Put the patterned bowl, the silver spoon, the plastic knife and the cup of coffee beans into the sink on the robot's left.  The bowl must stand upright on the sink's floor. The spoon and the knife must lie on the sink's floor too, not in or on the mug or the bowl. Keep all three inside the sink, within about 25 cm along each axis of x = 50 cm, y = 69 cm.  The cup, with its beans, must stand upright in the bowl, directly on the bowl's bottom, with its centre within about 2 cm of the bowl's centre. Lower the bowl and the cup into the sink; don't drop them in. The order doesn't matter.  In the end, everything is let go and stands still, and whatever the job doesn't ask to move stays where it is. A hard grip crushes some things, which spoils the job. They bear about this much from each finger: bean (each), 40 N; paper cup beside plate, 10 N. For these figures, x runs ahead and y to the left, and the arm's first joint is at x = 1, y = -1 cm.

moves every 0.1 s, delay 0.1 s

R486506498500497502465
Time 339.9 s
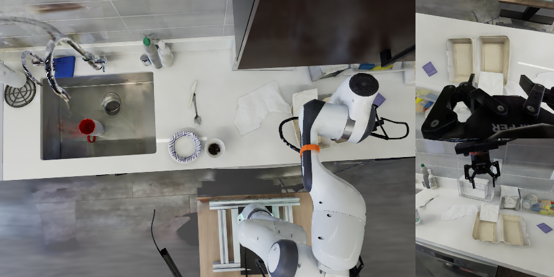C585 R619744290519598489404517479088e569664183

R473513496500493505465
R462518494500491507469
R464516494501491507479
R467513493502492507490
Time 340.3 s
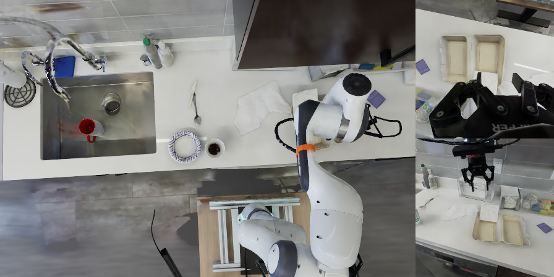C585 R613748290517598488404513474059e568664183

R471510492503492506500
R473509492503493506500
R476507493503494506500
R479506494503495505500
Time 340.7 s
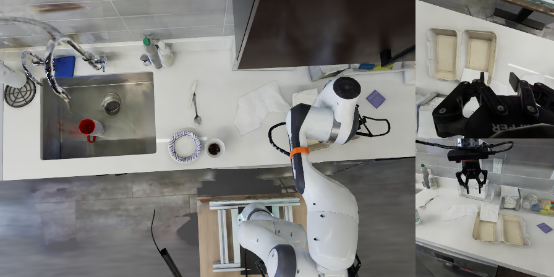C585 R605752289513599489406509468054e568664181

R482505495503495504500
R484504495503496504500
R485504495503496504500
R485503496503496504500
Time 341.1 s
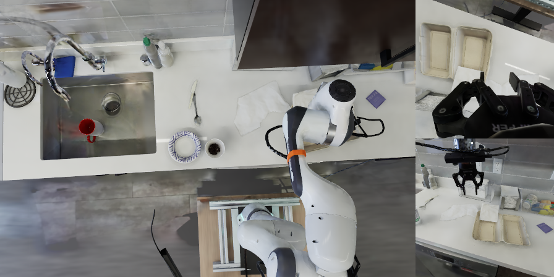C585 R601754288510599489407506464054e568664179

R485503496503496504500
R487502496502497503500
R490501497502498503500
R493500497502498502500
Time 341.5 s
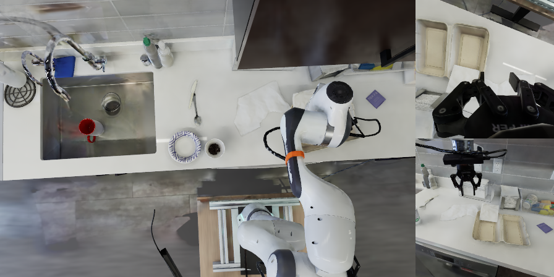C585 R599755287509599489407505462054e568664179

R494499498503499502500
R495499498503499502500
R495499498503499502500
R495499497
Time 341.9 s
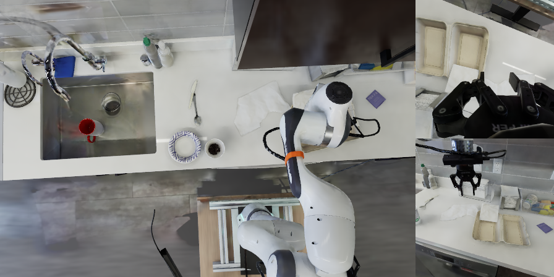C585 R598755287509599490408504462054e568664178

R497499497
R498499498
hold
hold
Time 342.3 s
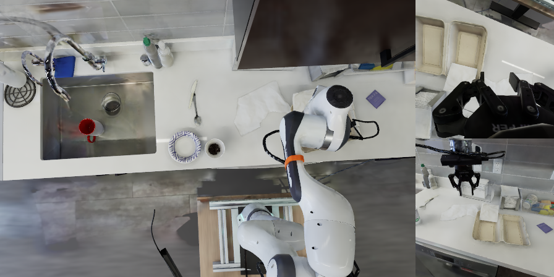C585 R597754287507599492408504461054e568664176

hold
R501501501
R502501501
R502501501
R502501501
R501501502
R501501502
hold
R498501503e499500505
R492504506499498499500e497499508
R481509511499496499500e494499513
R469515516498494498500e491499519
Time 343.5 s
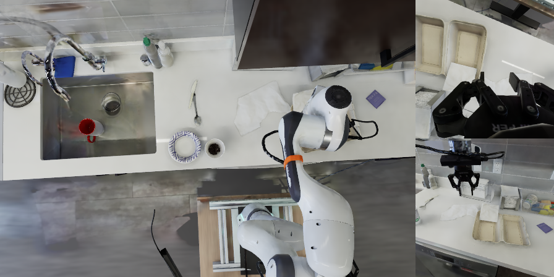C585 R595755287508599492408504460054e567664177

R457523520497493498500e488499525
R445531522497491499500e487500531
R435539522496490500500e486501535
R426545520496490501500e486503538
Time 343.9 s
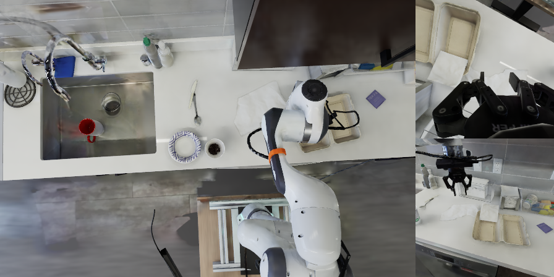C585 R582761293510599491412504452054e564664183

R418550515495490502500e487504540
R411553509495489504500e489506540
R405553502495489506500e492507539
R401550495495489508500e495508538
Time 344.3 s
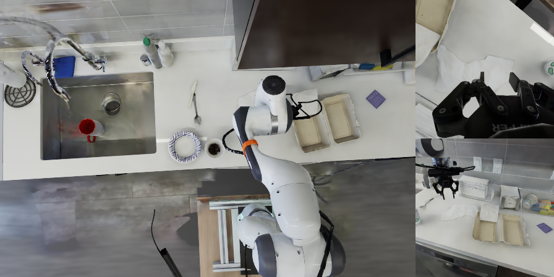C585 R556777297508599488420499440054e560665194

R400545487495490510500e498508535
R400538481495491511500e500509532
R401530476495492512500e502509529
R406521473495493512500e506508526
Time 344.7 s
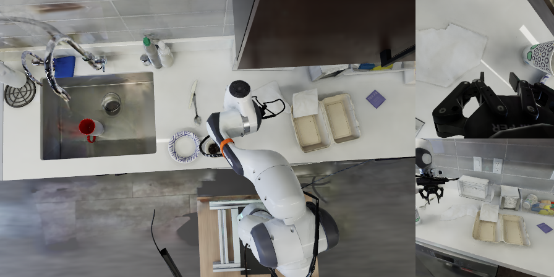C585 R521792292498598482431486429054e559668204

R414512473496494513500e508507523
R424505475496495512500e509507520
R437500478497496511500e509506516
R451497482497498509500e508505513
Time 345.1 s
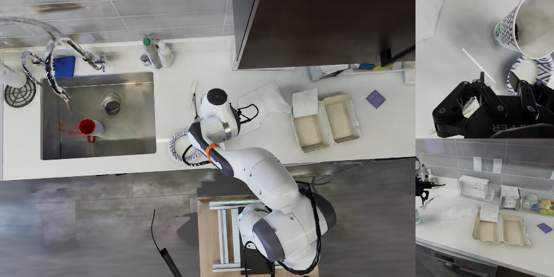C585 R499795284488597479439476425054e560669209

R466496489498500506500e507504510
R481497495498501503500e505502506
R491498499
R495498500
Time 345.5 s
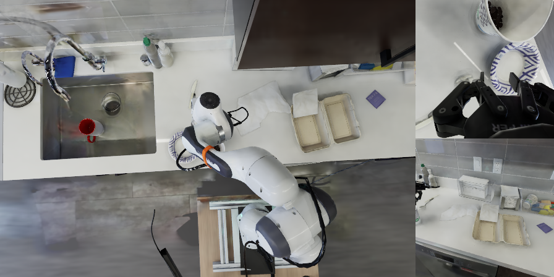C585 R489795280483596477443471423054e561670212

R496497501
R496496501
R497497501
R498498500
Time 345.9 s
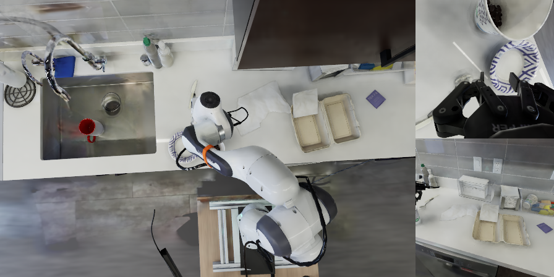C585 R489794281482596477442470424054e562670212

R498499498
R500500498
R501500498
R502500499
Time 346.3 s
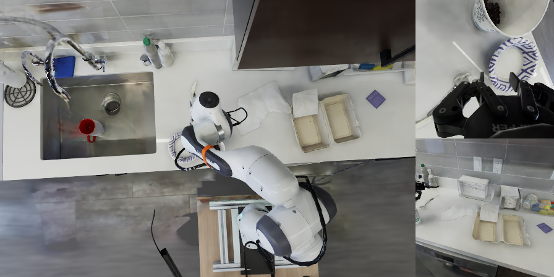C585 R488794281481596477441470425054e562671213

R502500500
hold
hold
hold
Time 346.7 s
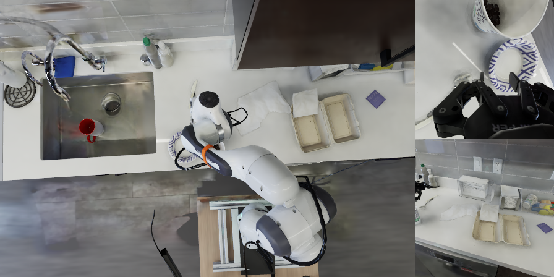C585 R488794281482595476441470425054e561671213

hold
R499511499
R498522498
R496532496
R494538495
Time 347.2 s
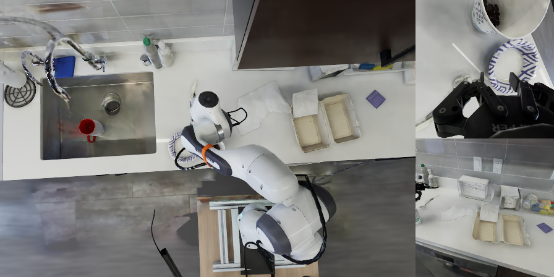C585 R488797280483595475441470425054e562672215

R494536495
R495530495
R497521498
R499514500503500500500
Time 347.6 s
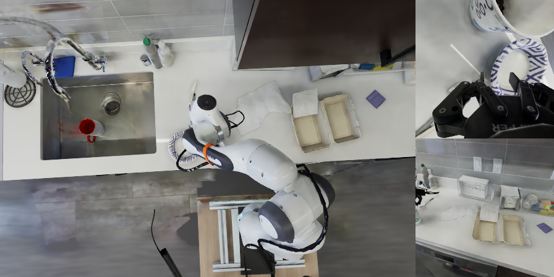C585 R486805278482595474441468426054e564675221

R500509501504500500460
R501506501504500500460
R502505501504500499460
R502505501504500499460
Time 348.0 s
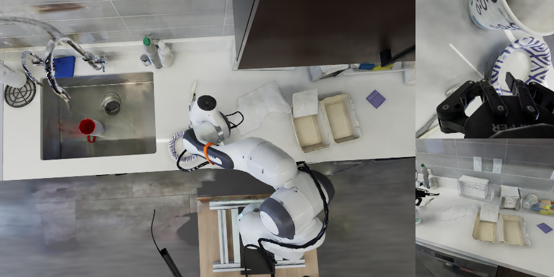C585 R485806278481595474441468426035e564676223

R502505500504500499470
R502505500503500499480
R502504499502500499485
R502504499502500499485
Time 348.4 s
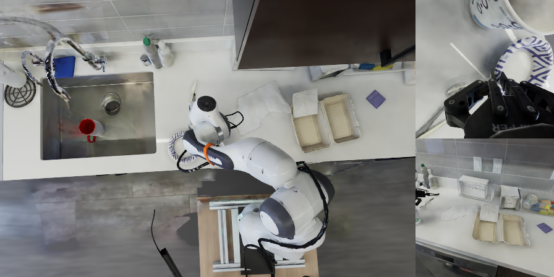C585 R485806279481595475441469425015e564675222

R502504499502500500485
R502504499
R502504499
R502504499
R502504499
R502498499
R502492499
R502473499
R503454499
R505458498
R507468498
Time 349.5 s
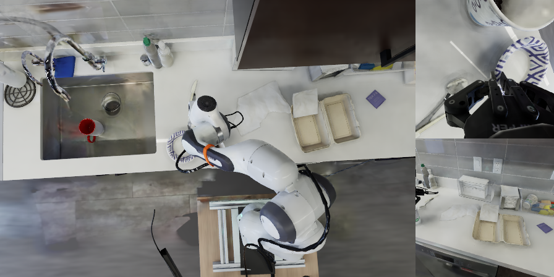C585 R484801279480595476441469426014e564674220

R506481497501498498490
R504488496
R504492495
R504493495498498501490
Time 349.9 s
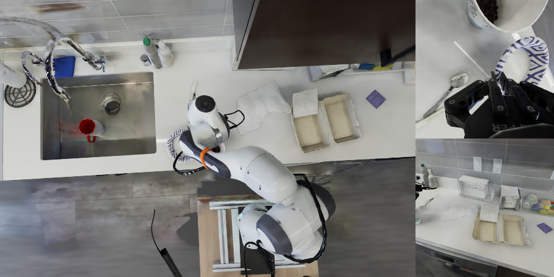C585 R485796279482596479440472425014e561671214

R503494496
R502496498
R501497499
hold
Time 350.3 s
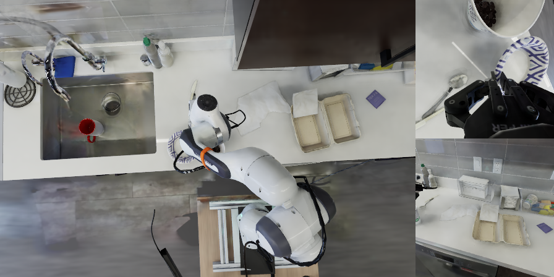C585 R486795278482596477441470425014e561670212

hold
hold
hold
hold
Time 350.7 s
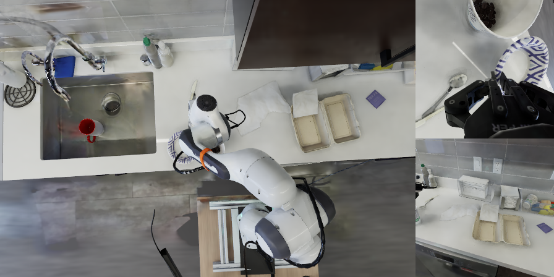C585 R486794278482596477442471424014e560670211

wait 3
R489497502499508500490
R479494505499516500490
R470492507499523500490
R463490510500527501490
R461490513500528501490
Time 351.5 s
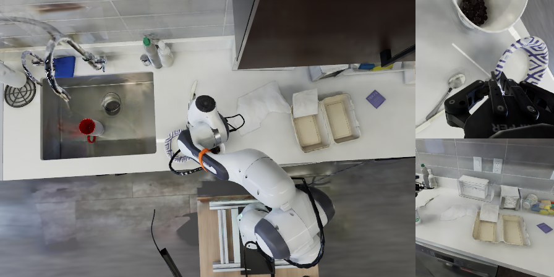C585 R481793279479595479430470435014e560670211

R462492514500529501490
R462493516500529502490
R461495516499530502490
R461497517499530502490
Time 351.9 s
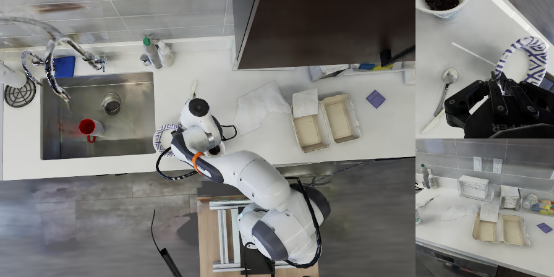C585 R473791281475596486417471453014e558670211

R461499517499530502490
R461502519499529502490
R461505520499528502490
R460508521498528502490
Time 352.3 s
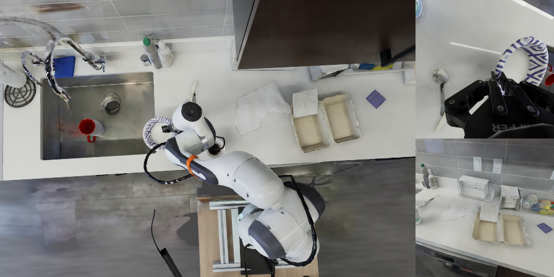C585 R463789285470595494407470479014e555671213

R460510522498528502490
R459513523498529502490
R459515524498529502490
R458518524499528501490
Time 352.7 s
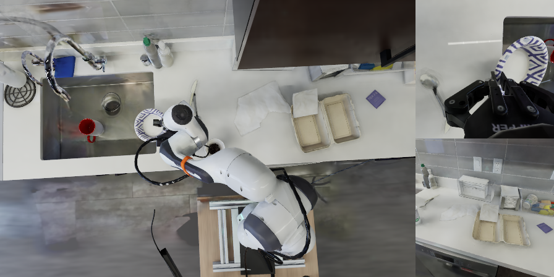C585 R454789290469595503405469505014e552674217

R458520525499528501490
R458522526499528501490
R459525526499528501490
R459528528499528501490
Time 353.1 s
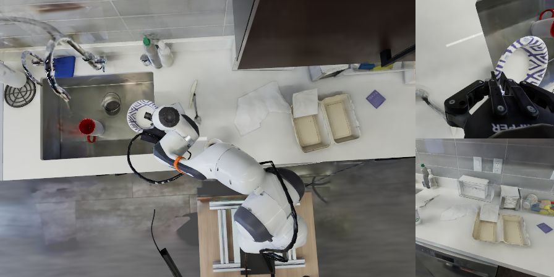C585 R444791296470595511410468530014e545678222

R459530529499528501490
R459532529499528501490
R459534530500528500490
R459536530500528500490
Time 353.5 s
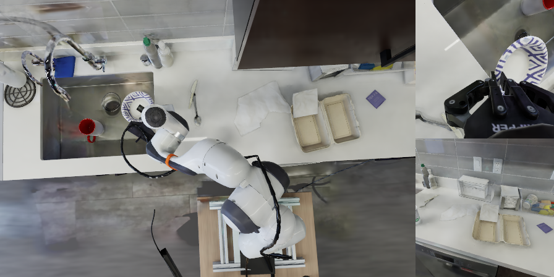C585 R435794303472594519423466554014e536684226

R460537530500529499490
R462538528500529498490
R464538528501528497490
R466538526501528497490
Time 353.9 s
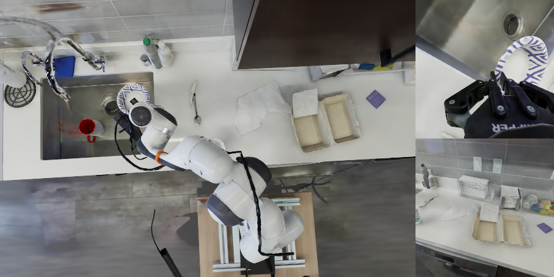C585 R425798310476594525441466573014e526692229

R468539524501528497490
R470541523502527497490
R470544522502525497490
R473553517501518496490
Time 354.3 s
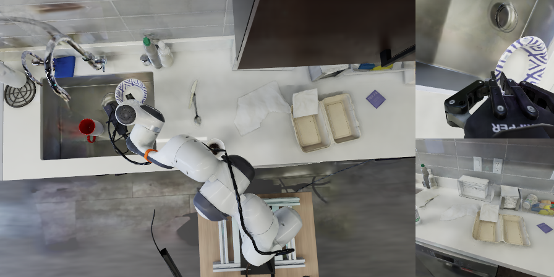C585 R417804315484594529463467587014e516701230

R476561512500511496490
R478568508499506495490
R485557506500504496490
R487557501500503496490
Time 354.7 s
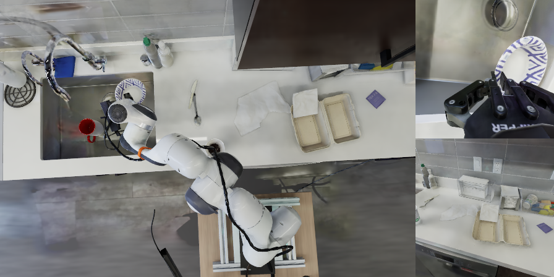C585 R411816318488595528472470591014e509715232

R489558495500502497490
R491560490500502496490
R493554490501502497490
R493552491501502497490
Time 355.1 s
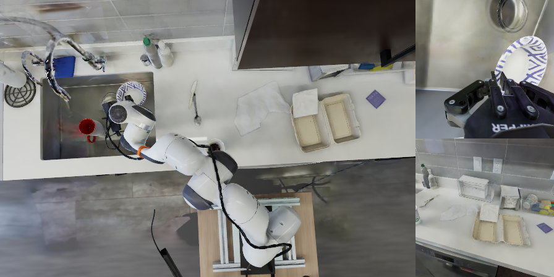C585 R409826317489596527472471592014e506723234

R494548493502501498490
R494545495503501498490
R495543495503501498490
R495537496503501498490
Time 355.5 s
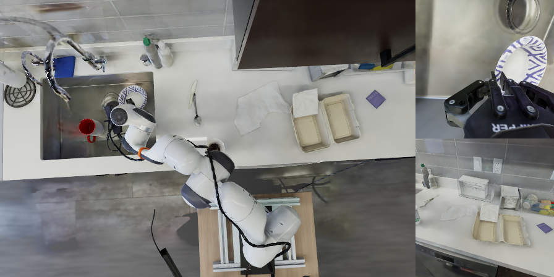C585 R408834315490596525472473592014e504728234

R496534496503501498490
R496532497503501499490
R497531498503501499490
R498531498503501498490
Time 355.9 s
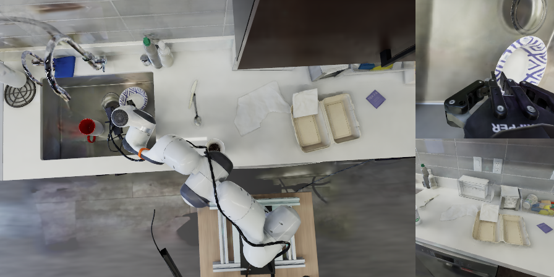C585 R407838314490596525472473592014e503732234

R498532498503501498490
R498532497503501498490
R498530497503501498490
R498527496503501498538
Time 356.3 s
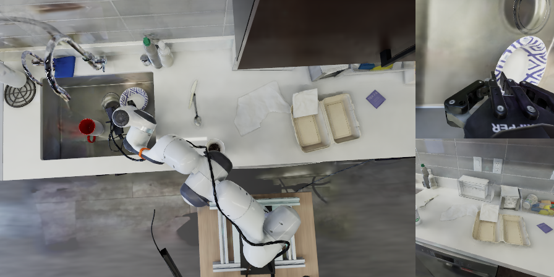C585 R407841315490596525472473592014e503734234

R498524497503501498538
R498522497503500498537
R499521496503500498527
R500522496503500498517
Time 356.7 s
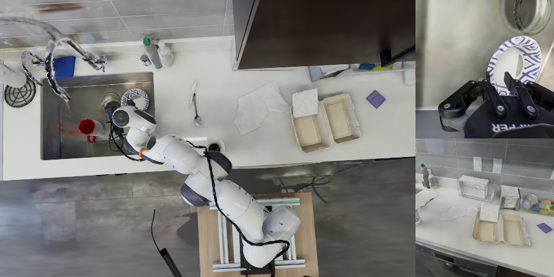C585 R407842315490596526472473592039e502736234

R499520496503501498508
R499514498
R499507501
R500500503
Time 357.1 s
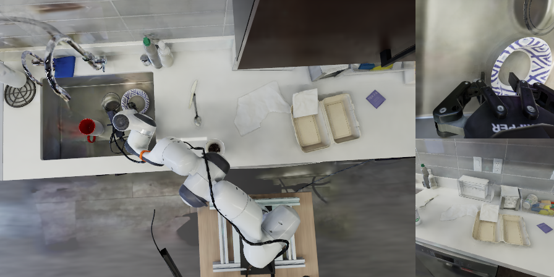C585 R407848313492596528472471592052e501739233

R501496503
R501495502
R502497500
R502499498
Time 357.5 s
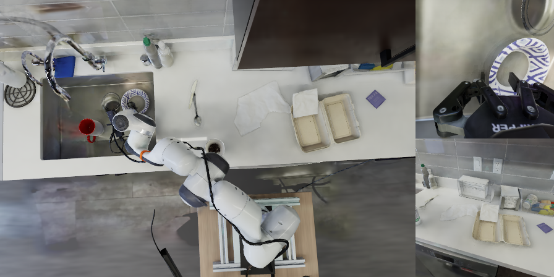C585 R406848314492595529473470591052e501740233

R503500498
R503500498
R503500498
R502500497
R502500497
R502500497
R502500497
R501499497
R501499498
R501498498
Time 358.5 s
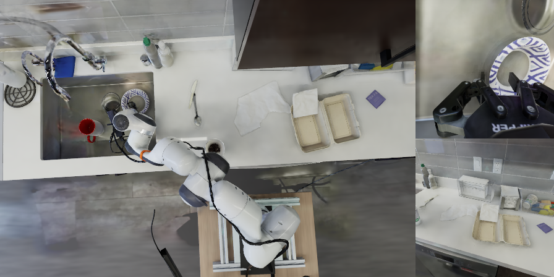C585 R406848314492595529473470592052e501740233

R501498499
R502498499
hold
hold
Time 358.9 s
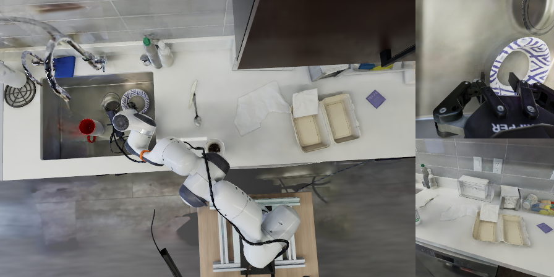C585 R407848314492596528473470592052e501740233

hold
hold
hold
hold
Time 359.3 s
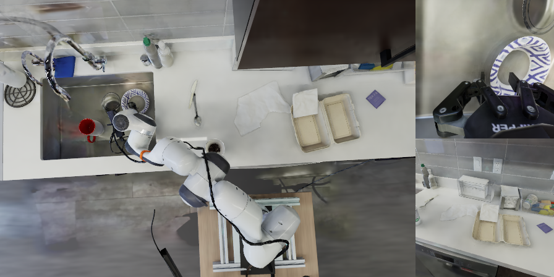C585 R407848314492596528473471592052e501738233

R501477500
R503454499
R505433505
R509421510
R517419507
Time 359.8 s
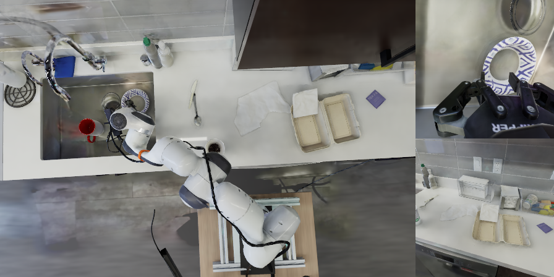C585 R406836315491595529473469591052e502731233

R523423501
R534439498496493499494
R543453498494487498494
R549468501493482498495
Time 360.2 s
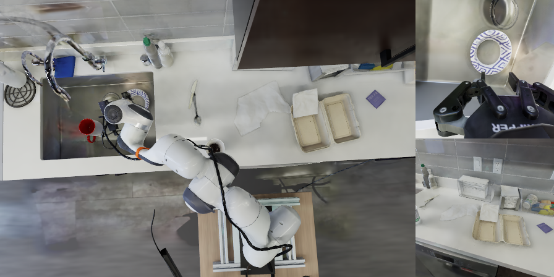C585 R411813319491595530471469591048e508715232

R551477504492481498500
R545483504493482498500
R541485505493482499500
R539485505493483499500
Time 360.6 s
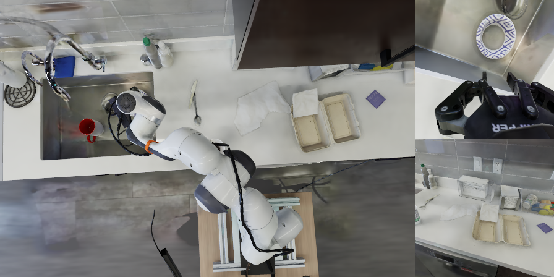C585 R426805321491597523454475585046e519703234

R540484507493483499500
R529488505495488500500
R530488506495488500500
R532488507495486500500
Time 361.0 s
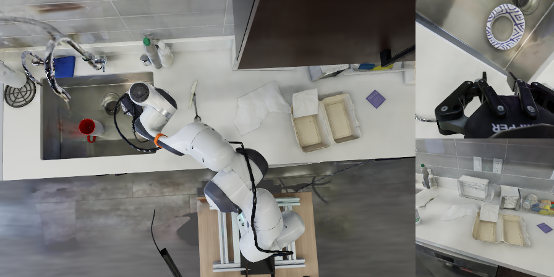C585 R438801324490598518441480578046e527698236

R537487509494484499500
R530489509495488500500
R532489511495488500500
R534490511495487500500
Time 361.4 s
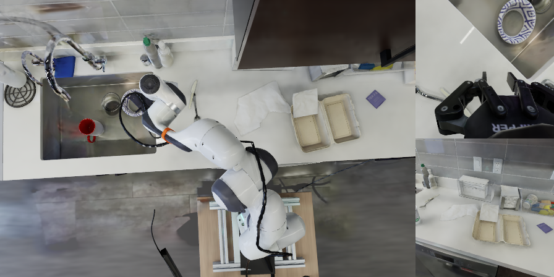C585 R448798327491599513430485570046e533695236

R538490512495486500500
R531491511495489500500
R532492512495487500500
R533492513495485499500
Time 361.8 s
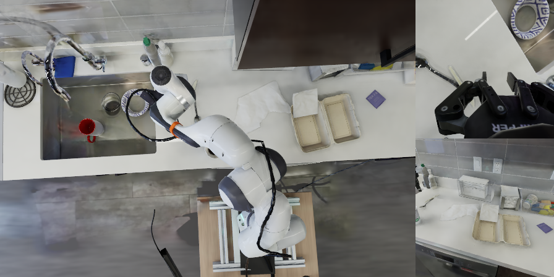C585 R460795330493599509421489560046e538693237

R531493513495485500500
R535493515495484500500
R536493516496483500500
R534494516496484500500
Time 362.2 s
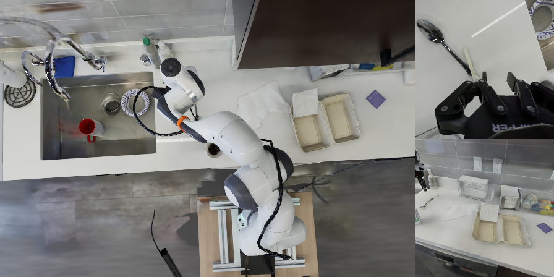C585 R473794333497600504411496545046e543691238

R523495513497489501500
R519496512497490501500
R515496511498491501500
R514496511498492501500
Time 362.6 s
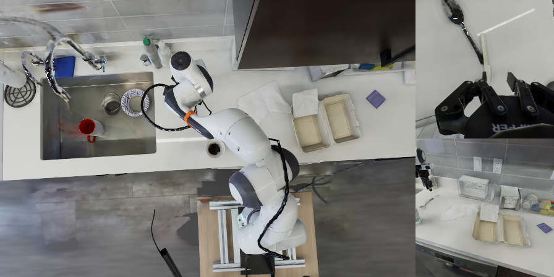C585 R481794335499600502406499534046e546691239

R514496512498493501500
R512496512499494501500
R510496512499495501500
R508496512499496501500
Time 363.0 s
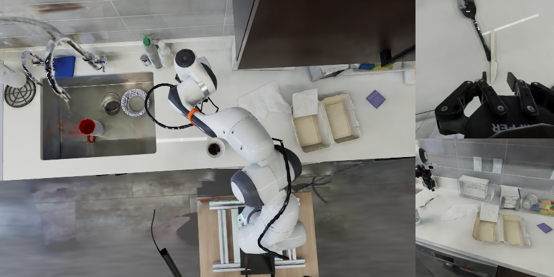C585 R485794336500600501404500529046e547691239

R508496512499496501500
R508496513500496501500
R507496513500496501500
R505496513
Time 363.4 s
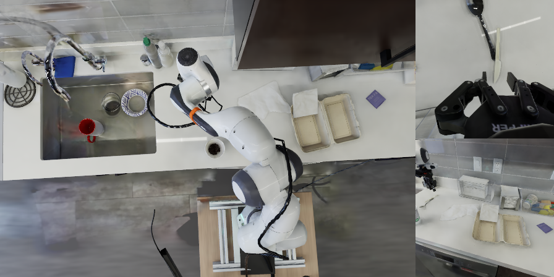C585 R488794336501600500403501525046e548691239

R503496512
R501496511
R500496511
R500496511
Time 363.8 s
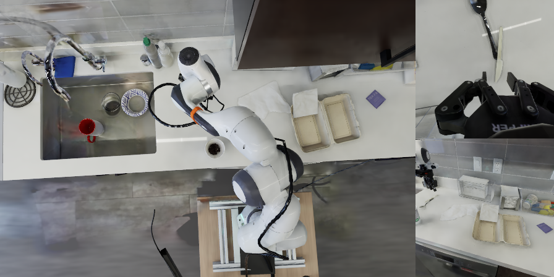C585 R489793336501600500403501523046e548691239

R500497511
R500499509
R498502506
R497504504
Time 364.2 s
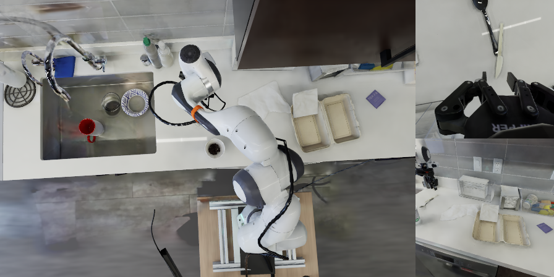C585 R490791339501600501403501523046e549691239

R496505502
R497504501
R497502500
R497500499
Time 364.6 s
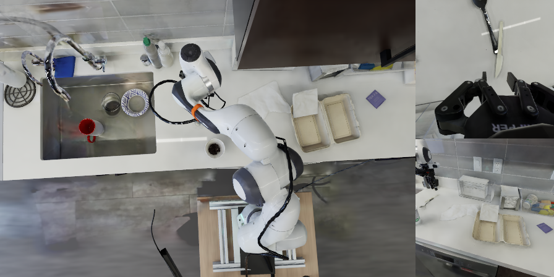C585 R490793339500600500403500523046e549692240

R498499499
R499498499
hold
hold
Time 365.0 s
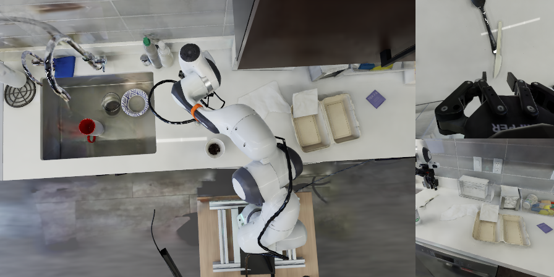C585 R489793339500600500403500523046e548692241

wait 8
R496513499
R491528500
R486541500
R486538502
R489538504
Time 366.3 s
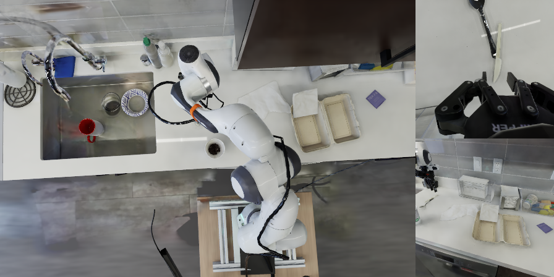C585 R487798338500600498402501522046e547694242

R494536507
R497530508503501500500
R498525508503501500500
R498519508504500499500
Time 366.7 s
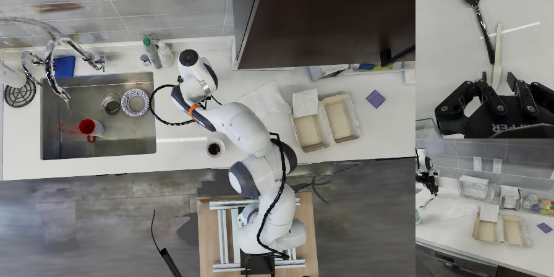C585 R486807338499600497402500522046e546698245

R498513507504500499500
R498509507504500499500
R498507507504500499500
R498506506504500499500
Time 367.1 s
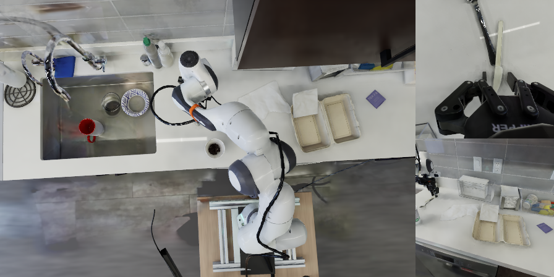C585 R486810338499600497402499522046e546699246

R498506506504500499500
R498507506504500499460
R498506504503501499460
R499505502502501499460
R500503500501501500467
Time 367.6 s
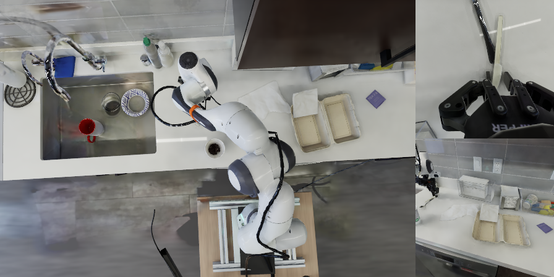C585 R485811339500600500402500521027e546700246

R500500500500500500478
R502501499500500500484
R502501499499500500484
R502501499499500500484
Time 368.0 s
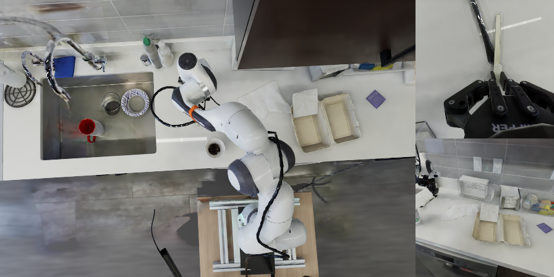C585 R485811340500600500402500522016e546700246

R502500499
R502500499
R502500499
hold
R501494499
R500488498
R499470498
R499451498
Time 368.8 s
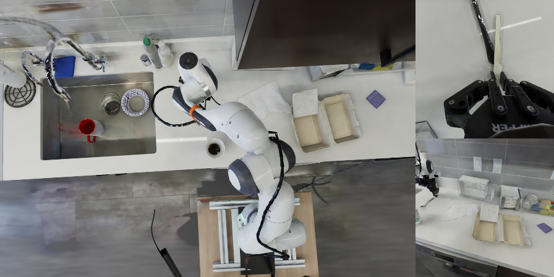C585 R486811340500600500403500522016e546700246

R498452498
R498461497
R497476496
R496488495
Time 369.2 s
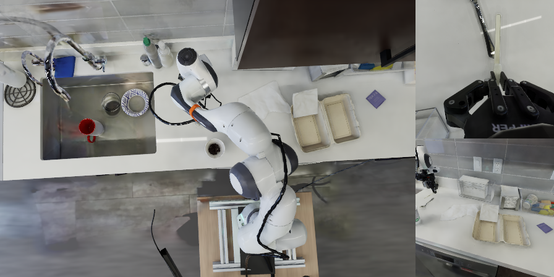C585 R486801341501600501403500522016e547697244

R496493495
R496493495
R496493496
R497493497
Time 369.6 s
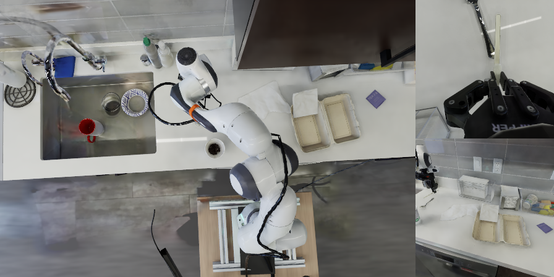C585 R486801340501600500403501523016e547696243

R498493499
R499495500
R500498501
hold
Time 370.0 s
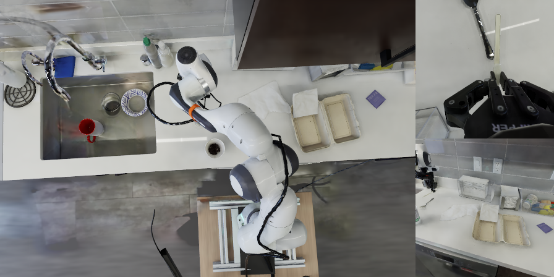C585 R485799339500600499402500522016e547695243

hold
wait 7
R486503494500507500490
R472504488500513500490
R468505486501515500490
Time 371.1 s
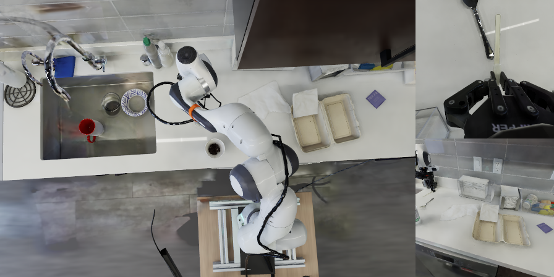C585 R484799339499600499403500524016e546695243

R460505483501518499490
R458505484501521499490
R465504488501519499490
R463505489501520499490
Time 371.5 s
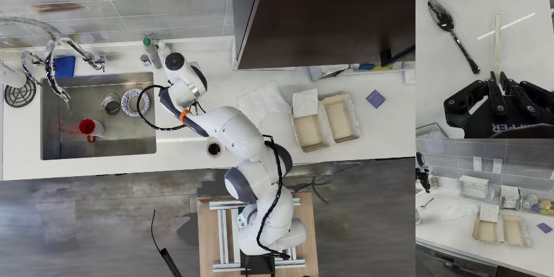C585 R473800333500600499408500538016e542696242

R462505488501522500490
R469505491501519500490
R465505489501519499490
R462505488501520499490
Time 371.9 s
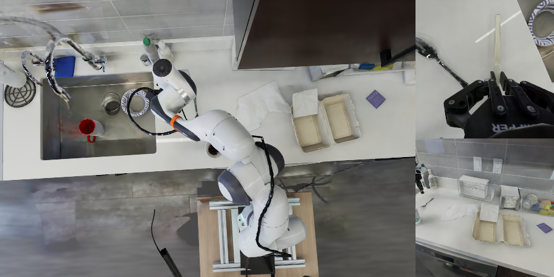C585 R463801328499600499416500554016e537697241

R463504489501519499490
R460505487501520499490
R458505486501520500490
R460505487501520500490
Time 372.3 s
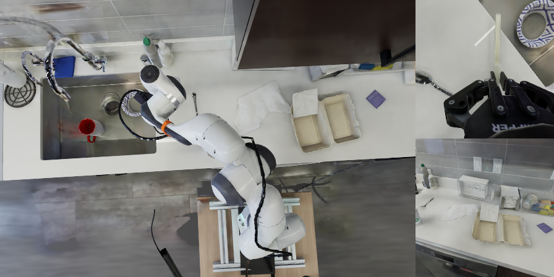C585 R452802323500600500426500567016e531700240

R458506486500520499490
R457506486500522499490
R460505488500520499490
R458506488501521500490
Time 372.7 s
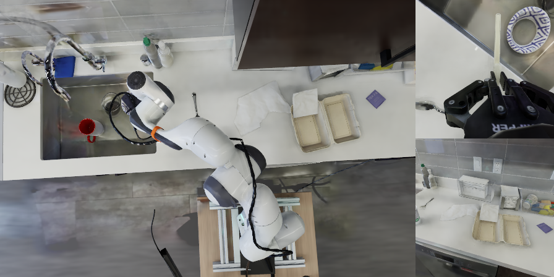C585 R440803317500600499439500579016e525703239

R457507487501522500490
R463506490501520500490
R462509488501521499490
R461511486501524499490
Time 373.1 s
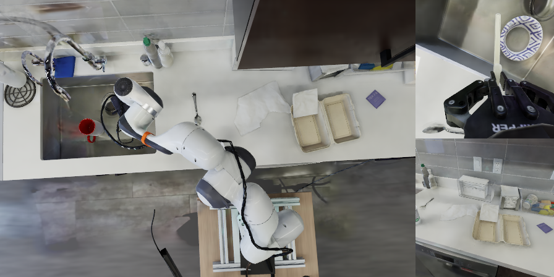C585 R429805312500600499454500589016e518708237

R461518483501523499490
R461524480501521500490
R470521486501516500490
R481528487501511500490
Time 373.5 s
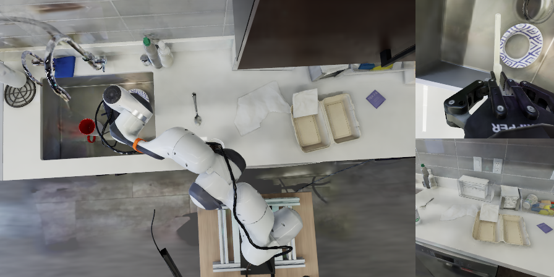C585 R419809306500600499472501596015e512714235

R488533488501507500490
R492539487501505501490
R494544484502504501490
R497547481502503501490
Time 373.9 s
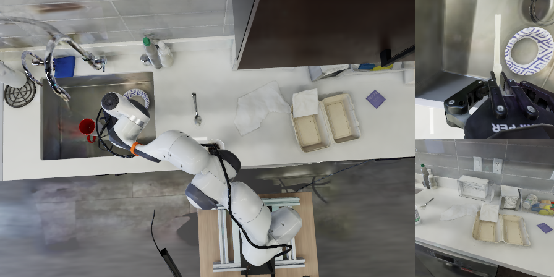C585 R416818301501600498477502597015e509719235

R499547478502503501490
R500533484503503500490
R498531483503503500490
R496531482503502500490
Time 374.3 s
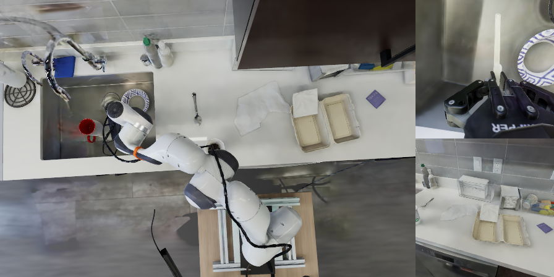C585 R415831295500600497478503597015e507721235

R494534480504502500490
R495529484504502500490
R496529488504502500490
R497526492504502500490
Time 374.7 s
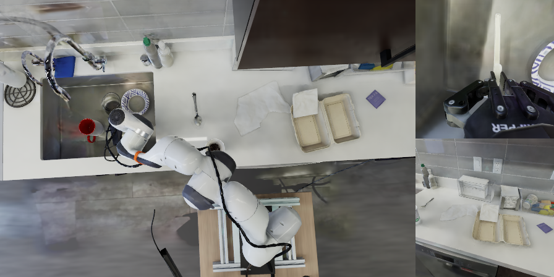C585 R414840289500600497478503597015e505724234

R498523495504502500490
R498521496504502500490
R498516498504502500490
R498513500504501500490
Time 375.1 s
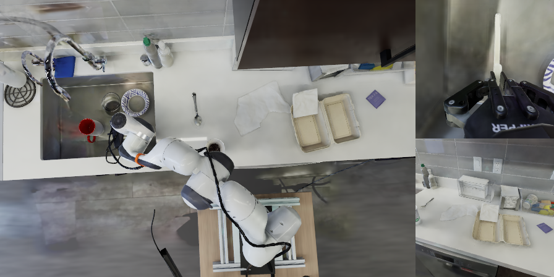C585 R413847286500600496479504598015e504727233

R498511502505501500490
R497511503505501500490
R497512503505501500490
R497513503504501500490
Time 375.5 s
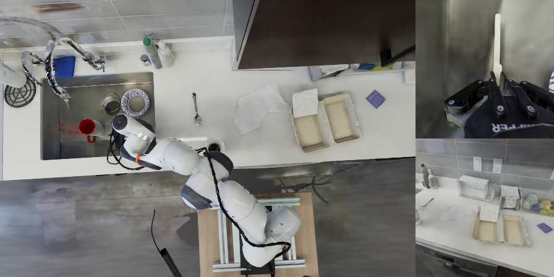C585 R414849285501600496478504598015e504728233

R496513504504502500490
R496510505505502501516
R495507506505502501516
R495504505505501501516
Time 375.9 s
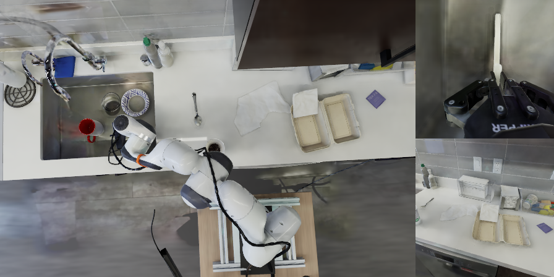C585 R414852285501600496479504598019e503730233

R495502504504501500508
R495502504504501500500
R496502504504501500500
R496502504504501500500
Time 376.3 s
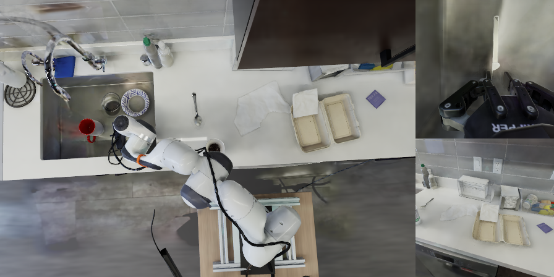C585 R414852285500600497479503598032e503730233

R497503503
R498502502
hold
hold
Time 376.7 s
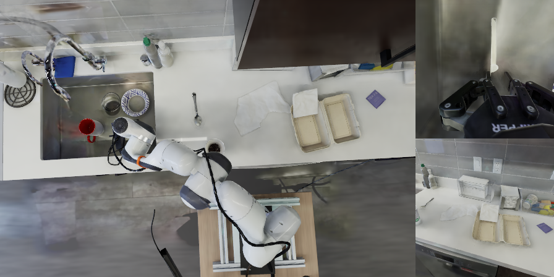C585 R413853286500600500480500598032e503730233

hold
hold
hold
hold
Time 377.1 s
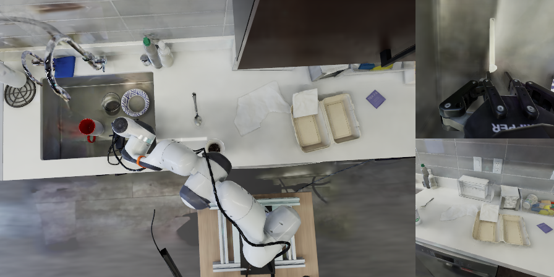C585 R412853287500600501480500598032e503730233

hold
R502477503
R504453507
R508435519
R515423528
R515418532497499499500
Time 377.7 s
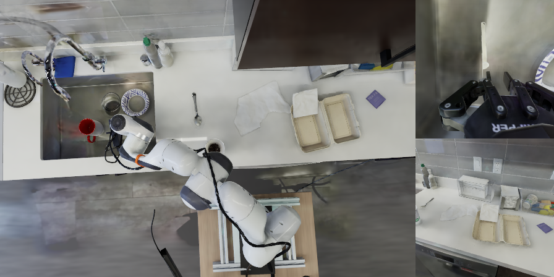C585 R412844291499600503481497598032e504727233

R512420530496498499500
R510422525496498499500
R509425520495498500500
R515440511495491500514
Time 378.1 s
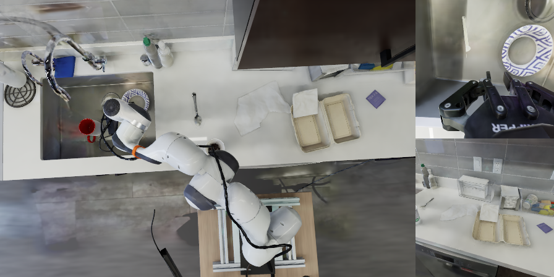C585 R415820304501600505482495598032e508719234

R522453505494485500514
R530467499494478500512
R537476495494474500500
R545481490494472499500
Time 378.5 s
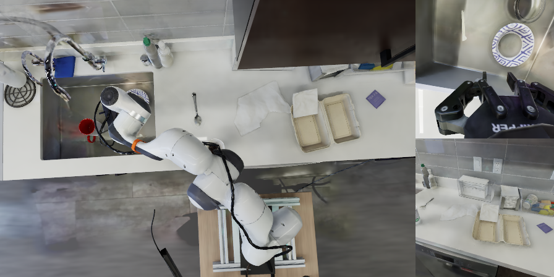C585 R419807310500600505469496595046e512714235

R551482487495471499500
R555483486496471500500
R558484485497472500500
R552486484498477500500
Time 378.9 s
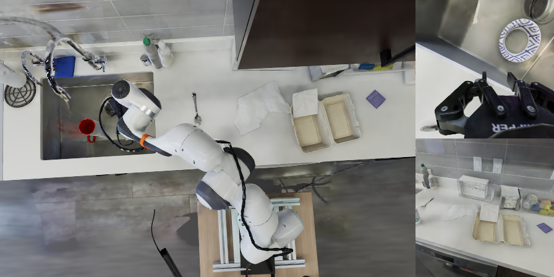C585 R431803312500600501446499584046e519706236

R553487483499479500500
R554488483499479500500
R557489484499479499500
R556489485499476499500
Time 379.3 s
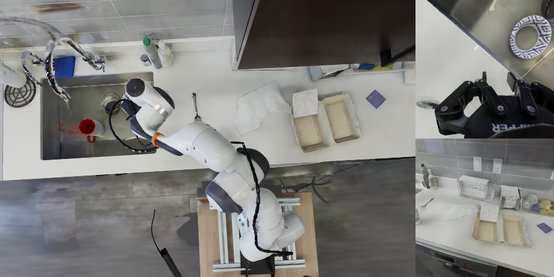C585 R444801313500600501431499572046e528697235

R553489485499473500500
R549490485499471500500
R547491485500470500500
R547491486500470500500
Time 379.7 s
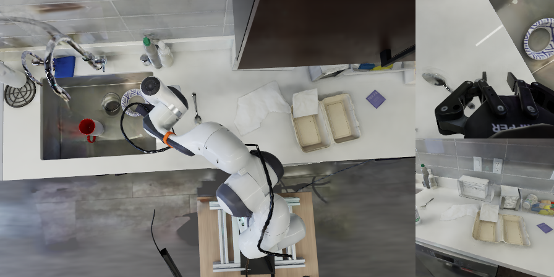C585 R457799313500600500416500554046e536690234

R547491486500470500500
R549491487500470500500
R550492487500470500500
R548492487500471500500
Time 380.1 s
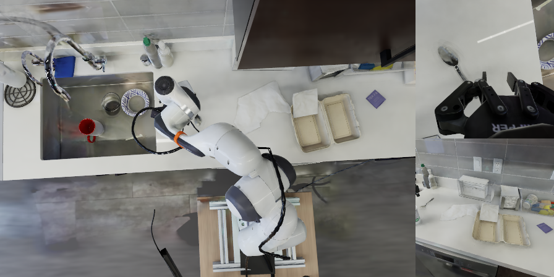C585 R469798313500600500404500528046e543685231

R544492486500474500500
R537493486500478500500
R531493485499482500500
R525494485499485501500
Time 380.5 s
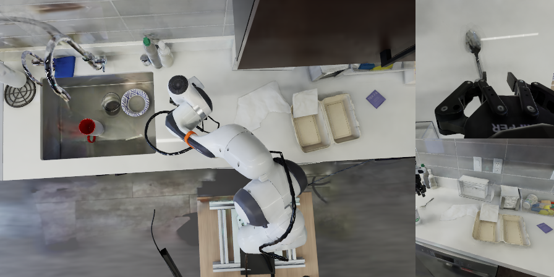C585 R480797314501600501400501505046e548681229

R520494485499487501500
R517494486499489501500
R515494486499491502500
R514494486499491502500
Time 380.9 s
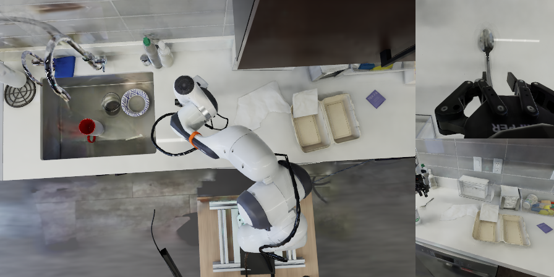C585 R485796314501600501400501494046e550680227

R514494487499492502500
R514495487499492501500
R511495487499494501500
R507495487499496502500
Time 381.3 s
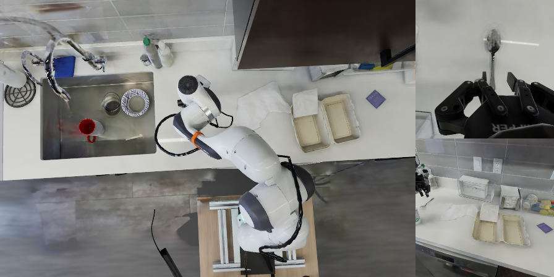C585 R488796314501600501401501488046e551679226

R505495487499497502500
R504495487499498502500
R504495487
R504496487
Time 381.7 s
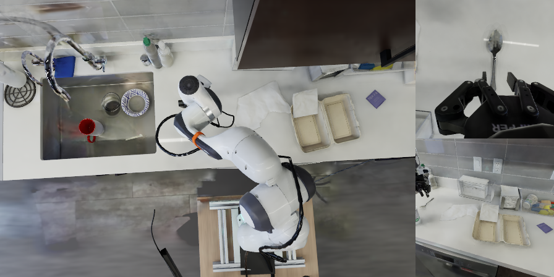C585 R489796313501600500401501487046e552678225

R505496489
R504496492
R502498496
hold
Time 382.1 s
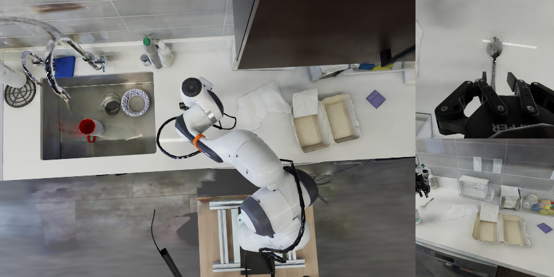C585 R490795310500600500401500486046e553677223

hold
R498502502
R499501502
R498501502
R498501502
R498501502
R498501502
R498501502
R498501502
R497516503
R495531505
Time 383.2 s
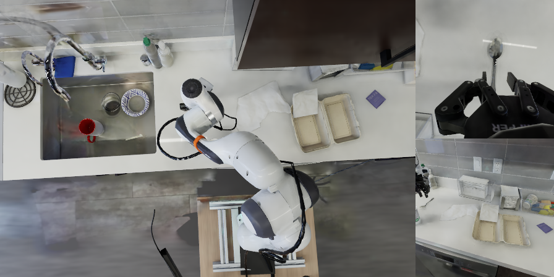C585 R490795310500600500401500485046e553676223

R496533505
R498537504
R501536505
R502529505502500497500
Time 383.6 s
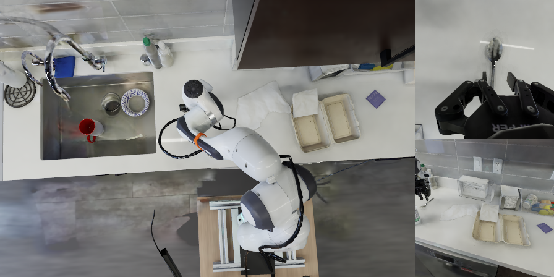C585 R489803310497600498401497485046e553679227

R502523504502500497500
R502516504502500497500
R502510504503501497500
R502506504503501497500
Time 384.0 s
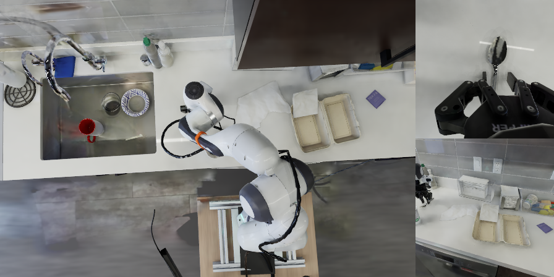C585 R488810310497600497401496484046e552682231

R502503504503501496500
R503502503502501496500
R503502503502501496500
R504502504502501497460
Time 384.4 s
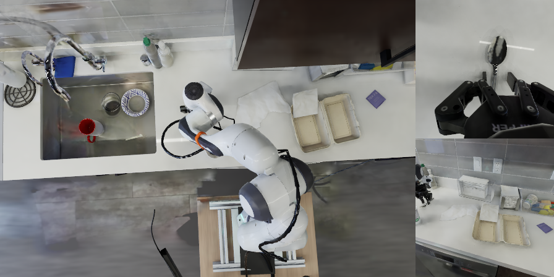C585 R488811310497600498401497484046e552683231

R503502503502501497460
R502501502501501498460
R500500502501500499467
R499500501500500500478
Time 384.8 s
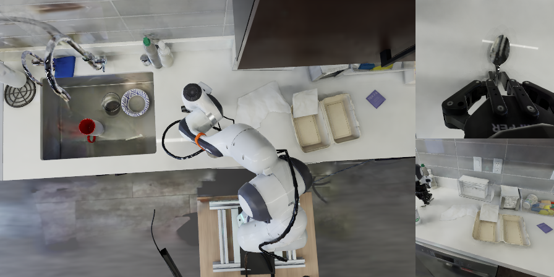C585 R489811311500600500401500485017e551683231

R500500501500500500488
R500500501500500500493
R500500501500500500493
R499500500500500500493
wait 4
R500494500
R500488500
R501469500
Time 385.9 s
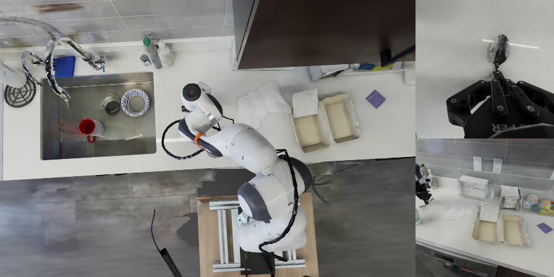C585 R489811311500600500401500485007e551682231

R501452498
R502455495
R503465492
R504480489
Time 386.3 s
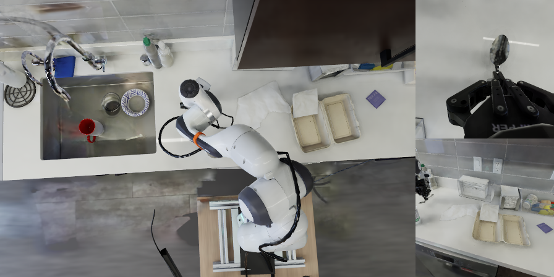C585 R488802314501600502401501486007e551681229

R504492488497499501493
R504497489496499502493
R504497490497499501493
R504497493
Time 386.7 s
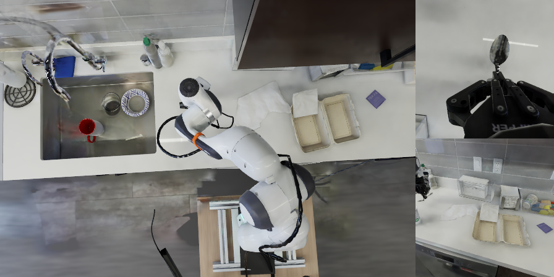C585 R488799313500600501401500486007e552679227

R503497495
R501497496
R500498498
hold
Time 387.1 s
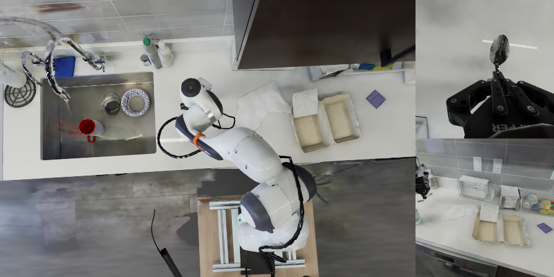C585 R489799311500600499401500485007e552678226

hold
hold
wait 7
R486501500500508501493
R472502498500516501493
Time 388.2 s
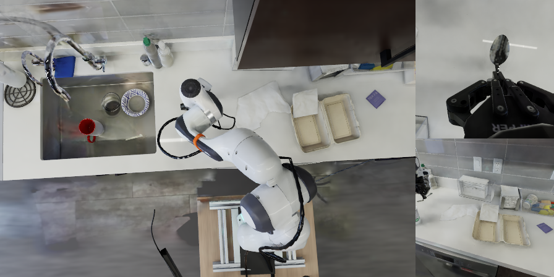C585 R489798311500600500401500485007e552678225

R459502497500523501493
R451503497500526501493
R449504499500527501493
R452504501500528501493
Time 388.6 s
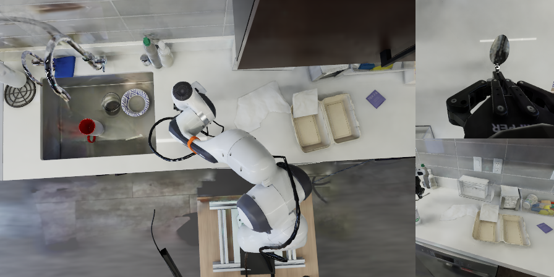C585 R480798308499600500400499505007e549679226

R455504504500528500493
R457504505500529500493
R458504506500529500493
R459504506500529500493
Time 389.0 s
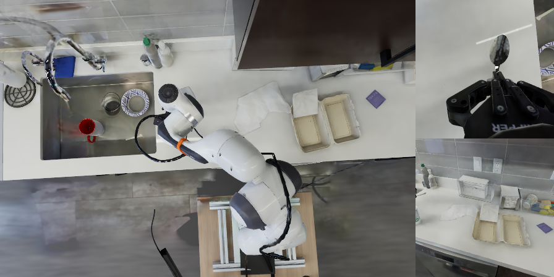C585 R467798307497600500405497532007e544682228

R459504506500528500493
R459504507500528499493
R454503507501526499493
R450502508501524499493
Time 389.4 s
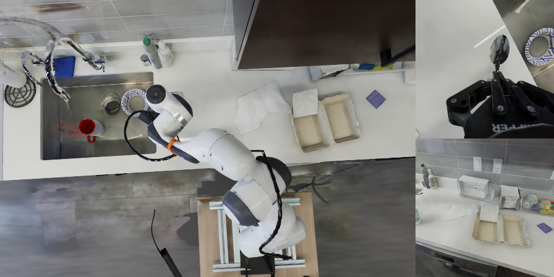C585 R456797306496600501417496556007e538685230

R448502508501521499493
R447501510501521499493
R447500513501522498493
R456501514502520498493
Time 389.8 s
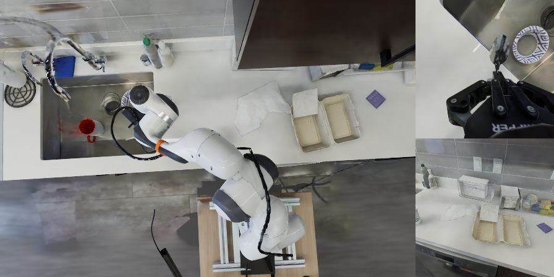C585 R442795305496600501431496572007e531691231

R456500517502522498493
R455500518502524498493
R454502518502526498493
R453504517503528498493
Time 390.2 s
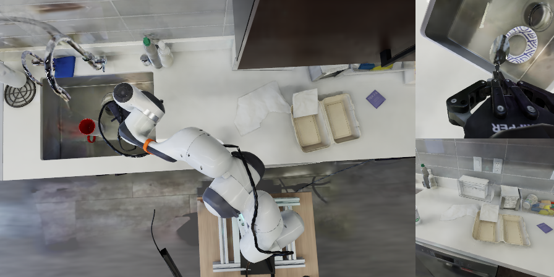C585 R430793307496600502448497585007e523698233

R453513514503527498493
R453520512503525498493
R458533508503517498493
R463543504503511499493
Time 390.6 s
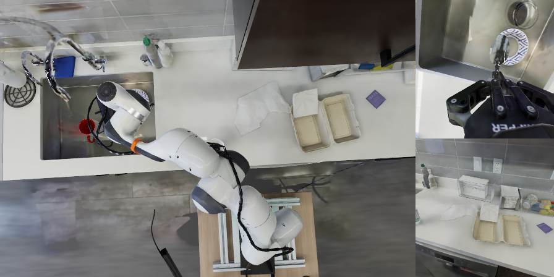C585 R418794308498600503469497595007e514709234

R468550502503507499493
R478540504503505498493
R483539503503503499493
R486540500504503499493
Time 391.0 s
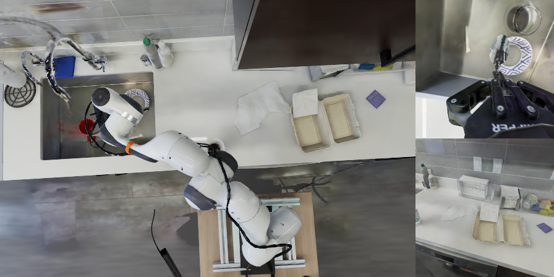C585 R409805306498600502474498597007e507721234

R487545497504503499493
R488538499504502499493e489529497
R490541497504502499493
R492544496505502499493
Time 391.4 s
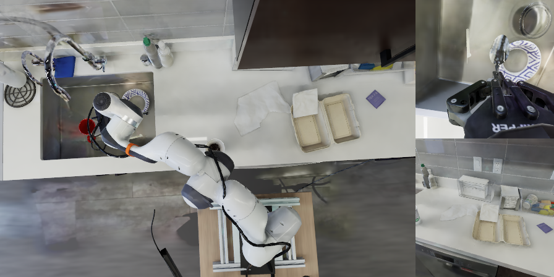C585 R407816303498600501474499597007e504728234

R494548495505502499493
R496541496505502499493
R500543493504502499493
R503544491504502499493
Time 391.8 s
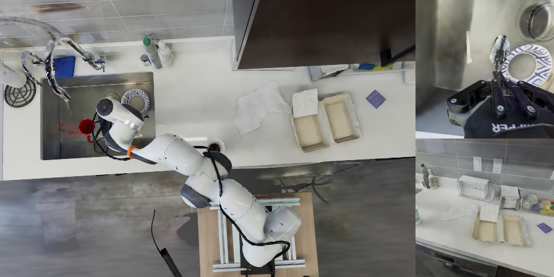C585 R405828300498600502475498597007e503733234

R505547489504502499493
R505540491504501499493
R505538492504501499493
R505533494504501499493
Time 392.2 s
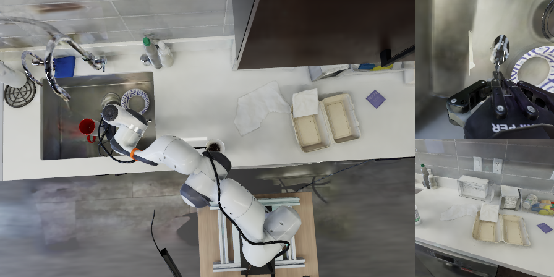C585 R406838297498600502475498597007e502734234

R504531495504501499493
R503528496504501499493
R502523498504501499493
R501520500504501499493
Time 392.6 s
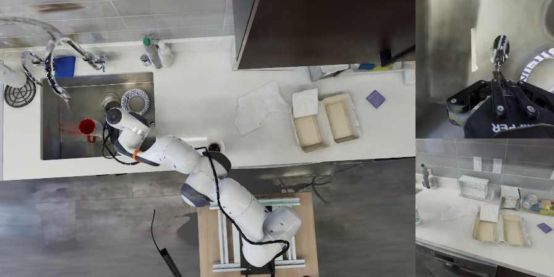C585 R407845295498600502475498597007e502736234

R500518501504501499493
R500518501504501499493
R499518502504501499493
R499519502504501499493
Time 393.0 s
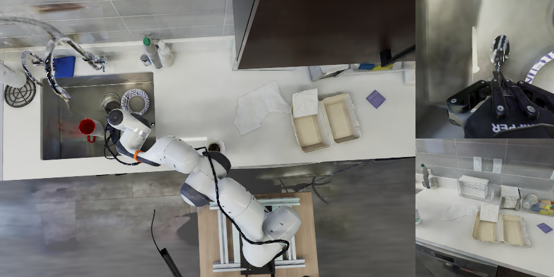C585 R408848294498600501475498597007e502738234

R498519503504501499493
R497516504505502500493
R496513505505502500521
R496510505505501500521
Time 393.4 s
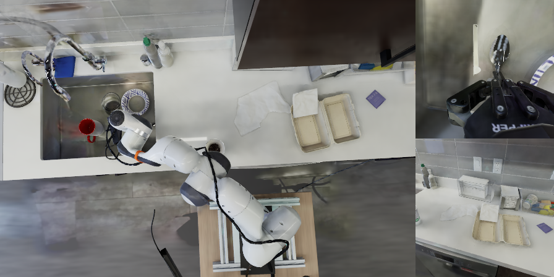C585 R408851294499600501475498597007e502739234

R496508504504501499521
R496508504504501499510
R497508504504501499500
R498509502503501499500
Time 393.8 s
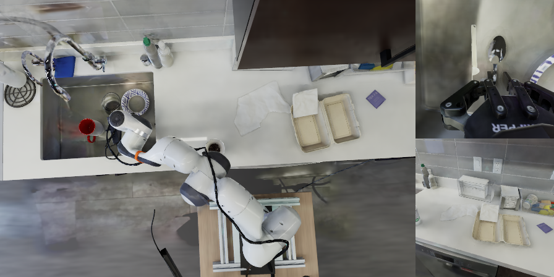C585 R408851295499600503476497597028e502739234

R498507502
R498504502
R499501502
R499498502
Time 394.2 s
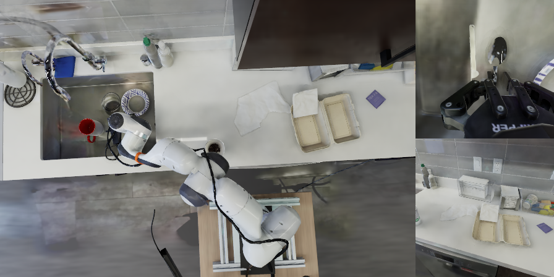C585 R407854295500600505476495597028e501742233

R500498501
hold
R501499498
R502500498
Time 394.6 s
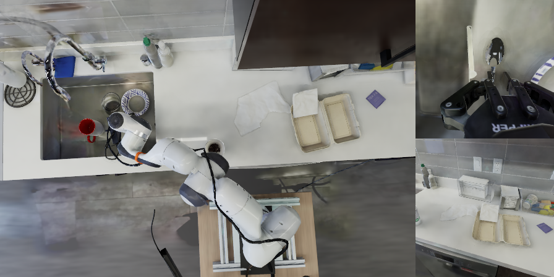C585 R407853296499600505477495597028e501742233

R502500498
R502500498
R502500498
R502500498
R502500498
R502500498
R502500498
R501499498
hold
R500498499
R500498500
R500475501
R499451503
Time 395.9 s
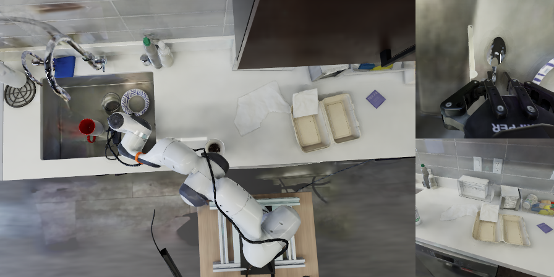C585 R407853295499600505477495597028e501741233

R496432511
R496421516
R503420519
R507423521
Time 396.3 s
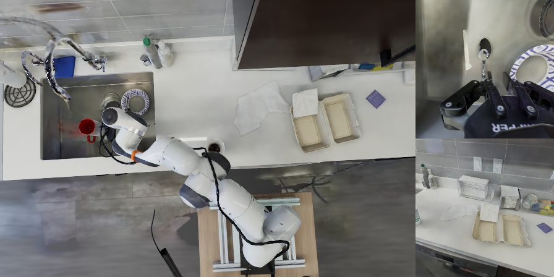C585 R405836300499600507477493597028e502734233

R522432517
R534438513497498500500
R548446501497496500520
R559451490497494500520
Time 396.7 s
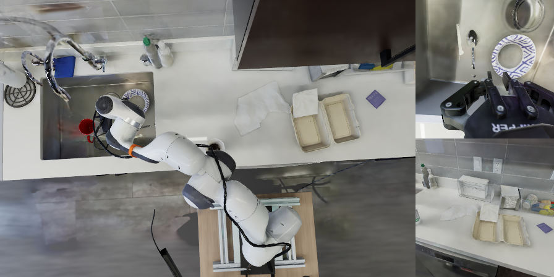C585 R412813309499600509477492597030e508720234

R559459480498489500518
R557466474499485501507
R553472470499483501500
R551476469500482501500
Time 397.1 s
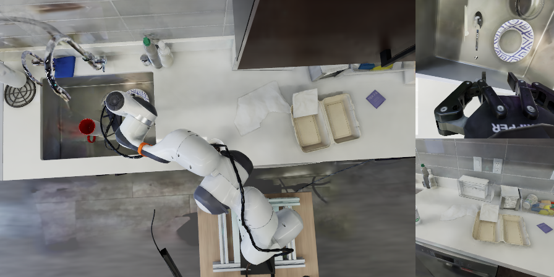C585 R425803307499600509469491595048e518703233

R549477470500482502500
R548476472501483503500
R536480478500487503500
R536479480500487503500
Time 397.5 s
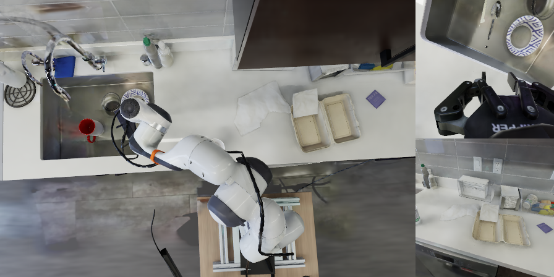C585 R439797301497600509453491588048e529689227

R535477480501486503500
R537475480501485504500
R529478484501488503500
R530477484501488503500
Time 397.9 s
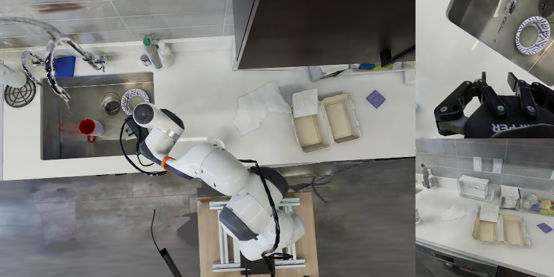C585 R451792295495599510442489581048e538679219

R531476483501486504500
R534474482501484505500
R527477487502488504500
R529476487502487504500
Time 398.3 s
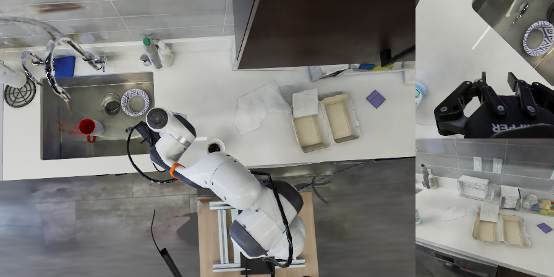C585 R460788291493599509433489574048e544673212

R530476485502486504500
R533475483502484505500
R525478488503487505500
R527478488503487505500
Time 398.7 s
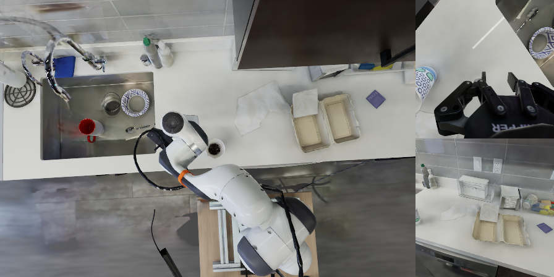C585 R470784286490599508425487565048e549668202

R529478486503486505500
R533477485503484505500
R526478491503487504500
R527478490504486505500
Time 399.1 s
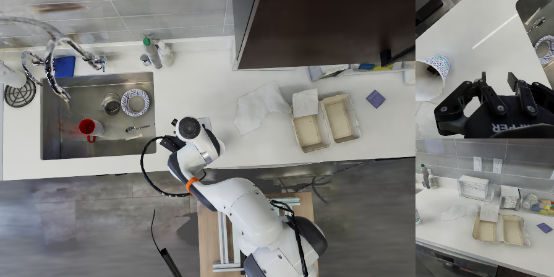C585 R481781281487599508417485555048e553665190

R528479488503485505500
R533479485503483506500
R524480488502486505500
R524480486502485505500
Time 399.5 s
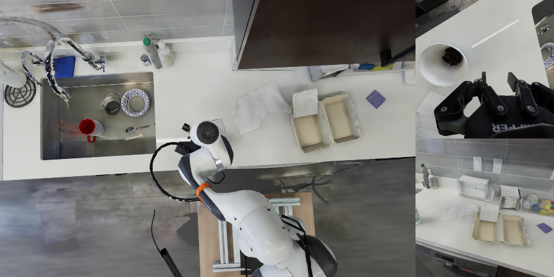C585 R492779278484598508412483543048e557664180

R525480484501484505500e514503462
R529480482501482505500e516504460
R522482487501485505500
R525482487502485505500
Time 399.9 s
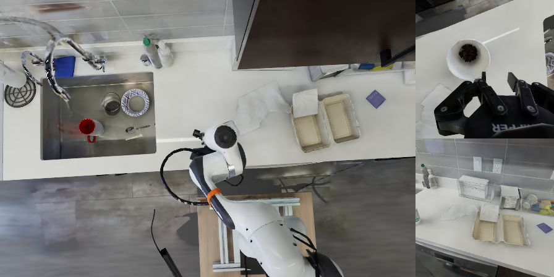C585 R503777273482598506407481531048e561665171

R527483486502484506500
R529483485501483506500
R522483489501486506500
R517484490501487506500
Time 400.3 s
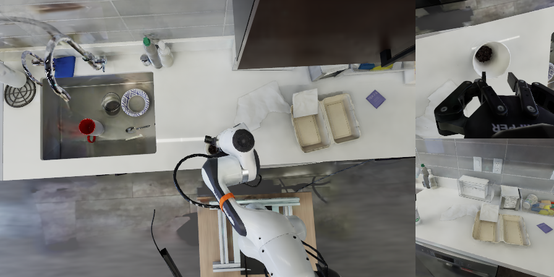C585 R514776268479598503404479519048e565666163

R512485492502488505500
R510486493502488505500
R508486495501489505500
R506486497501491504500
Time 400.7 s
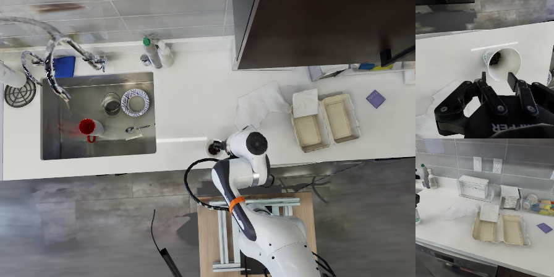C585 R521776264477597501403477508048e569668157

R504486500501492504500
R503486501502493503500
R503486502502493503500
R503486503502493503500
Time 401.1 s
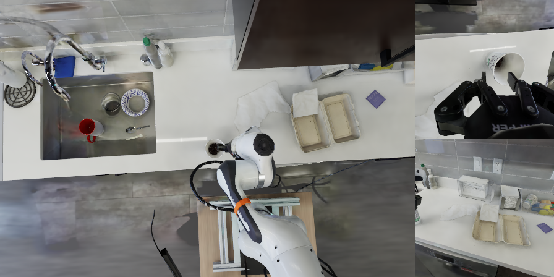C585 R524776262475597500403475504048e570669155

R504486503502493503500
R502486504501494502500e498501496
R500486505501496502500e497501497
R498486507502497501500
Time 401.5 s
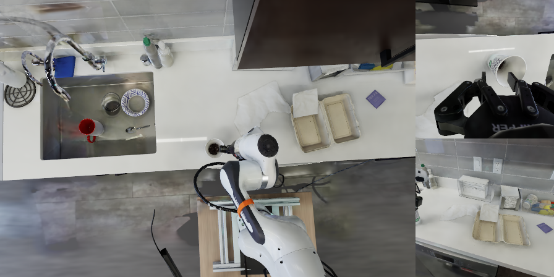C585 R526776261474596499404474501048e571669153

R497486508502497501500
R495486507502497501500
R495486508502497502500
R495487507501498502500
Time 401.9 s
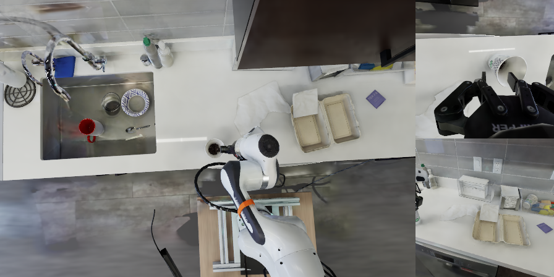C585 R526775261474597499403474500048e571670153

R496489507
R496493505
R497497503
R498500501
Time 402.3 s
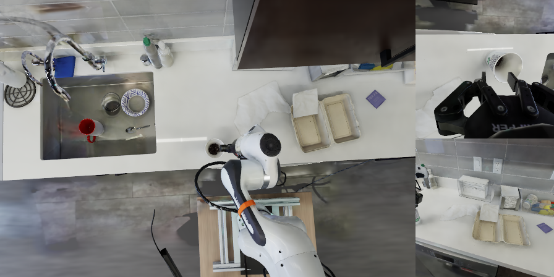C585 R525772262473596500404473498048e570670152

R499502501
R500503501
R500503501
R500502501
R500501501
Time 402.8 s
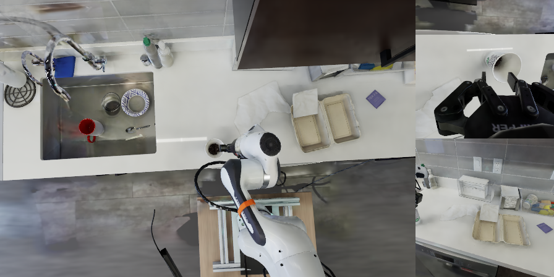C585 R525772262472596499404472498048e570670152

hold
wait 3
R496514502
R492529503
R489539504
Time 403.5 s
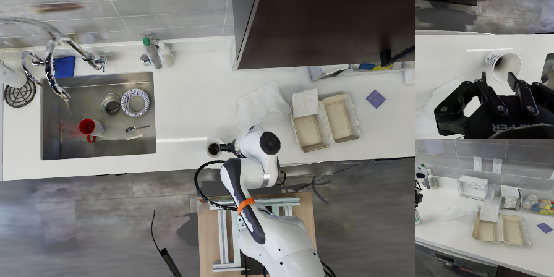C585 R525773263472596499404472498048e570669154

R488543502
R489541500
R490533499
R492526499
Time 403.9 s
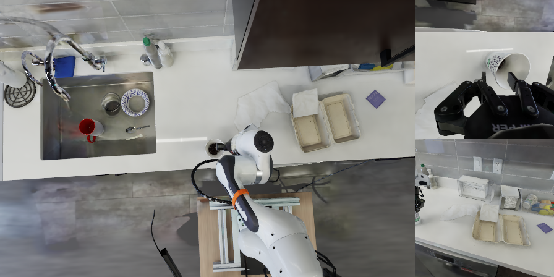C585 R522783264472596498404472499048e568666162

R494519498
R496514498
R497509497
R498506497
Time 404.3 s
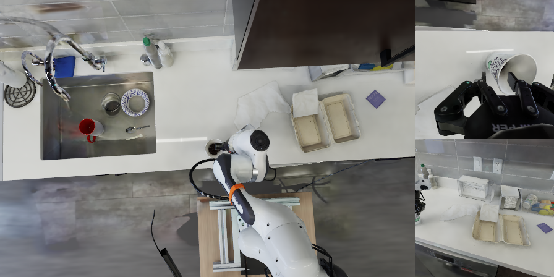C585 R521789264472596497404472499048e567665167

R498504497502500500460
R498504497503500500460
R498504496503500500462
R499503496502499500473
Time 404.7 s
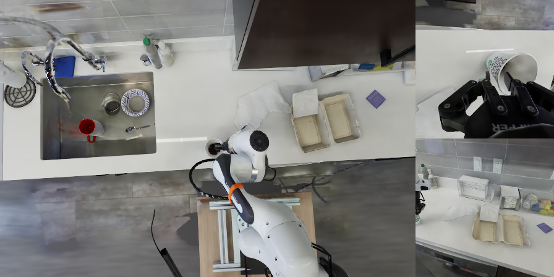C585 R520789265472596498404472499029e567665168

R500501496501500500483
R501499498501500500493
R501498499
R501497499
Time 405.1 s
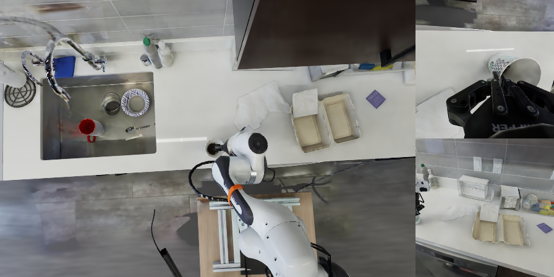C585 R520791264473596499404473498007e567665168

R500497499
R500498500
hold
hold
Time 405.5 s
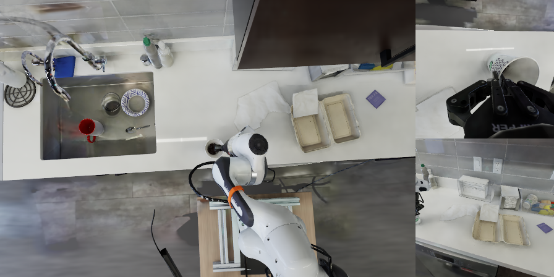C585 R520790264472596500404472498007e567665167

hold
R497499500499500504500
R494498499499500509500
R492497500499500512500
R491496500499499512500e504500502
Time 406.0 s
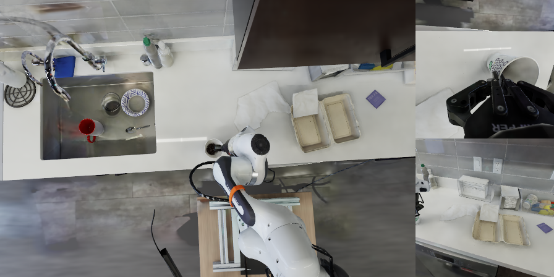C585 R518789263466594499406466499007e568665167

R491495500500499511500e503500501
R490493500500499510500
R490489500499499506500
R490484499499499504500
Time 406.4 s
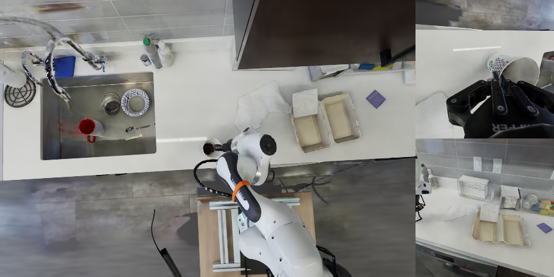C585 R516788264458591500409458499007e569666167

R489473499499499497500
R489462500500499491500
R492468501500500490500
R497477501499500492500
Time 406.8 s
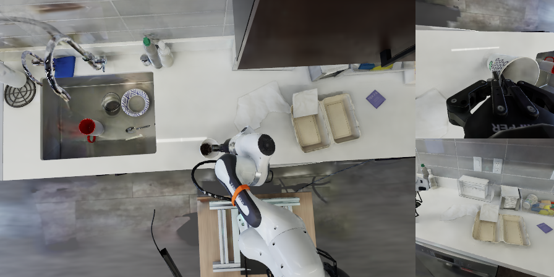C585 R513782263459591500409459497007e570666163

R503489501499501495500
R507497502498501496500
R508499503498501496500
R507500502498501496500
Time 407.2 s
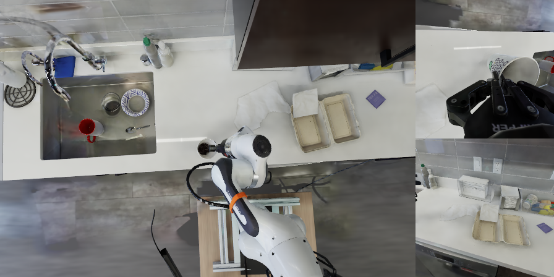C585 R511778263461592501408461497007e570667160

R504499503498500497500
R501498503
R499499503
R499500502
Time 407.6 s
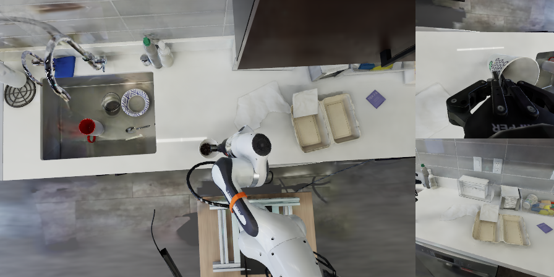C585 R513778263464593500407464498007e569667159

R499502502
R499503501
R500502501
hold
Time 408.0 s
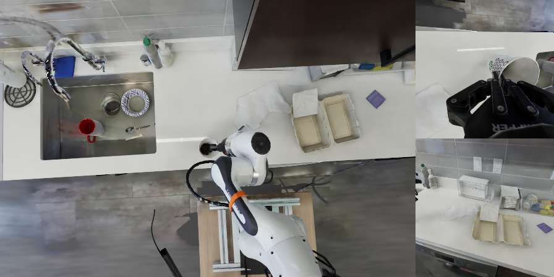C585 R513778263464593499407464498007e569667160

hold
hold
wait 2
R487499507501505500500
R474498514501509499500
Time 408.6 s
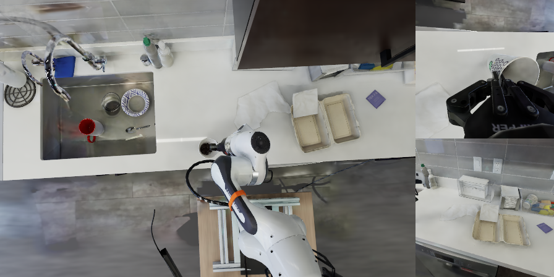C585 R513778264464593499407464498007e568667161

R461498520501513499500
R464500517500511500500
R460501519499512500500
R458501521499514501500
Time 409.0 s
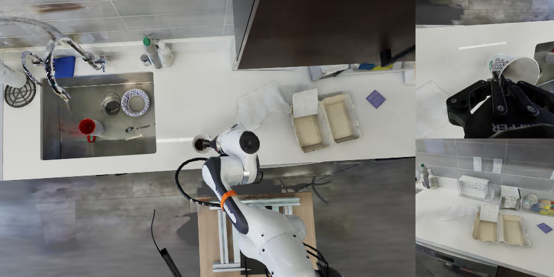C585 R505777268467594503406467507007e566666165

R453500524499515501500
R461501520499512501500
R461501521499513501500
R461501523500514500500
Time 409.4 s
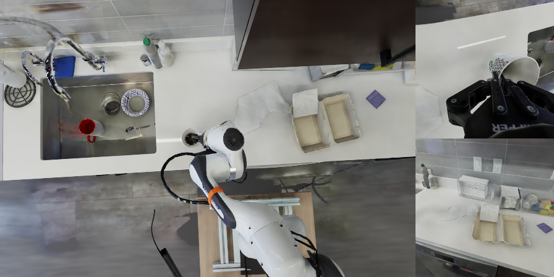C585 R494776273468594506407467518007e561665172

R458500526500515499500
R465501521500512499500
R463501521500512500500
R462501523500513500500
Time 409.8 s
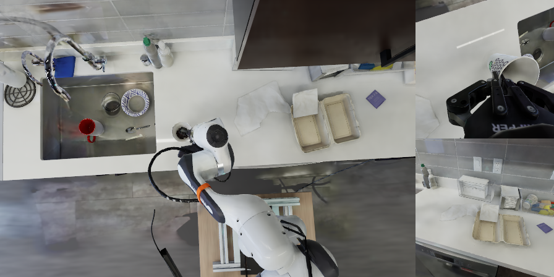C585 R483776278470595510410468530007e557664179

R457500526500515500500
R464501521500512500500
R462501521499512500500
R460501523499513500500
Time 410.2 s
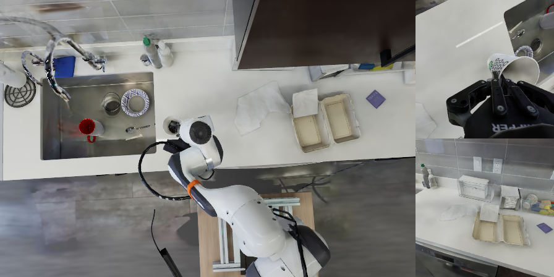C585 R473775284473595514414470540007e553665187

R455500525499514501500
R462501520499511501500
R460501520499512501500
R458501521499513501500
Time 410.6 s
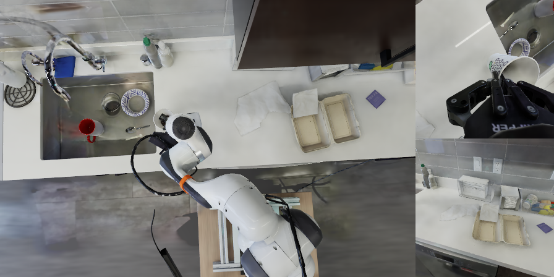C585 R462775291476596517420471552007e550667198

R453500522498515501500
R460501515498511501500
R458503515497511500500
R457504517497513500500
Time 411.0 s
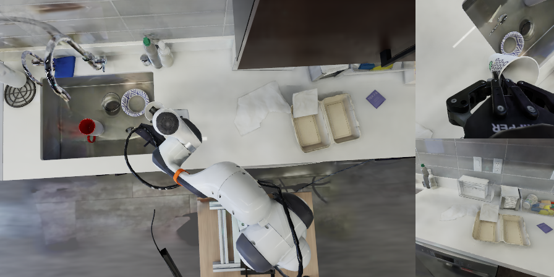C585 R453774296478595520426470560007e547670206

R453504519497515499500
R461505515497512499500e481521534
R460511516498511499500e478525535
R459516518498511500500
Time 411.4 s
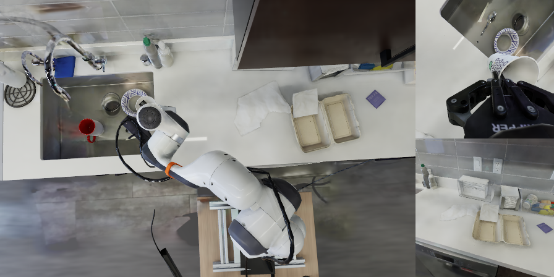C585 R443774301481596521434472570007e542675215

R455519520498512500500
R462517513497509500500
R462523513498506500500
R464528513499503500500
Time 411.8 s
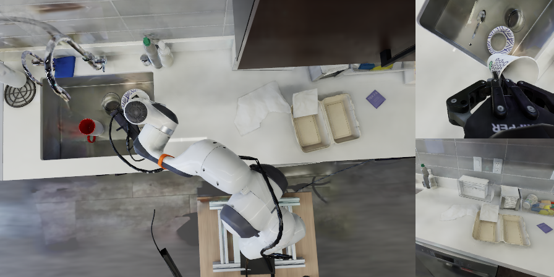C585 R434779307484596522442472576007e536683224

R463533515
R469528511
R470531510
R471534510
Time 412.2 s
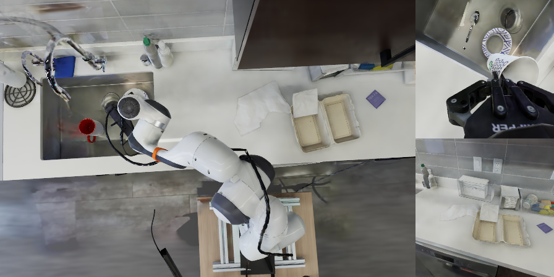C585 R426787312484596522443473577007e530691231

R470538510
R474532507
R473534507
R471536508
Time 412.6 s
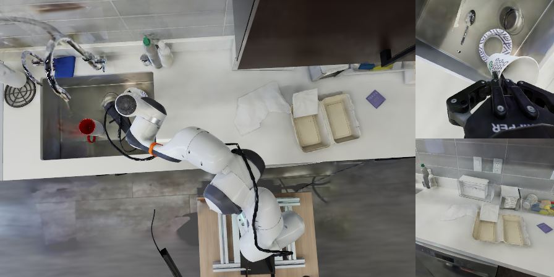C585 R421796315484596521443473578007e524700235

R470537509
R473532506
R475530505
R477525504
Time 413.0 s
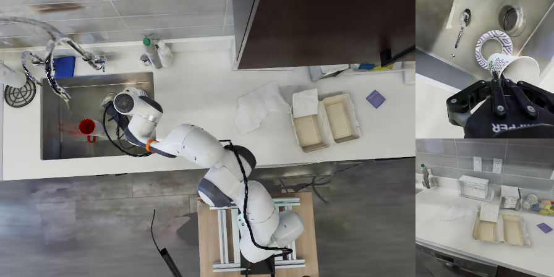C585 R416806319484596521443473578007e519709239

R479521504
R480518502
R482516501
R484513499
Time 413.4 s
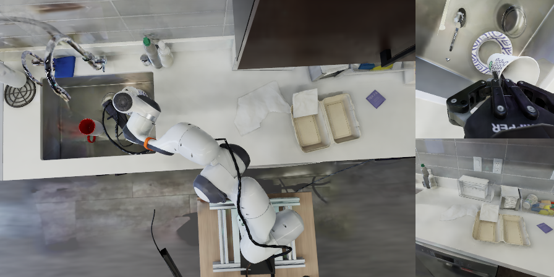C585 R413812321484596521444473578007e516716240

R485512498
R486510497
R487510497
R487510496
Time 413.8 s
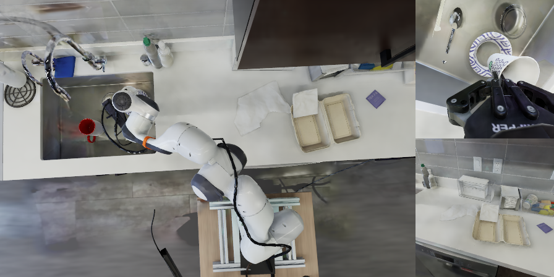C585 R411816323484596521445473579007e514721241

R488508495
R489506494
R491503494
R492502493
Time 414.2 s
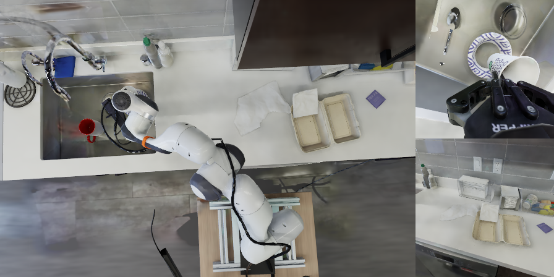C585 R409818324483596522445473579007e513724241

R492501493
R493501492500497498500
R493501492
R495501495
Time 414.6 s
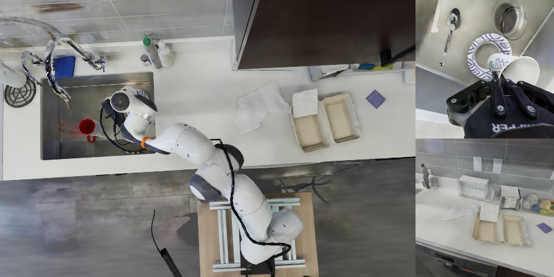C585 R408818323484596522444473578007e512725240

R498501498
hold
hold
hold
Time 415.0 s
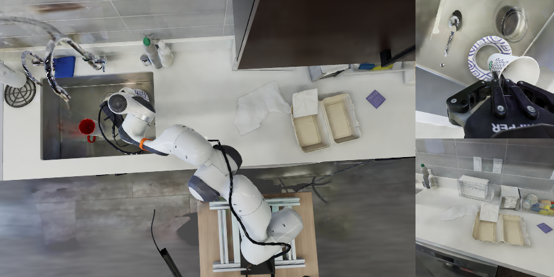C585 R407818322485596522442473577007e511725239

hold
R500500498
hold
hold
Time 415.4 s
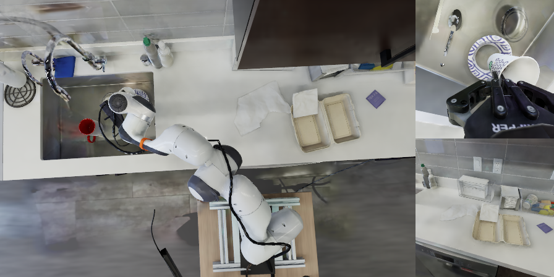C585 R407818322485596522443473577007e511726240

hold
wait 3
R499510500
R498519501
R498520502
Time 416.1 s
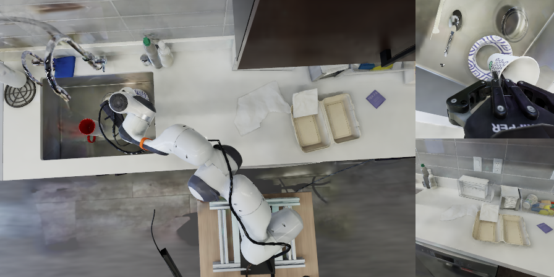C585 R408819322485597521443474578007e511726240

R497522503
R496520505
R494517505
R493514505502500502500
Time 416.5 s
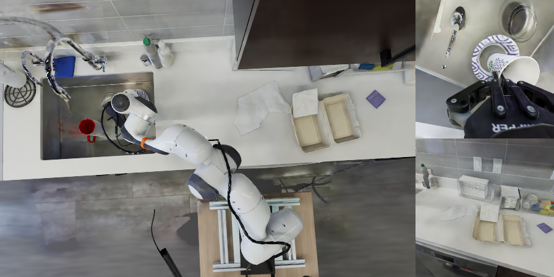C585 R409825321486597519443476578007e510729240

R493512505503500502500
R493511505503500502500
R493510505503500502500
R493508505503500501500
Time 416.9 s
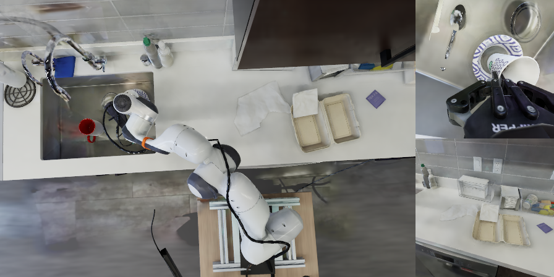C585 R409829321485597519443476579007e510732241

R494506505503500501500
R494505504503500501500
R495504504503500501500
R496503504504500501500
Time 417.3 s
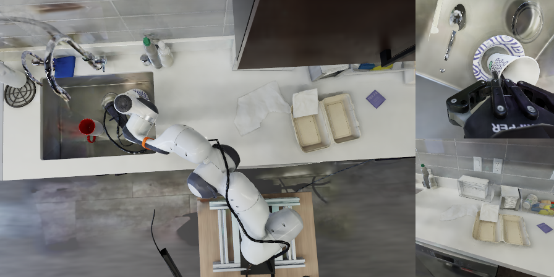C585 R409831321485597518443476579007e510734241

R495502504504500501533
R496501504504500501533
R496501504503500501530
R497501504503500501520
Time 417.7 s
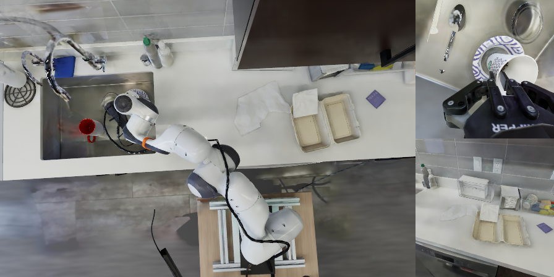C585 R408831321485597519443476579024e509734241

R498502503503500500511
R499502502
hold
hold
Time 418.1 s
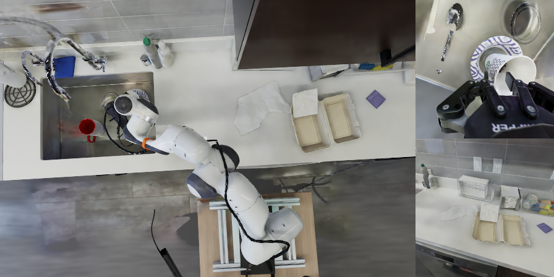C585 R407832322484597521443474578040e509734240

hold
hold
hold
hold
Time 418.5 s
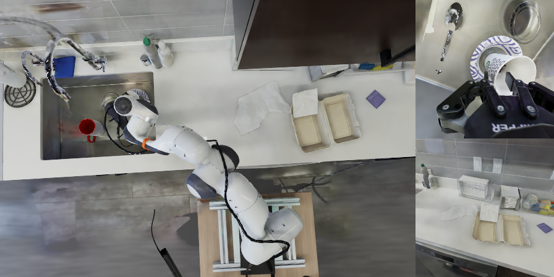C585 R407832322485596522443473578040e509734240

hold
hold
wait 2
R503478495
R507456491
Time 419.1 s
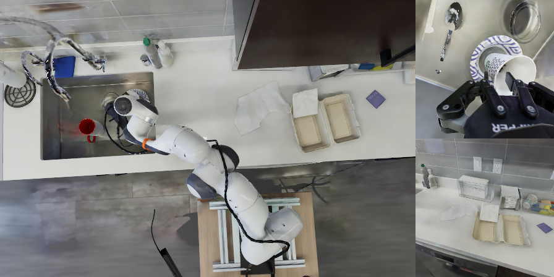C585 R407832322485596522443473578040e509733240

R511436485
R517423479
R519441478
R520465478497500497500
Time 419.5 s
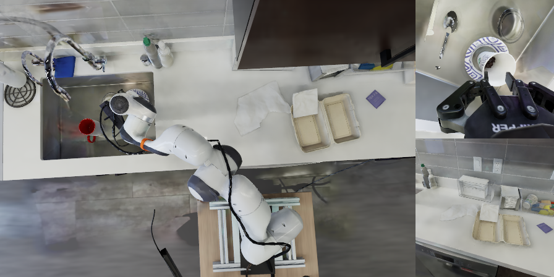C585 R406816323482595524444470577040e511725239

R519488480496500497500
R515501483496500497500
R512504486496500498500
R509501488497500499500
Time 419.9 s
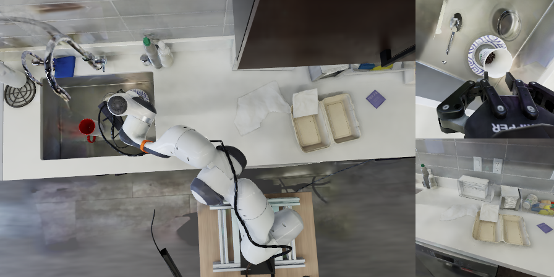C585 R409810320484596524444471577040e514716238

R507498490
R505496492
R502496495
R500498497
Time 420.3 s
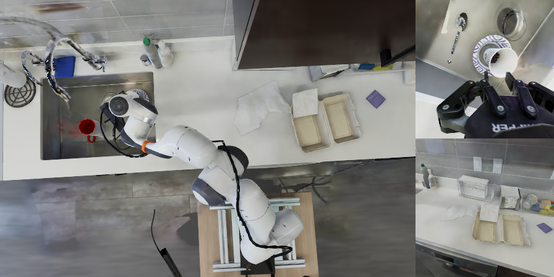C585 R411810318485596522443473578040e515714238

hold
R498502500
R498503502
R498502502
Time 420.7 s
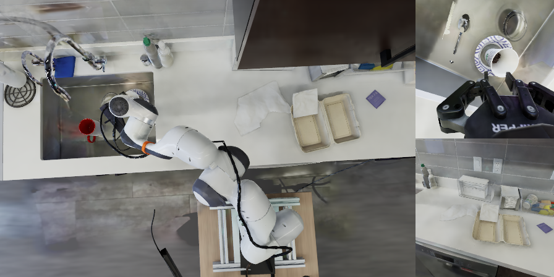C585 R411810317485596522443474578040e515713238

R497501503
R497501503
R497501503
R497501503
R497501502
R498502502
R498502502
R498502502
R498501502
R498500502
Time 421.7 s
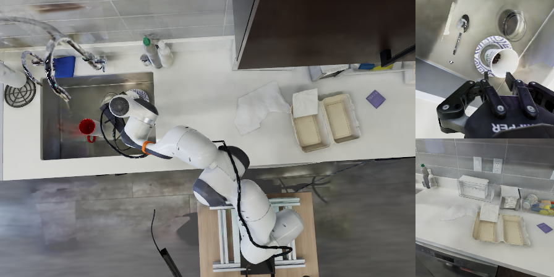C585 R411810317484596522444473578040e515713238

R499500502
hold
hold
hold
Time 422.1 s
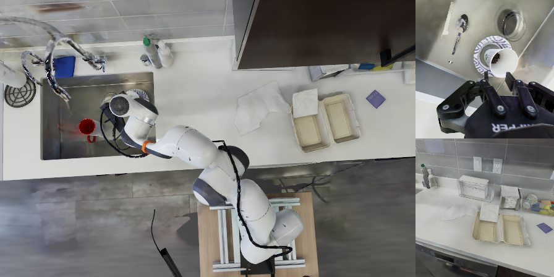C585 R411810318484596522444473578040e515714238

hold
hold
hold
hold
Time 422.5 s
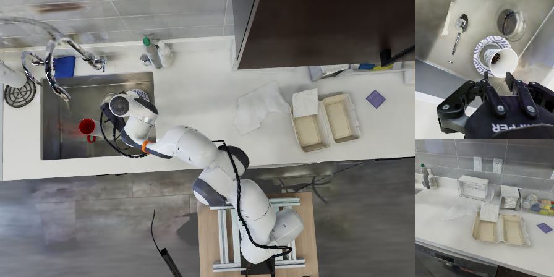C585 R411810318484596522444473578040e515714238

done
